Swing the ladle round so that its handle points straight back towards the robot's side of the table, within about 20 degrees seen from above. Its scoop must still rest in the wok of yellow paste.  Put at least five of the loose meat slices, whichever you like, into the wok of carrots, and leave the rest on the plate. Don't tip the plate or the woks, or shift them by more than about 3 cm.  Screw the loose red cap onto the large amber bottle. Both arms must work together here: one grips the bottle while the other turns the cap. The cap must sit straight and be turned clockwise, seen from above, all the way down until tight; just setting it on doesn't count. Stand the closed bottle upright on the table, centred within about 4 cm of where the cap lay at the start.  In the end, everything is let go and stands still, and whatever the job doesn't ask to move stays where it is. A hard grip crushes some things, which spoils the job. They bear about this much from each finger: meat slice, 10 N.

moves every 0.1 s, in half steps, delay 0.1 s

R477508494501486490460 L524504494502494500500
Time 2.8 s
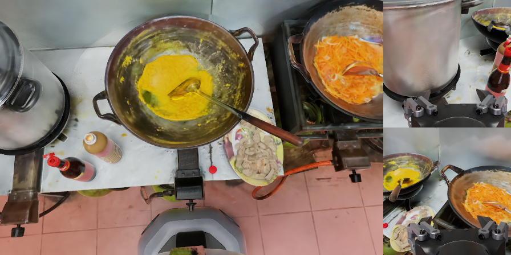C573 R632655294456558568585502553090e620624167 L348689273533557575592499460090e393649152

R455514489502474478460 L547506489504488500500
R419524482503454462464e507450489 L587512476506480500500
R396532475503440452483e509434489 L610512474508474501500e643526424
R380542470502430444493 L634514473510472501500e677520423
R372542473504426442500 L645514476510472501500
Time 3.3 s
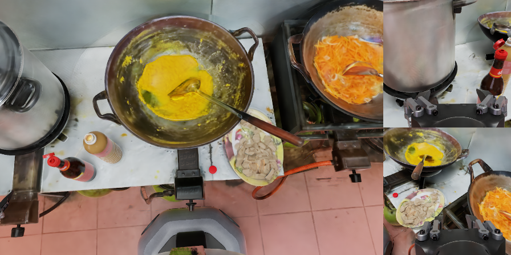C573 R616661290454570554557478579045e621617166 L364693268518553583597501478090e413653141

R368542477504424442500e519446519 L650516491512468499500
R366544479506422441500e526438532 L649516506514466499500
R370552477506418447500 L648518530516464499500e571388429
R370554479509416457500 L651528536512466497500e508394437
R377560485510412467500 L654536553512466493500e492464478
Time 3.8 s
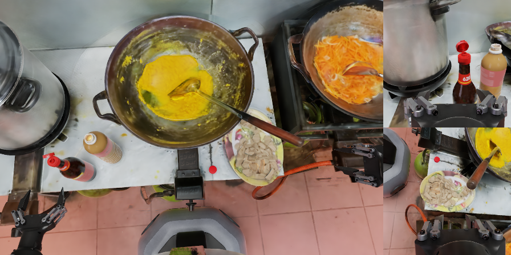C573 R586673285467589531479462590044e627607175 L395698269487543589599506511090e450646129

R377564487508408475500 L651534572511466491500
R383568490508408477500 L624528582512472493500
R387570490508408477500 L600526581512476495500e488596561
R389574492506406477500 L568522561508484497500e480576554
R393576493506406477500 L553516546506494496500
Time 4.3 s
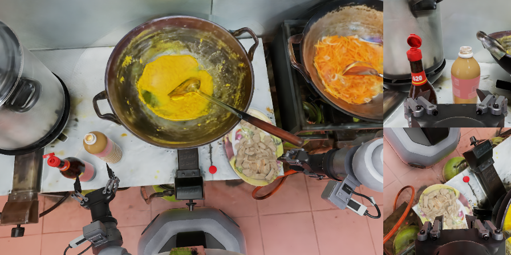C573 R554692284473595513410470531044e633603210 L424706286462535586592501540090e449654134

R404582497506408477500 L524508522
R410588498506410477500 L509504507e459514511
R416596500509412481500 Le436510506
R418602500509412483500 L504498504
R426614499509414487500e408514647 L504500504
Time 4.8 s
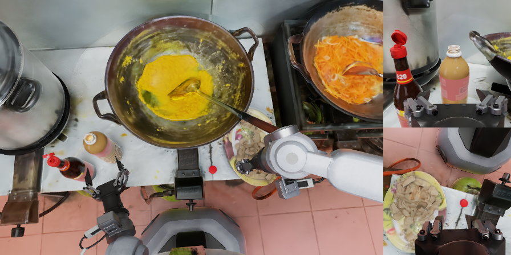C573 R531714285485599506414490450044e623606254 L427707289461535585591500541090e442660138

R428620503510416493500e397510634 Le449508512
R454612505509426491500 Le425508515
R464604507507436491500 L504498502
R478578502504456496500e422500566
R490554501502472496500e432480555 Le435506519
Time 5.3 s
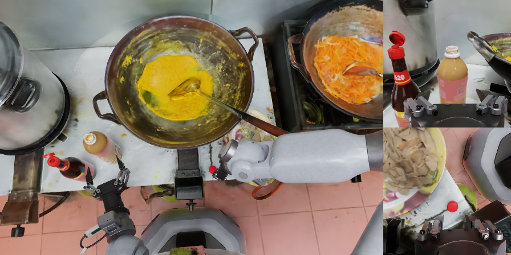C573 R516740285485599504459498409044e603611279 L427707290462535586591500541090e434661140

R501524508504486496500 Le433506519
R502508504 L504498504
hold
hold
hold
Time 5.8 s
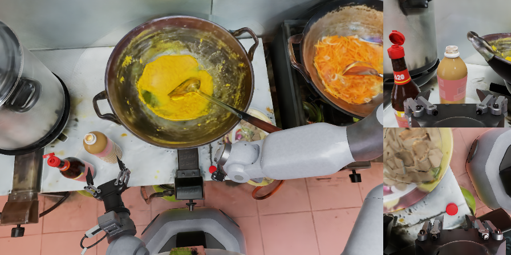C573 R517742286486599505465500406044e596609284 L427707289462535586591500541090e429661141

hold
hold
hold
hold
hold
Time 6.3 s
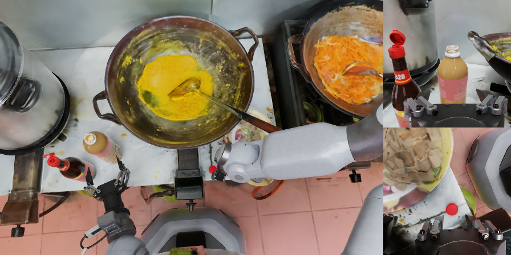C573 R517742286486599505465500406044e595609285 L427707289462535586591500541090e427662143

hold
R498514504 L493506517
R498526506 L486512531
R498536502e458494525 L475520550e471538550
R498540500e446488532 L470526562e464542563
R500538504 L472522564
R500536502 L474522560
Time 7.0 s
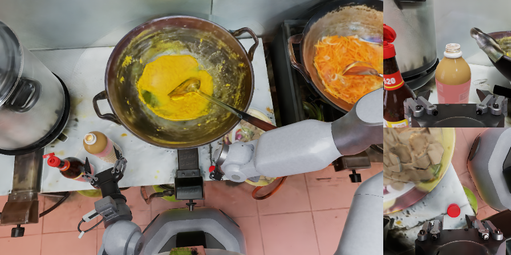C573 R516750288486599506464500407044e588609289 L422712301462535586591499541090e423669152

R498530498e463502517 L479518544
R498524498e461494519 L484512529e478516536
R502512502500498498460 L493508513498500502460e479506519
R502504500500500500460 L498502506500500502460
R500500498500500500467 L502502500500500500460
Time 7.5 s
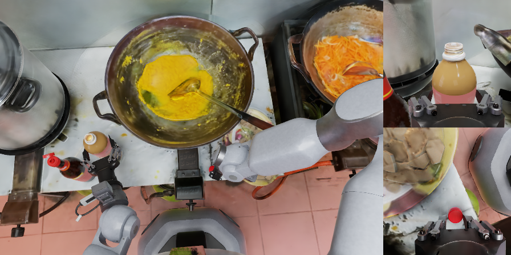C573 R515755288487599505465500406031e582610292 L419714308461535585591500541075e420673159

R500500498498500500472 L500502500500500500460
R500500496498500500472 L500502500500500500460
R502500498500500500472 L500502500500500500460
R504480498 L500490500
R506460494 L500476500
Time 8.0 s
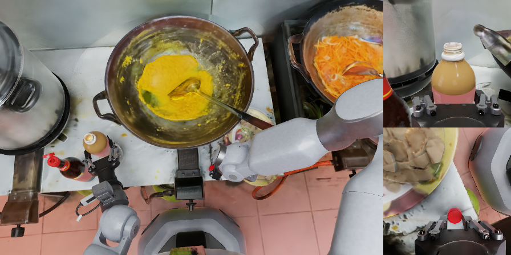C573 R515754288486599505465500406029e582609291 L419714308461534585591500541069e420673159

R508446495 L500460500
R508440493e510442495 L498450500
R504462496e500460500 L498466500e484496501
R500486498 L496484500e484496503
R498500496 L500494502
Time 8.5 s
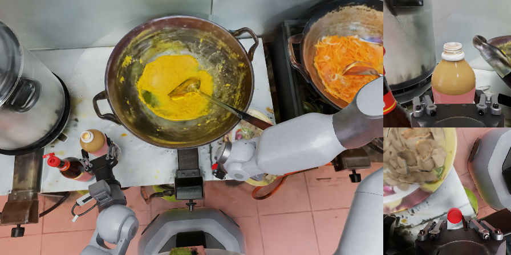C573 R517744288487599505464500407029e585600290 L419708307461535585591500541069e419672159

R498500496 L500492502
R496500496 L498494502
L498494502
L498494502
L498494502
L498496500
hold
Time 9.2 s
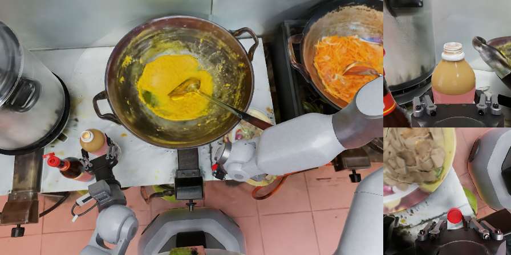C573 R517744288486599505465500406029e586599290 L419707308461535586591500541069e417672159

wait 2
R510480495500502500490 L521494490500510500490
R519460491500506500490 L543486481500518500490
R537428487500512498490 L576476465498532500490
R547410481500514498490 L597468455498542500490
R545408485502514500490 L613462448500548500490
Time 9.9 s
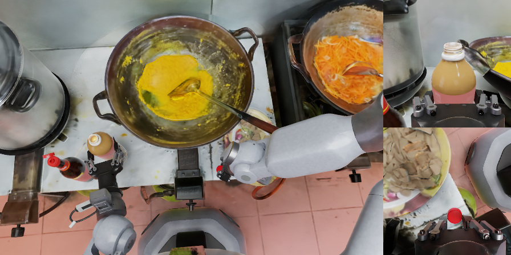C573 R522734285487599505459500409029e591592286 L429703304476534591597501526069e410665155

R543418485500512500490e543420451 L620460443500550498490e436426468
R536436495500490498490e515418463 L624460441498552498490e438430478
R529450508502468498490 L622460441498552500490
R531458514502460498490 L625464451500554500490
R533458518500458498490e486424473 L629468459500554498490
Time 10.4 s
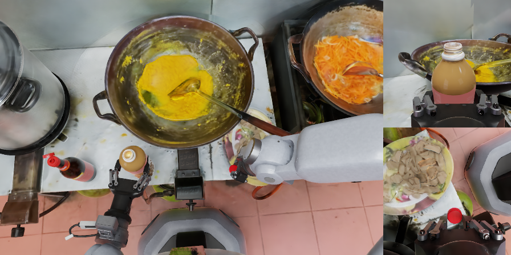C573 R530716283486599503472499404029e599572275 L463692289523535591597500475069e394651152

R531458520500458498490e472420476 L630476473500546500490e484516533
R532458526504458498490 L633478483500540500490e514550535
R530458522504466498490 L638486496500536498490
R525456518502472498490 L639490506502536498490
R521454519502478500490 L637498514502534498490
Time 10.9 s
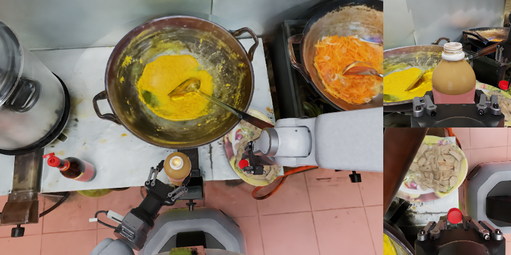C573 R536706285486599498505499400029e597558269 L493689285552535578583501444069e392657161

R519452517502480500490 L635504517500534498490e560590584
R517452513502482500490 L613542516500528498490e557572568
R515450515502482500490 L585580518500518500490
R511450511502478500490 L545608511498508502490
R507450514502476500490 L521598509
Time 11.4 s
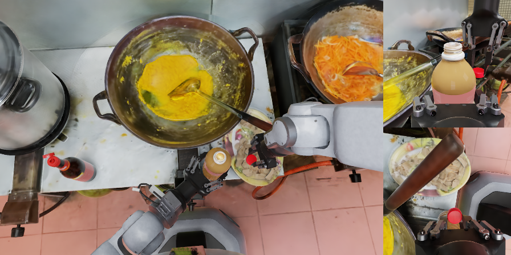C573 R539694287486599495524499403029e596548260 L520698289569534564568500427069e403674177

R489454511502478500490 L504580504
R473458510504478500490 L504558504
R444474506502482500490 L502542504
R428488501502486500490 L502536504
R422500499502486500490 L502522502
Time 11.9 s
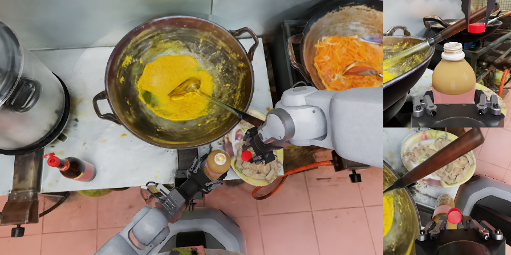C573 R532686287487599493542499409029e591542258 L521713291569534564568501427069e406676179

R422502499502488502490 L504508500
R438504500500492502490 L502506498
R454502503500494500490e458498523 L502506496
R476500506e473496512 L502506496
R492500507 L502504498
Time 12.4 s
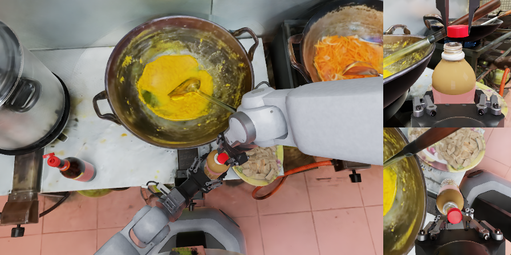C573 R517686286488599492549499413029e580542266 L521714291569534564568501427069e406676179

R498500506 L502504498
R498500506 L500504496
R500498506 L500504496
R500498506 L500504498
R500498506
R500500504
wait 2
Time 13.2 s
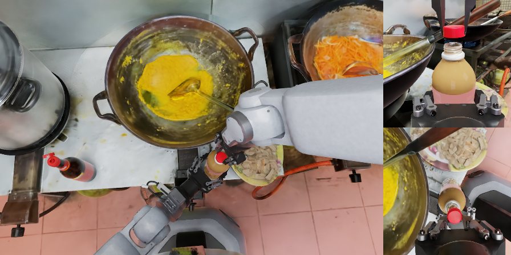C573 R516686286488599492549499413029e579542267 L521714291569534564568501426069e406676179

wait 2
R502506504500500500507
R503512508
R502516506
R502514500
R502514498
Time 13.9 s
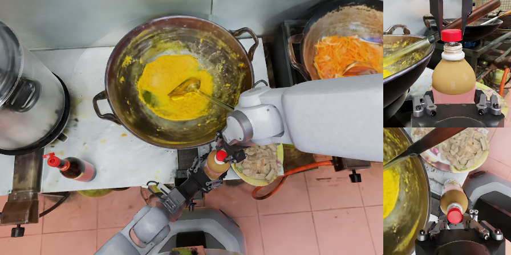C573 R517688288487599493549500413029e579544268 L521714291569534564568500426069e406676179

R500516498
R500514498
R500512500
R500508500
R500504500
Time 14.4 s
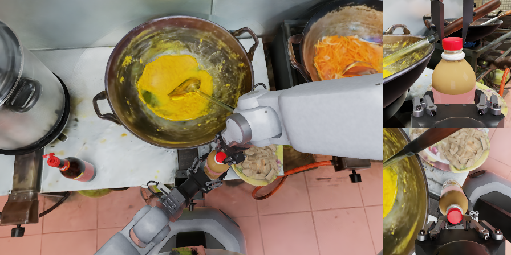C573 R517691287487599492549500413029e579545270 L521714291569534564568500426069e406676179

hold
hold
R500504500500524500500
R500504502500548500500
R500504502502576500500
R500504502502594500500
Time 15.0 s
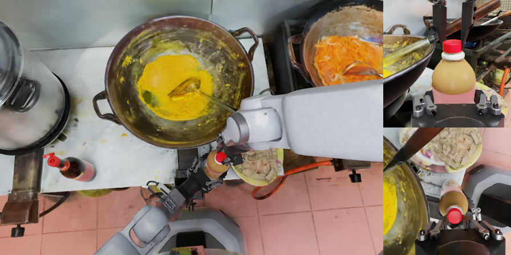C573 R517692288486599497516499401029e581547270 L521714291569534564568500427069e406676179

R500502500500600500500
R502500500500600500500e494498500
R502500500502602500500e470484504
R504500502502606498500
R504500500500610498500
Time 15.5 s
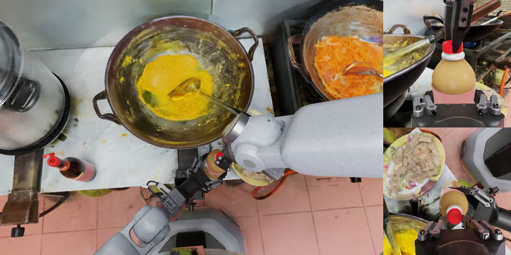C573 R516692288489599509432499427029e583550271 L521714291569534564568500427069e406677179

R502500500500610498500
R502500500502606498500e488524527
R502500500502602500500e498538530
R500500502500582500500
R500500504500564500500
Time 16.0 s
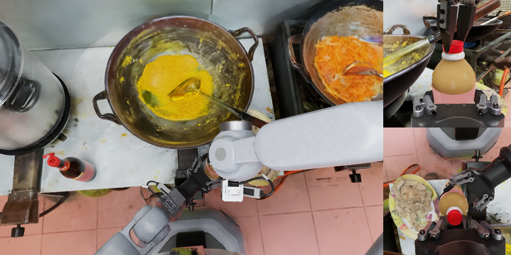C573 R517692288501599514401500511030e579553276 L521714291569534564568500426069e406677179

R500500506502534500500
R500500506502508500500
R500500504
R500500504
R500500504
R500500504
R500500504
R500500504
R500500504
R500500504
R500500504
R500500504
R500500504
R500500504500500500519
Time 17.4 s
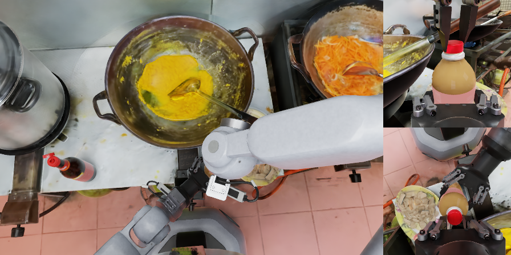C573 R517692288503599514403500525029e579555278 L521714291569534564568500426069e406677179

R500500504500500500519
R500500500500500500514
hold
hold
hold
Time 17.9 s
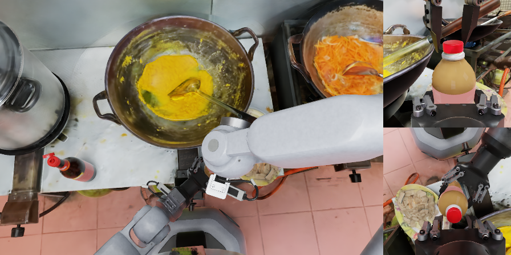C573 R517692289503599514403500525047e579554277 L521714291569534564568500426069e406676179

hold
R500480498498496500500 L500500500500500500522
R500460500498490498500 L500500500500500500522
R521454521498468498500 L500500500500500500519
R543462535494448498500 L501486508502500498506
R572466551490434495500 L484478495
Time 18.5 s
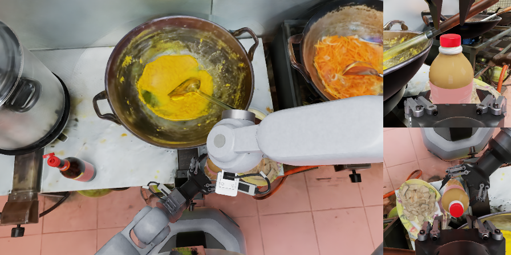C573 R521685291502599511400502501047e586551271 L521716290569536563567499426090e404675178

R581466563490426495500 L469474482
R585470568490426497500e595538451 L445470460
R585478566490426499500e529482454 L430464447
R572486557492436501500 L406462446502498500500
R582488550492440497500e404398473 L396460451502496500500
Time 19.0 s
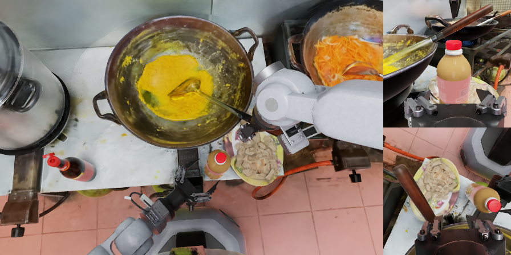C573 R537680304498600503420501440047e597550260 L506709280570534563567499426090e392662171

R577490539492452495500e429434485 L385464462500494502500e425390453
R566492531494464494500e457464493 L383466468e429382463
R535494520498486496500 L380468474500494500500
R509498509 L380470474
R500498504e456476499 L382472470500496502500
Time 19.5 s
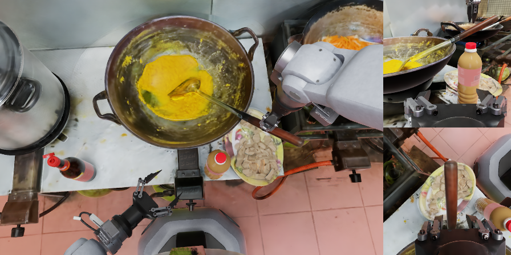C573 R548679309501600499437499422047e586539258 L476701272567534566571499430090e374633165

Re442468500 L382474472500496504500
R504496504 L400478473500496502500e469376516
R502498502 L416482476e502416472
Re444476500 L433492483
Re426470499 L449494492500496502500
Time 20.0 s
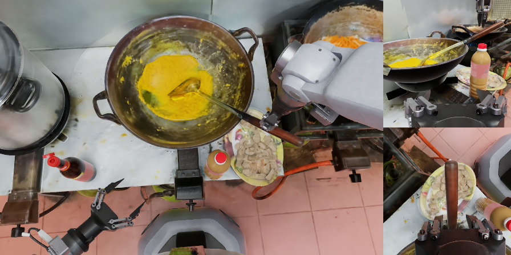C573 R548679309500600499437499422047e580536258 L455696266565534568572499431090e365606167

R508498503 L476496498
L490498501
hold
hold
hold
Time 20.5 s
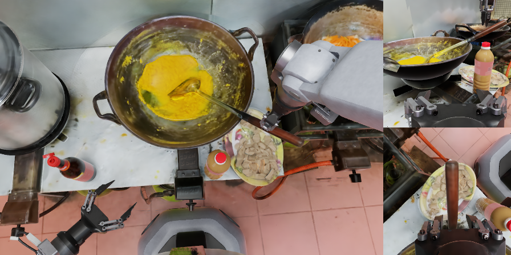C573 R548679310501600499437500422047e573533258 L450695266564535569573500432090e366603163

hold
hold
hold
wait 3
R512508493
R525518484500498500500
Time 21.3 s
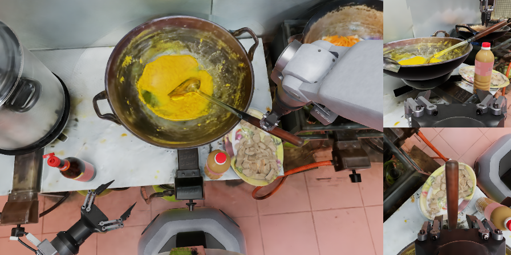C573 R549679310501600499438500422047e572533258 L450695266564534569573500432090e366603163

R527538480
R521552482e494516526
R511548485e486516529
R507536489
R502520494500498500460
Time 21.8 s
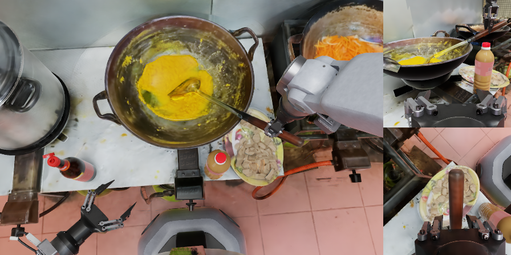C573 R553688307501600499438500421047e572535262 L450695266564534569573500432090e366603163

R500508496500498500460
R500502496500500500464
R500502496498500500476
R500502496498500500476
R500502498500500500476
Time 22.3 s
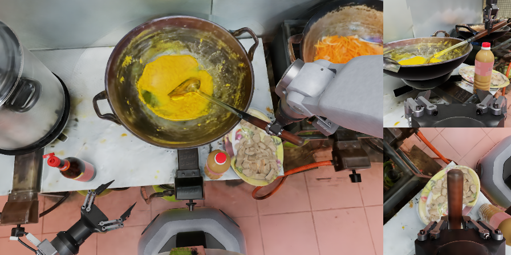C573 R553689307501600500439500421025e572536263 L450695266564534569573500432090e366603163

R494488500496500496490
R490476505493500492490
R491480511498500494490
R495492508
R498498506
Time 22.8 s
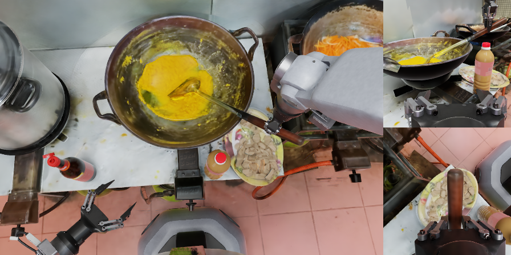C573 R552686307504600496438499421025e569535263 L450695266564534569573500432090e366603163

R498498506
R498498506
R498498506
R498498504
R498498504
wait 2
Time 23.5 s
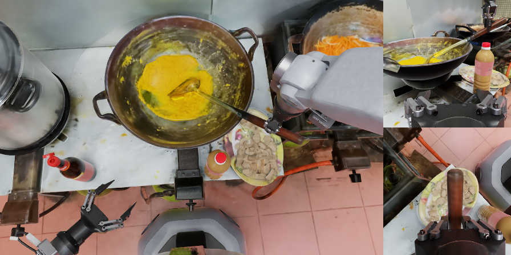C573 R552686308504600497438500421025e568535263 L450695266564534569573500432090e366603163

hold
hold
R485496483498508500490
R468492468498516498490
R444486446496524496490
R429482431496532494490
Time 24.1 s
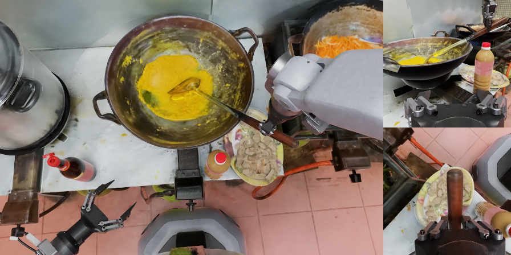C573 R547685304504600496431500428025e565533262 L450695266564534569573500432090e366603163

R417484426494536494490
R411488426494538494490e457486487
R405494432496538496490e468494494
R399496435498538500490
R396502443500538500490
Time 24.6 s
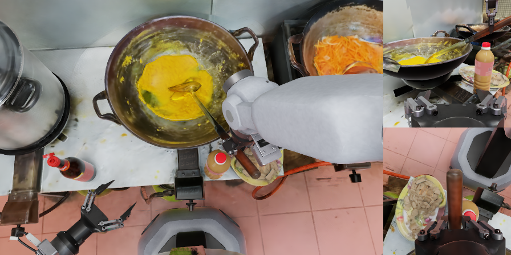C573 R523681287504599490409499458025e552529259 L450695266564534569573500432090e366603163

R396504453502538498490e465508512
R399510463504536500490e501524538
R397512467504534502490
R420514476504526502490
R443516484504518502490e505536546
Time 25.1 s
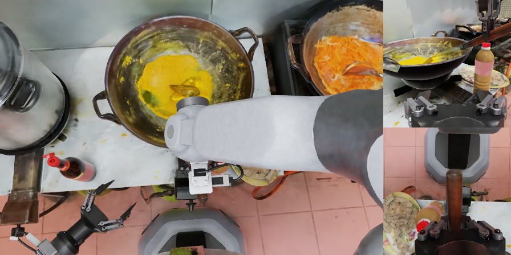C573 R496683277501600492400500493025e543533264 L450695266564534569573500432090e366603163

R469520486506510502490e515534543
R483520485506504502490
R497514488502500500524
R501506492500500500524e509510513
R502502494500500500520e513510511
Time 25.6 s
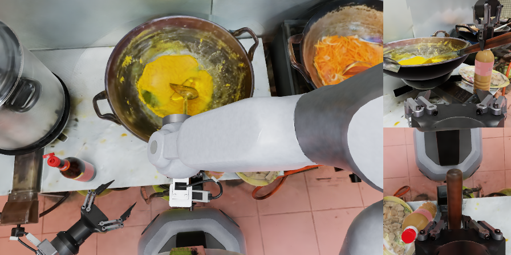C573 R491687275500600497400500498042e543537270 L450695266564534569573500432090e366603163

R502502494498500500506
R504502494
R504502496
hold
hold
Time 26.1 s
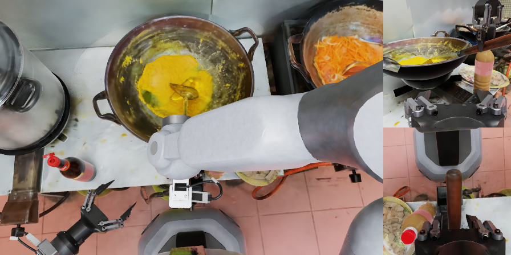C573 R492687274500600496400500498047e547538270 L450695266564534569573500432090e366603163

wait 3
R501480512
R500460522
R519442541504502502495e590502498
R541434547506502502495e624508495
R582470522504506504500
R610506502506504504500
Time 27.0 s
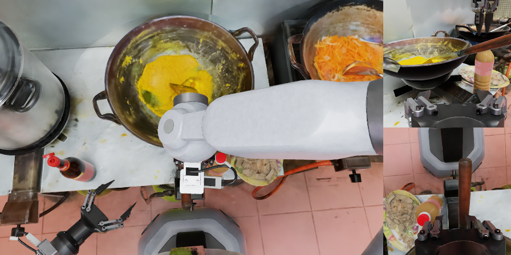C573 R501676283499600499400499499043e565539268 L450695266564534569573500432090e366603163

R631532487506506500500
R629536487508508499500e620530466
R619554486508508499500e613546478
R609572484506508502500
R589596484504508502500
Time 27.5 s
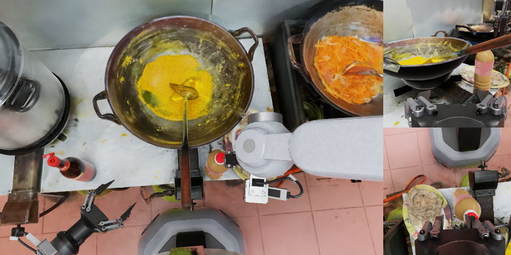C573 R532687282499600508400498503043e589547264 L450695266564534569573500432090e366603163

R573612487504510502500
R551624486504508502500
R539630489504508500500
R530632494506506500500e501620574
R528632498506506500500e504628562
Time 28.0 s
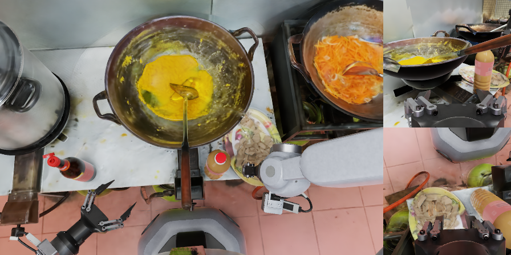C573 R543714282498599515400496509043e594564274 L450695266564534569573500432090e366603163

R518616501502506502500
R509600511
R501572516
R501550514
R497522512
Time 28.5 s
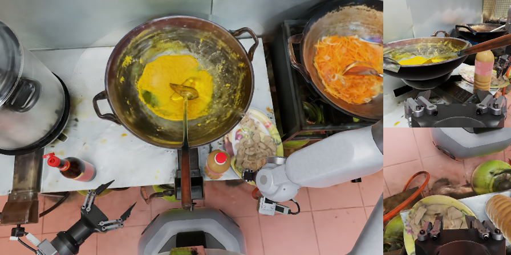C573 R547739282497599516401496511043e593587285 L450695266564534569573500432090e366603163

R497506510
R497500508e506504498
R498500506e506504498
R498500504
R498500504
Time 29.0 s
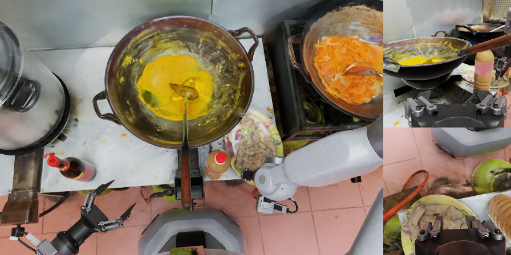C573 R547741283497599516401495511043e593589285 L450695266564534569573500432090e366603163

hold
hold
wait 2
R500512502500502500500
R498526504
R499536508500506500500
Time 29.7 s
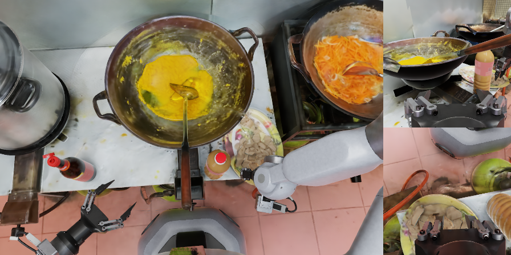C573 R547743283498599516401496512043e592592286 L450695266564534569573500432090e366603163

R499540510502506500500
R499532508
R498522504500504500500e508528497
R498510506500502500495e512516493
R500504502500502500495
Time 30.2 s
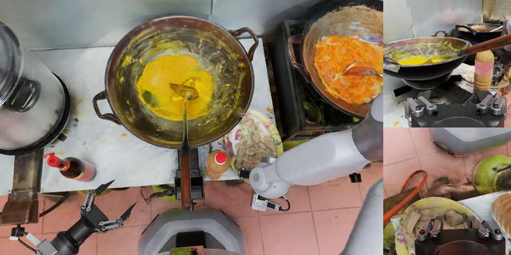C573 R546750285498599517401496515042e592598287 L450695266564534569573500432090e366603163

R498500502500500502495
R500500502500500502495
R500500502500500500495
R502500502500500500495
R500500502500500500495
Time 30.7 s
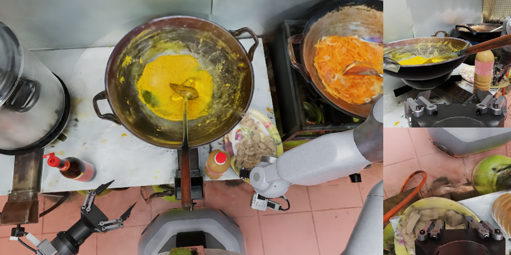C573 R546750285498599516401495515034e593599286 L450695266564534569573500432090e366603163

hold
hold
hold
R500486498500500500508
R500472496
R501460492
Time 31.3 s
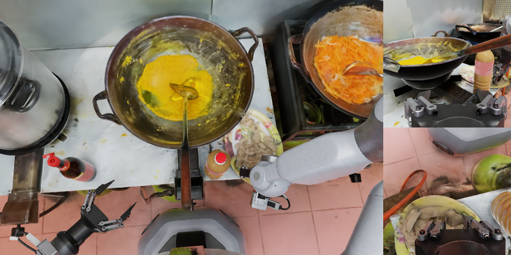C573 R546748285498599517401495515033e593598286 L450695266564534569573500432090e366603163

R501456490
R499474492
R500492494
R502500494
R502500494
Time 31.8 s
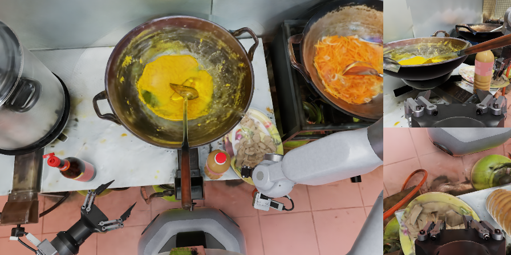C573 R546742285498599517401495515033e595592284 L450695266564534569573500432090e366603163

R502500494
R502500494
R502500496
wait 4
R508480505
R515458513
R528428528502500498500
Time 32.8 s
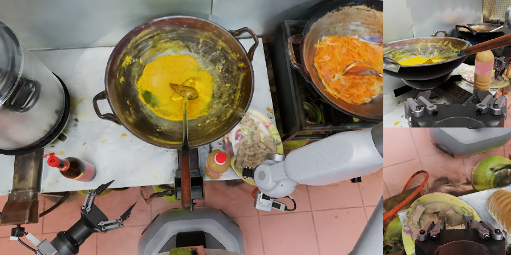C573 R548738285498599516401495515033e598587281 L450695266564534569573500432090e366603163

R537408538
R548396551504502498500
R556394556e559414404
R565398564506502498500e555428398
R569402571506502496500
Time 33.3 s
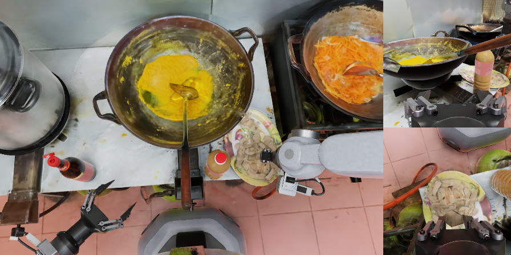C573 R560714296500599517401497515033e608567264 L450695266564534569573500432090e366603163

R578412577506502494500
R584418584508502495500
R590424586506502496500e524478436
R593428590506502496500
R595432592506502494500
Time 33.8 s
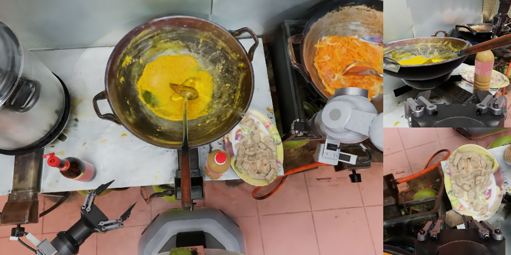C573 R581694314504598519401501515033e614558247 L450695266564534569573500432090e366603163

R597436589506504494500
R601452593506502494500
R607466595506502494500
R609490593506502496500
R609506593506502496500
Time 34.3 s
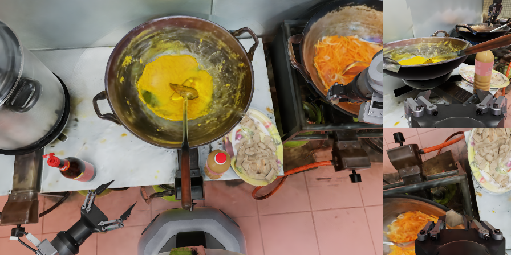C573 R605685335508597522401505515033e614559248 L450695266564534569573500432090e366603163

R606532587504504496500e481532566
R604544585504504496500e471538578
R587562570502502494500
R568576555
R537586540
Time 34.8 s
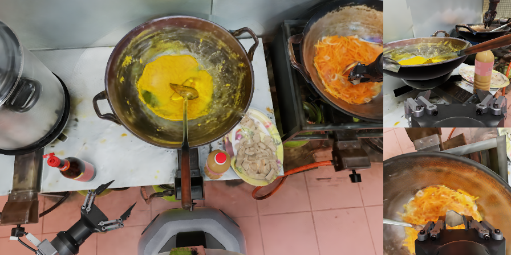C573 R626698352511597523402507517033e610569262 L450695266564534569573500432090e366603163

R524586528
R511568517
R505548512e478526534
R501520512502500500514e481508521
R502504506502498498510
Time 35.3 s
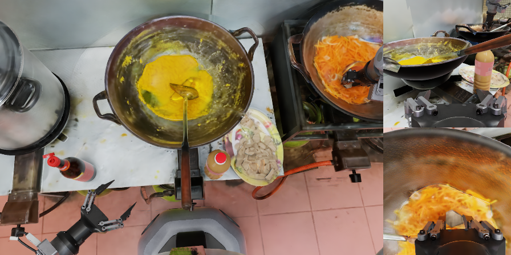C573 R629713356511597523402507517036e607579272 L450695266564534569573500432090e366603163

R504498506502500500506
R498498504
hold
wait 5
R491480491
R482458479
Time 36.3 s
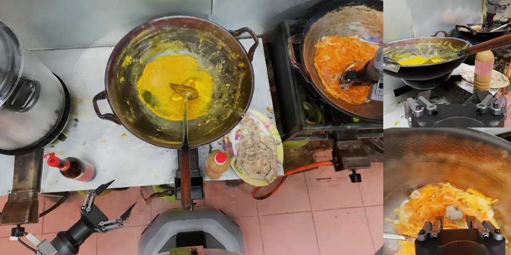C573 R629712356511596524402507517043e607576270 L450695266564534569573500432090e366603163

R467430458
R454414441
R432414423496508502495e505410429
R422422411496516504495e495412432
R413446398494520502495
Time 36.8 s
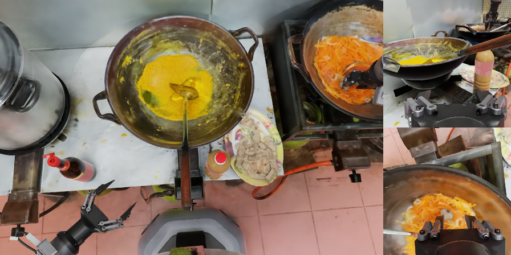C573 R617692342512597522403507524040e609561258 L450695266564534569573500432090e366603163

R408468392494524502495
R406514390494524502495
R410546394494524502495
R416572394492522503495e507520516
R417580400492520503495e510536529
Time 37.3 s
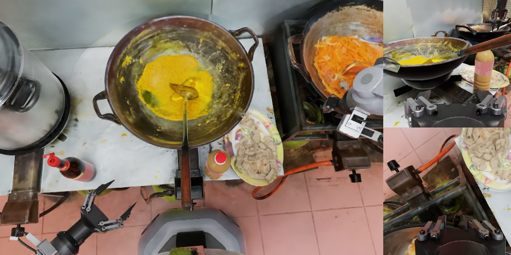C573 R597695317515597517412506546033e607554253 L450695266564534569573500432090e366603163

R415586400492522503495
R417584402494522502495
R417584404494520502500
R417584404494518502500
R417586408494514500500
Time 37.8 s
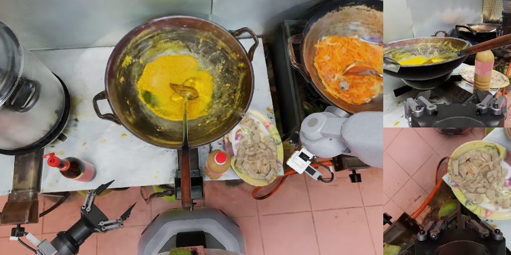C573 R577716296517598511424506564027e606567265 L450695266564534569573500432090e366603163

R419590409494512500500
R441594434494508502500e480604562
R467598452496504502500e485604545
R493576482
R501554492
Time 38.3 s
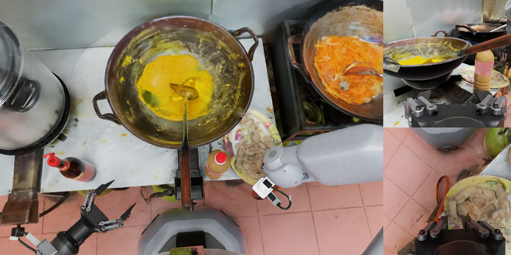C573 R565738281516598506428507569027e602587278 L450695266564534569573500432090e366603163

R504524506
R502508504
hold
hold
hold
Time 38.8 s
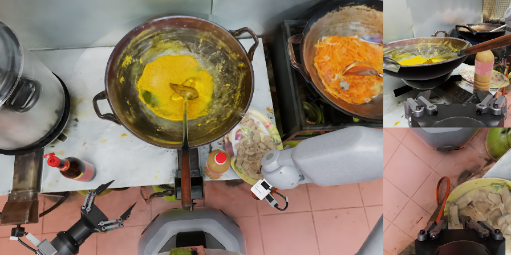C573 R566742282516598507428507569027e601592280 L450695266564534569573500432090e366603163

hold
R502514502
R506526502498498498500
R508536503498496498500
R508540505
R508532503500496500500
R506522502
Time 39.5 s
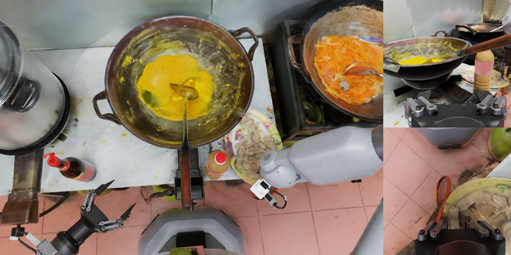C573 R567749283517598506427508567027e599597282 L450695266564534569573500432090e366603163

R504512502500498498495
R504506500500500498495
R504504498500500500495
R506502498500500500495
R506500498498500498495
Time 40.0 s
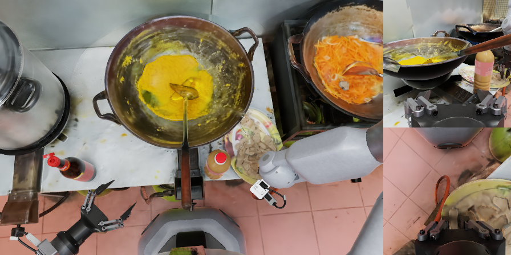C573 R567751283517598507426508566020e598598283 L450695266564534569573500432090e366603163

R506500496498502498495
R504500498500502500495
hold
hold
R500500500500500500508
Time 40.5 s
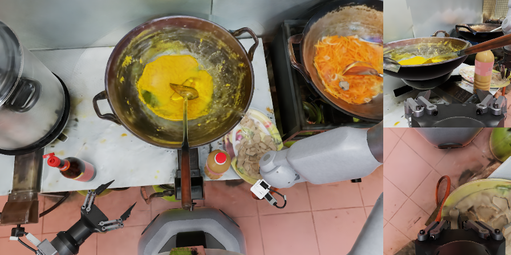C573 R568751283517598506426508567018e598597283 L450695266564534569573500432090e366603163

R500486498
R498472498
R496460500
R492456501
R494472500
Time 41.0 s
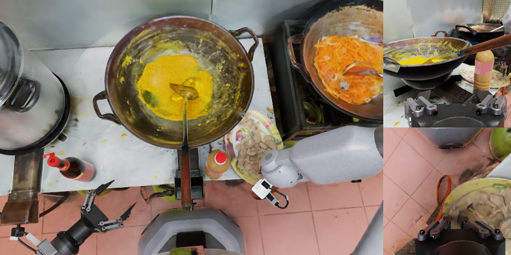C573 R568744283517598506426509567018e599594282 L450695266564534569573500432090e366603163

R496490498
hold
hold
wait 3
R503478508
R509458513
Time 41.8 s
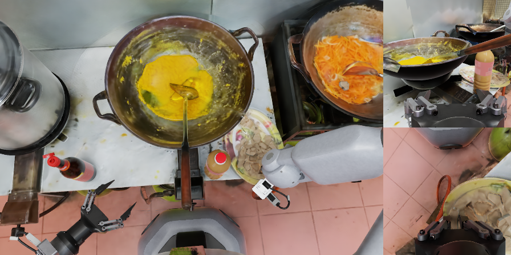C573 R568741283517598506426509567018e601588279 L450695266564534569573500432090e366603163

R522428525
R530408530502498500500
R541394543506498502500
R547390547
R556392556506502502500
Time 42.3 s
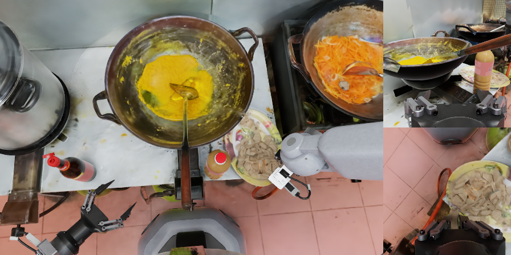C573 R576719290516598507425507566018e609571265 L450695266564534569573500432090e366603163

R559396566510500501500e547446394
R569404569510500501500e545464399
R571410575510502503500
R580416581510502501500
R584420582508502501500
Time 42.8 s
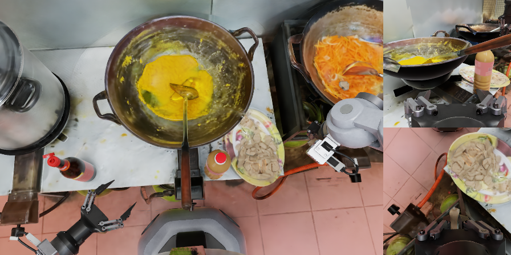C573 R592696307514598514425501566018e617560244 L450695266564534569573500432090e366603163

R590432586508502501500
R597442589510502501500
R603466591510502501500e516524495
R607484591508502501500e515534515
R606510589
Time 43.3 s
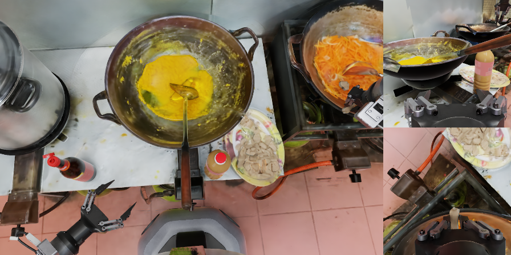C573 R615685328511597520424495565018e619561240 L450695266564534569573500432090e366603163

R606522589506502500500
R604540583
R602548579504502500500
R583566566e485560571
R566578552
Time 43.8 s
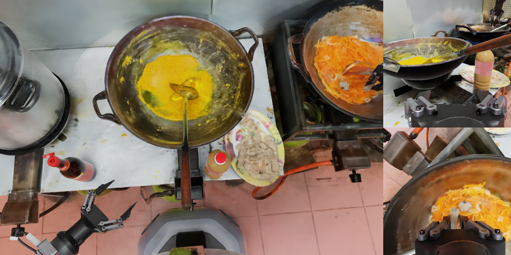C573 R638695348511597524425492566018e617572254 L450695266564534569573500432090e366603163

R536586534
R524586524
R511568513
R507546510
R503520508502500500514
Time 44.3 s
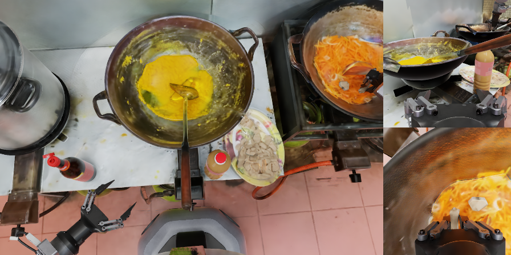C573 R643714352511597523425493566018e614584266 L450695266564534569573500432090e366603163

R500506506502498500509
R500498504502498500505
hold
hold
hold
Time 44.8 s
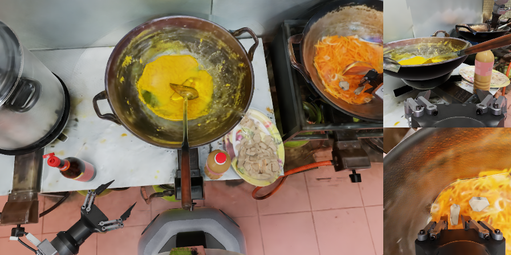C573 R643715353511596524425492565027e614585266 L450695266564534569573500432090e366603163

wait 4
R487482493
R477464486
R456440475
R441426464
R417422458496500504512
R402426451490502505512
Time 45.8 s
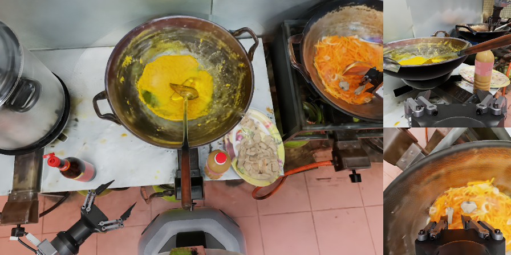C573 R632700346511597523425493566029e617574257 L450695266564534569573500432090e366603163

R392436447488502507509
R386444448488502507500e502466468
R384466444486502505500
R376482445486502507500
R382514442480504507500
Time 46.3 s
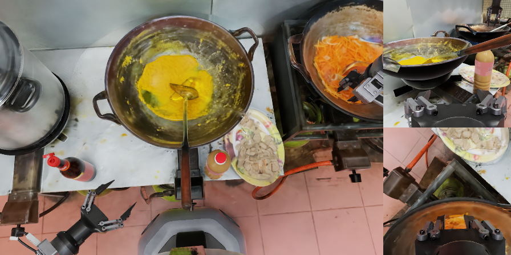C573 R605689332507599512429497570038e617566252 L450695266564534569573500432090e366603163

R388536444478504508500
R398564445478504506500e476522556
R404578447480504505500e474534562
R406586448478504508500
R406584452478504508500
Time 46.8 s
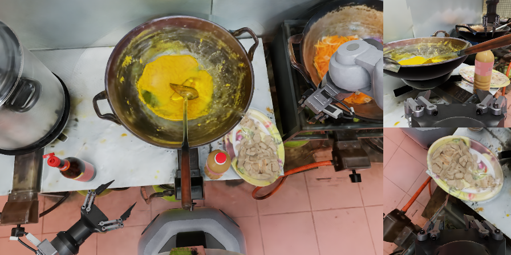C573 R578703319500600493432505573038e609569264 L450695266564534569573500432090e366603163

R411586458482504505500
R409586462484504505500
R412590468484504503500
R416594476486504503500
R442592480492502503500e465576547
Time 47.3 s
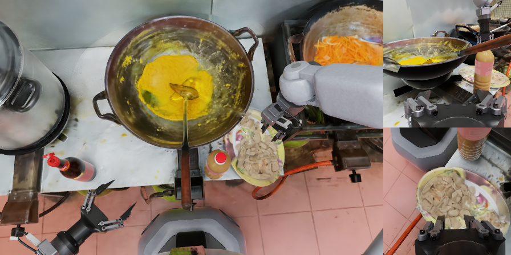C573 R558723310496598481435512575038e598580279 L450695266564534569573500432090e366603163

R467588480e478572530
R485566483
R491546489
R498522500
R498508500
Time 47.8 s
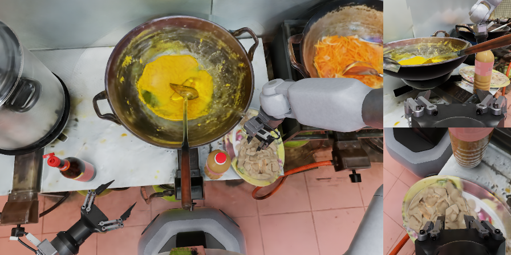C573 R551740306495597478435513575038e592593286 L450695266564534569573500432090e366603163

R498500504
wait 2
R502520496498496500500
R503542486498494498500
R503546482
R503540486
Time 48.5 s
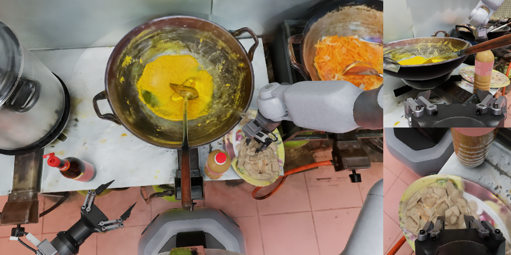C573 R551746304496597477433514573038e590596288 L450695266564534569573500432090e366603163

R504522496500500500495
R504508498498500500495
R504502500500500500495
R502502498500500498495
R502502496500500498495
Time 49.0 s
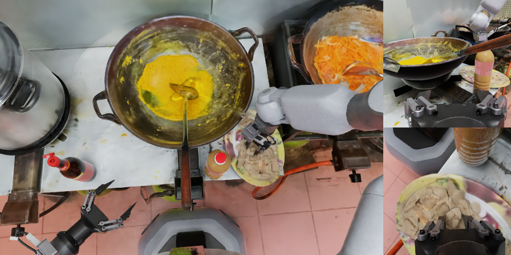C573 R551749305496597478434514573032e589599288 L450695266564534569573500432090e366603163

R502500496498500500495
R502500496498500500495
hold
hold
hold
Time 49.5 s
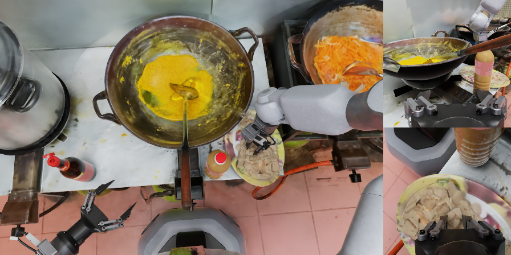C573 R551749304496597477433515573029e590598288 L450695266564534569573500432090e366603163

hold
R500486502
R500474504
R501460508
R498454506
R498470504
R498490500
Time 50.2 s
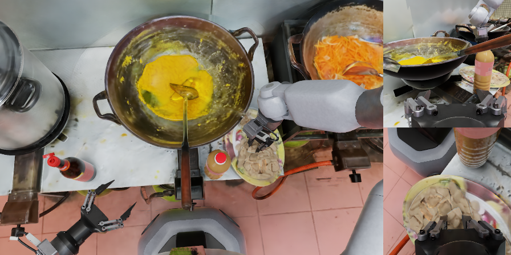C573 R551741305496597477433515573029e591594287 L450695266564534569573500432090e366603163

hold
hold
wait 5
R505476508502500500500
R511452513504500500500
R526416526508500497500
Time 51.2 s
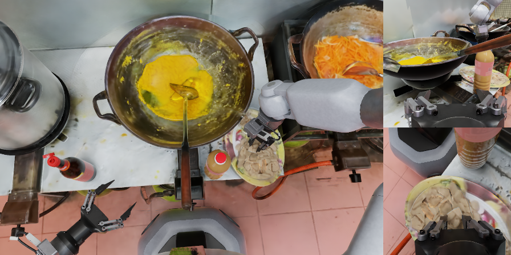C573 R552737306496597478434514573029e594589284 L450695266564534569573500432090e366603163

R536394530508500497500
R545382543510500497500
R554382550512498497500
R564388560518498495500e553450432
R571394563522500494500e555460428
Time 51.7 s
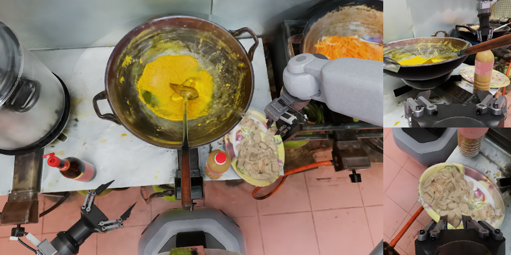C573 R566709317501599488433509574029e603574272 L450695266564534569573500432090e366603163

R571404567522500496500
R579408575522500494500
R590420580524500492500
R594426584524500492500
R599452589522502494500
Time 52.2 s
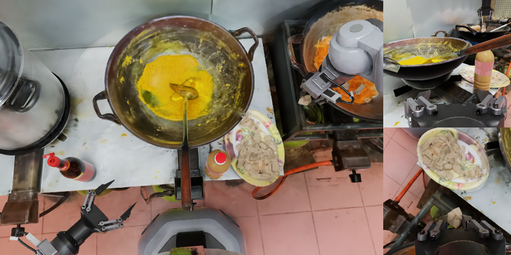C573 R587687336506600508433498574029e612569260 L450695266564534569573500432090e366603163

R605474597520502495500e514522495
R609510595516502495500e505536518
R603534595516502495500
R588562578512502495500
R569576567510500495500
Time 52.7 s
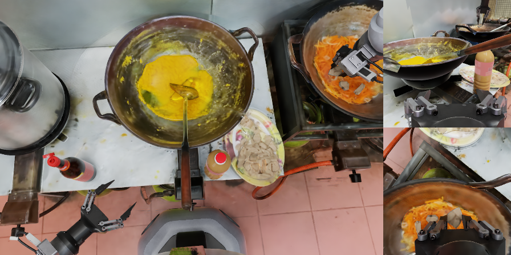C573 R609689357509597522433490574029e614574261 L450695266564534569573500432090e366603163

R545592543
R528596528
R513576515
R507552510
R501522508500500500510
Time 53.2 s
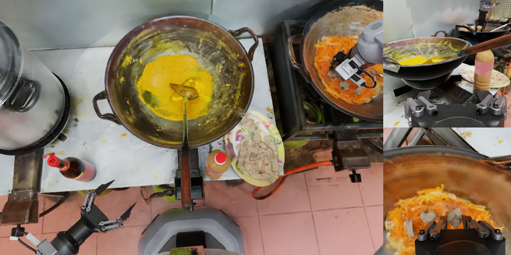C573 R618711365511596525433489573029e609585272 L450695266564534569573500432090e366603163

R498506504500500500510
R496498504500500502508
R496498504
R498498504
hold
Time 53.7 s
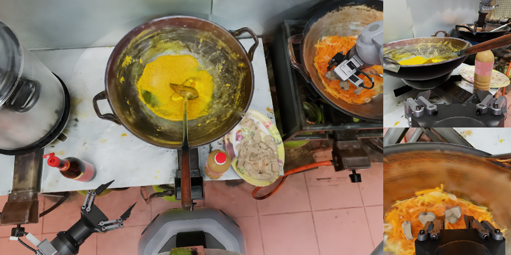C573 R618711366511596524433489574038e609586272 L450695266564534569573500432090e366603163

R496500500
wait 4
R493482488
R486464477
R479438457
R470424440
R452420423498508504506
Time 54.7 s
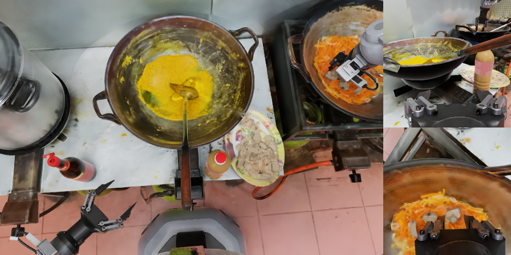C573 R615702360511596524433489574038e612581266 L450695266564534569573500432090e366603163

R442426410494516506506
R433444398493522511505
R430458395491524513500
R430500389489528511500
R430530393489530509500e527528462
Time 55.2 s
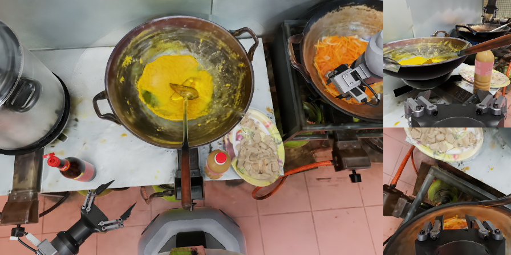C573 R599688335508598517452489587044e622575249 L450695266564534569573500432090e366603163

R434564392487530509500e521536481
R437578404489528511500
R441586408489528509500
R443588408487528509500
R444590410486526507500
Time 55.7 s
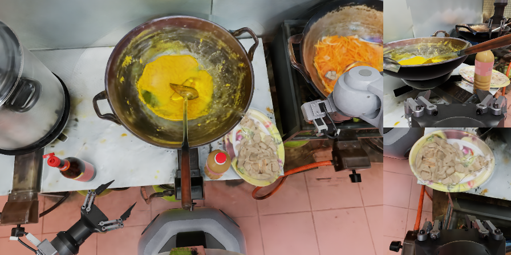C573 R584706311503600505478496597044e625582247 L450695266564534569573500432090e366603163

R448592413488524507500
R452598421490520505500
R457604427490518503500
R470598446492510501500
R484592465
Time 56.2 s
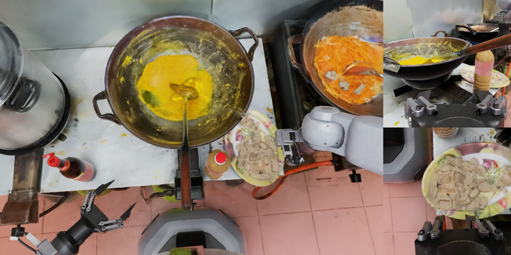C573 R572731294498600497495503600044e623591255 L450695266564534569573500432090e366603163

R497568486
R503548490
R504522500e487502517
R502508500e491494511
R504500502
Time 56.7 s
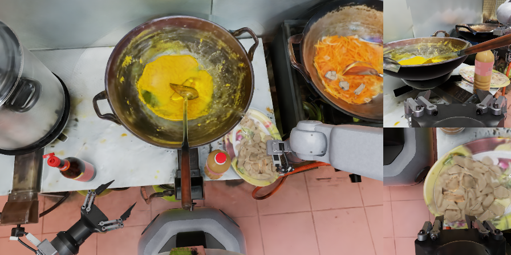C573 R571741292499600497495503600044e619597261 L450695266564534569573500432090e366603163

R504500500
R504500500
R504500500
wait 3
R502514496504504500500
R503528492508506499500
R501540486
R497542490
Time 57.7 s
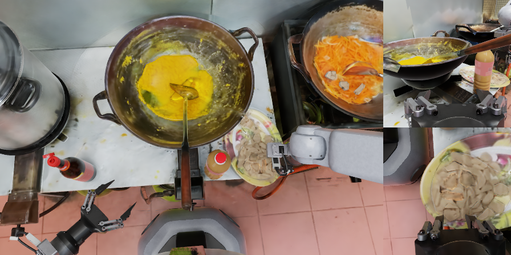C573 R572746291500600500498500600044e619599262 L450695266564534569573500432090e366603163

R496534500e478510530
R498526502e480502527
R502512500500498500495
R502506500500500500495
R502504500500500500495
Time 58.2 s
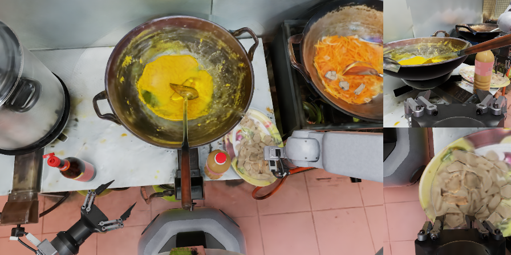C573 R572751291499600501498499600040e616601266 L450695266564534569573500432090e366603163

R502504498500500500495
R502504496498500500495
R502504494498500500495
R502504494498500500495
R501504492498500500495
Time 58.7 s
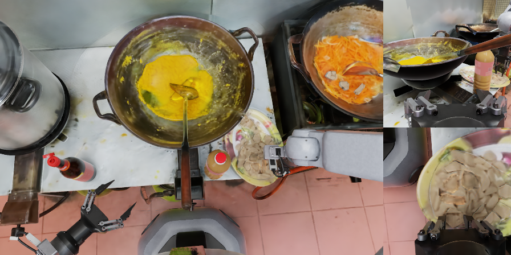C573 R572751292499600501498499600034e616601266 L450695266564534569573500432090e366603163

R501504492
R501504492
R501504492
R501490492498500500508
R501476492
R500462494
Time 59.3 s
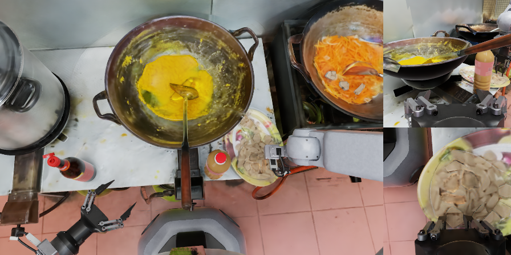C573 R572749292499600500498500600034e616600266 L450695266564534569573500432090e366603163

R498456496
R498472496e500472496
R498490496e494484506
hold
R496500498
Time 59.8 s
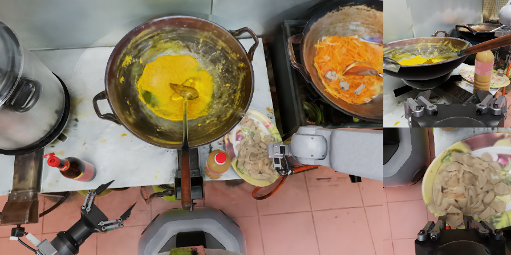C573 R572743291499600500499500600034e618594263 L450695266564534569573500432090e366603163

R496500498
R496500498
R496500498
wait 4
R504476504502498500500
R511454509
R524420522504498498500
R532398530504496496500e520430448
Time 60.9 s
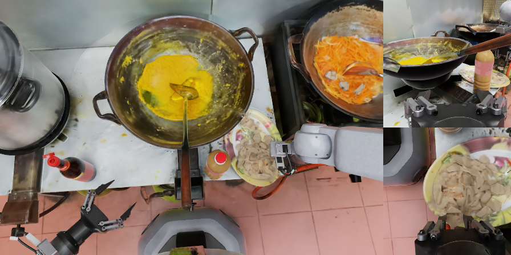C573 R573737292499600500496500600034e619590260 L450695266564534569573500432090e366603163

R539384543506494498500e520426438
R548380549508494497500
R560384556510492495500
R562390562512488493500
R571398569514488493500
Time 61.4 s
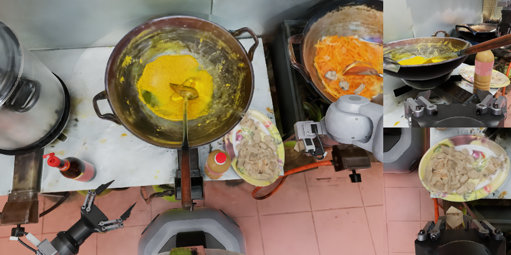C573 R586706304503600506487494599034e624575244 L450695266564534569573500432090e366603163

R577402573514488493500
R586412576514488493500
R588416582514488493500
R602448583511490491500
R612474588511490491500
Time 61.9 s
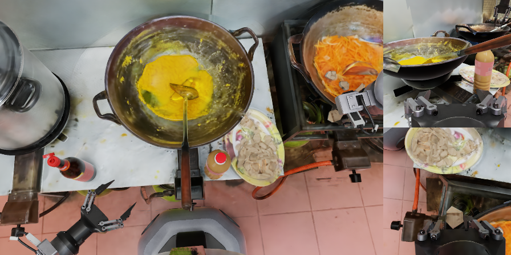C573 R606685323507598518473485595034e625570237 L450695266564534569573500432090e366603163

R614516580509492491500e500522530
R614542578507494491500e497532544
R590572558504496496500
R576584549504498496500
R546592531
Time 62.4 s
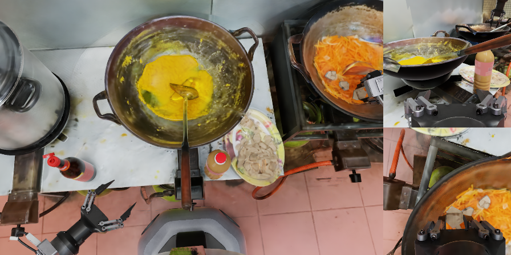C573 R628697341510596525465480592034e623575246 L450695266564534569573500432090e366603163

R531594520
R517572509
R512550505
R506522506500500500514
R504506504500500500510
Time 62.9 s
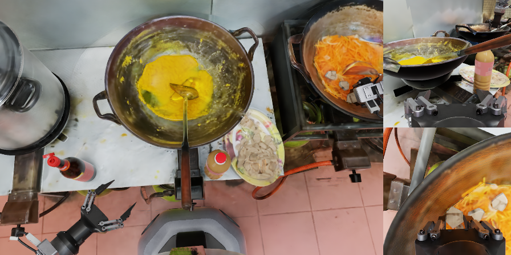C573 R632712344510596525465480592035e620581256 L450695266564534569573500432090e366603163

R504504496500502500506
R503506492
R503506492
R503506492
R504504494
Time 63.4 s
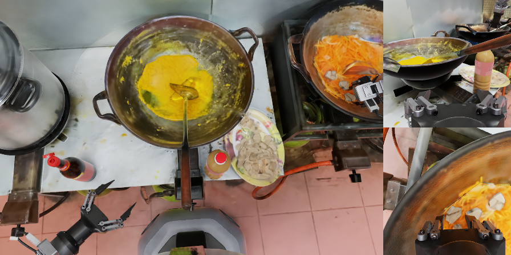C573 R632712345510596526466479592042e620581256 L450695266564534569573500432090e366603163

R504504494
R504504494
R504504494
R504504494
R502502496
R502502496
R502502496
R502504496
R502504496
R502502496
R502502496
R502502496
R495480490
R487458485
R467424482
R451394487
R424392475502492504506
R407400462498486504506
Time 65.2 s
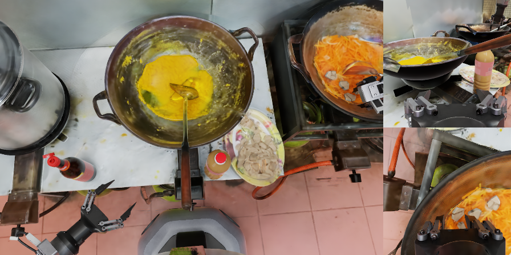C573 R624696336510597522465482592043e624576245 L450695266564534569573500432090e366603163

R390434450496482506505
R382464446497482508500e519508453
R392522441493482509500e515524481
R400558453495480510500
R412584452495482508500
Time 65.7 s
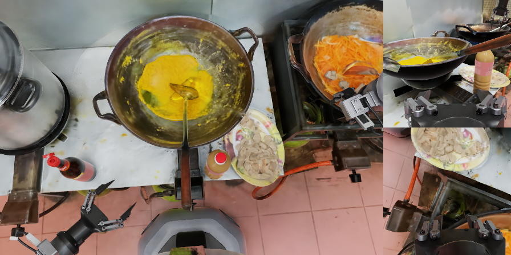C573 R599695321501599517453486587048e627575238 L450695266564534569573500432090e366603163

R418592452495484508500
R420594451494482506500
R425596453494484506500
R429600455496486506500
R435604456498488504500
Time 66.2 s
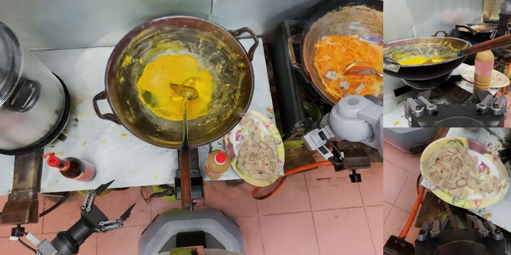C573 R580721307493599511443487581048e623581250 L450695266564534569573500432090e366603163

R452600473498492502500
R465592490e472556562
R485566511e481546541
R491546515
R496518522
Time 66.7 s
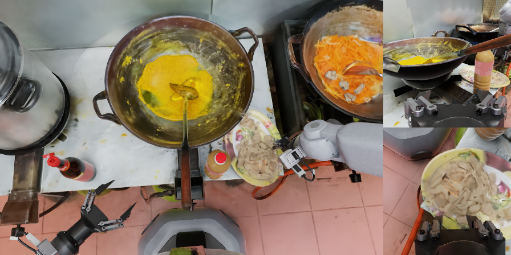C573 R572742301491599508441488580048e618591263 L450695266564534569573500432090e366603163

R497502520
R495494520
R493494519
R497494514
R499496510
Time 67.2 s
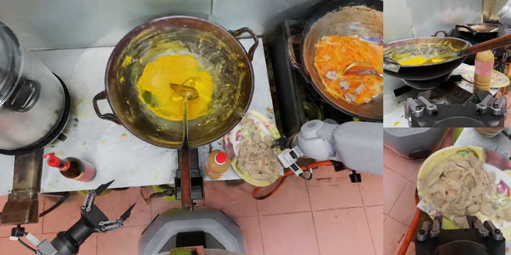C573 R572743302492599509440487579048e617592264 L450695266564534569573500432090e366603163

R498498506
hold
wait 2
R498512502
R496526504500498500500
R498538502
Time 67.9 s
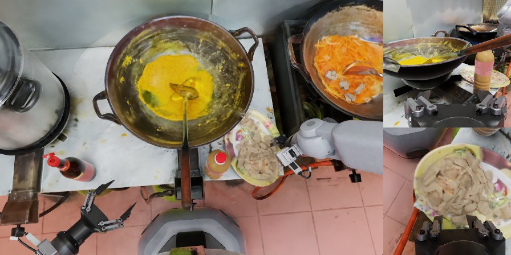C573 R572744304491599510440487579048e616593266 L450695266564534569573500432090e366603163

R498542502
R500534502498498498500
R500524502
R500512502498500500495
R500504498498500500495
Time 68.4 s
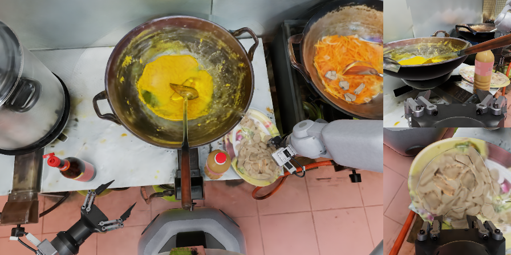C573 R571751305492599509439488578047e612598270 L450695266564534569573500432090e366603163

R500502498500500500495
R500502496500500500495
R500500496500500500495
R500500496500500500495
R500500496500500500495
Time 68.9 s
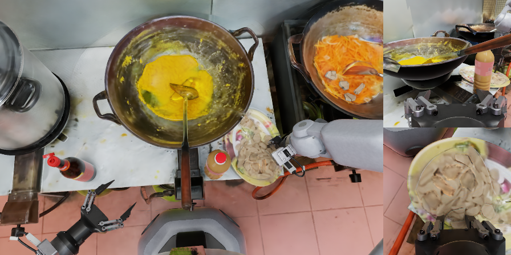C573 R571751305492599509439488578039e612598271 L450695266564534569573500432090e366603163

R502500498500500500495
hold
hold
hold
R502488498500500500508
R502474498
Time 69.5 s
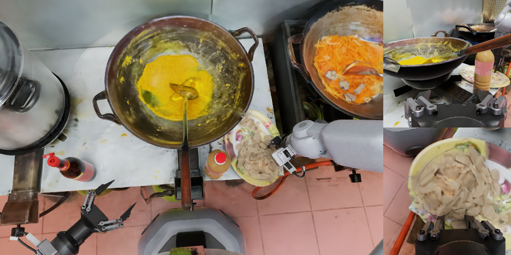C573 R571751305492599509439488578038e613597270 L450695266564534569573500432090e366603163

R502460498
R500456498
R500472500
R500490500
hold
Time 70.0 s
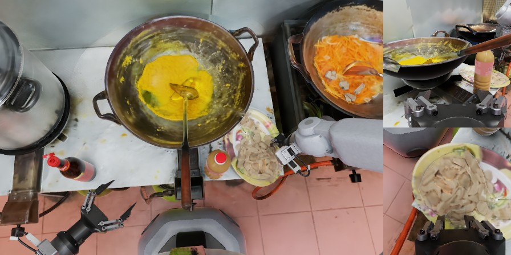C573 R571743305492599510439487578038e616592265 L450695266564534569573500432090e366603163

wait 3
R504476504
R509452509
R514414523502500498500
R520390527504500496500
R527374540506500498500
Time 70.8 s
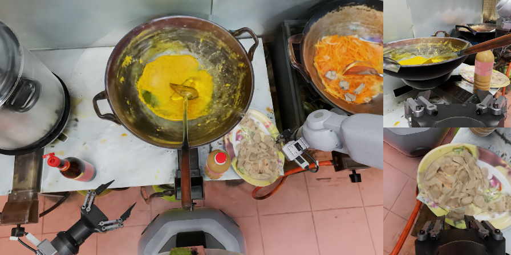C573 R575731306493599509439489579038e619586260 L450695266564534569573500432090e366603163

R535372544506500498500e536466417
R548374557510502493500e531476426
R551378565511502491500
R557384572511500491500
R565390576511502489500
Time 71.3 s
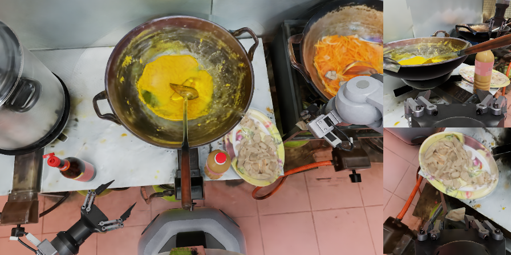C573 R587698320500599515438488577038e625577244 L450695266564534569573500432090e366603163

R580410585511504489500
R587426594511502489500e494490506
R597474599509502489500e486498533
R597514601509502491500
R588560580506504494500
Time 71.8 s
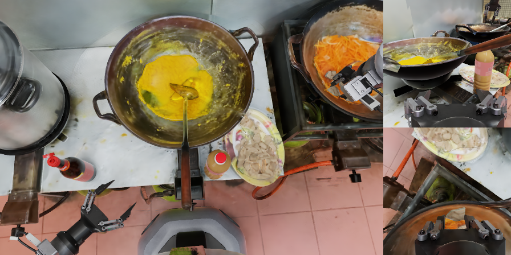C573 R606685340507597522437487577038e624575245 L450695266564534569573500432090e366603163

R571580567504504494500
R545594543
R526596528
R513576515
R509554509
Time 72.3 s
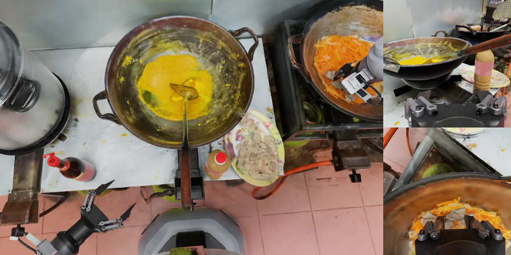C573 R618708351511597524438488577038e617581260 L450695266564534569573500432090e366603163

R503522510502500500514
R500506506502500500509
R500498506502500500506
R500498506
R500498506
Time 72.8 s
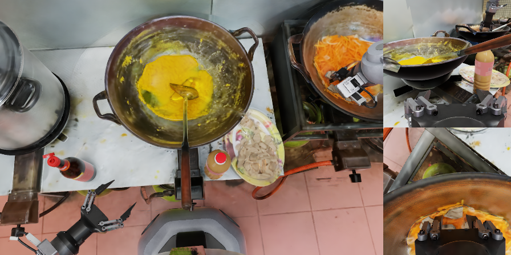C573 R618711352511596524438488577047e616583263 L450695266564534569573500432090e366603163

R498498504
hold
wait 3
R498476498
R498454494
R495418492
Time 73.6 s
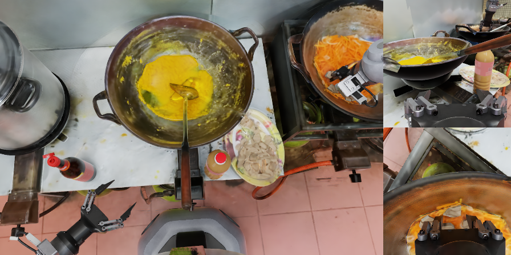C573 R618706353511596525438487577047e617581260 L450695266564534569573500432090e366603163

R495398484
R491392489
R491400487
R493428488
R496450494
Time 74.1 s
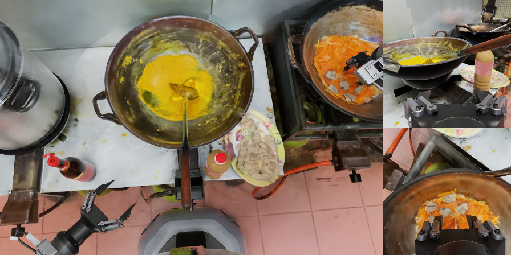C573 R617682350511596525438487577047e621574250 L450695266564534569573500432090e366603163

R499480492
R502494496e506508494
R502504494e506510498
hold
hold
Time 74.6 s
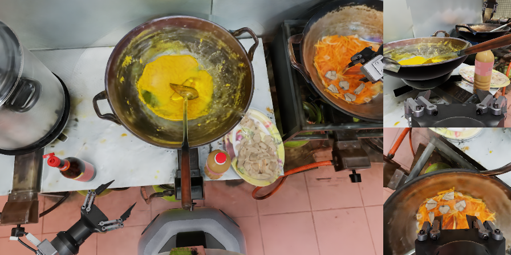C573 R616680349511596525438487577047e622574248 L450695266564534569573500432090e366603163

hold
hold
hold
hold
hold
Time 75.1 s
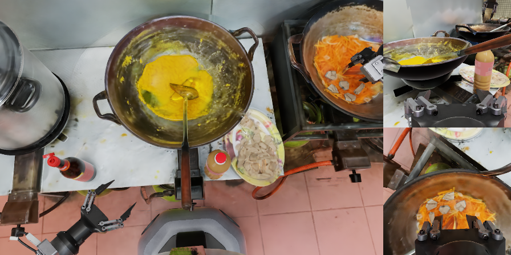C573 R616680349511596525438487577047e622574248 L450695266564534569573500432090e366603163

hold
hold
hold
hold
hold
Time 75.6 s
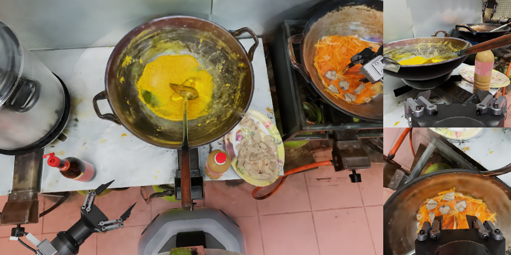C573 R616680349511596525438487577047e622574248 L450695266564534569573500432090e366603163

hold
hold
hold
hold
hold
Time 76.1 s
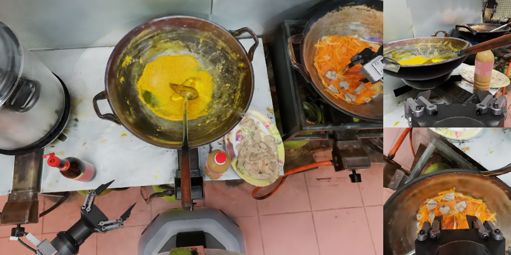C573 R616680349511596525438487577047e622574248 L450695266564534569573500432090e366603163

done
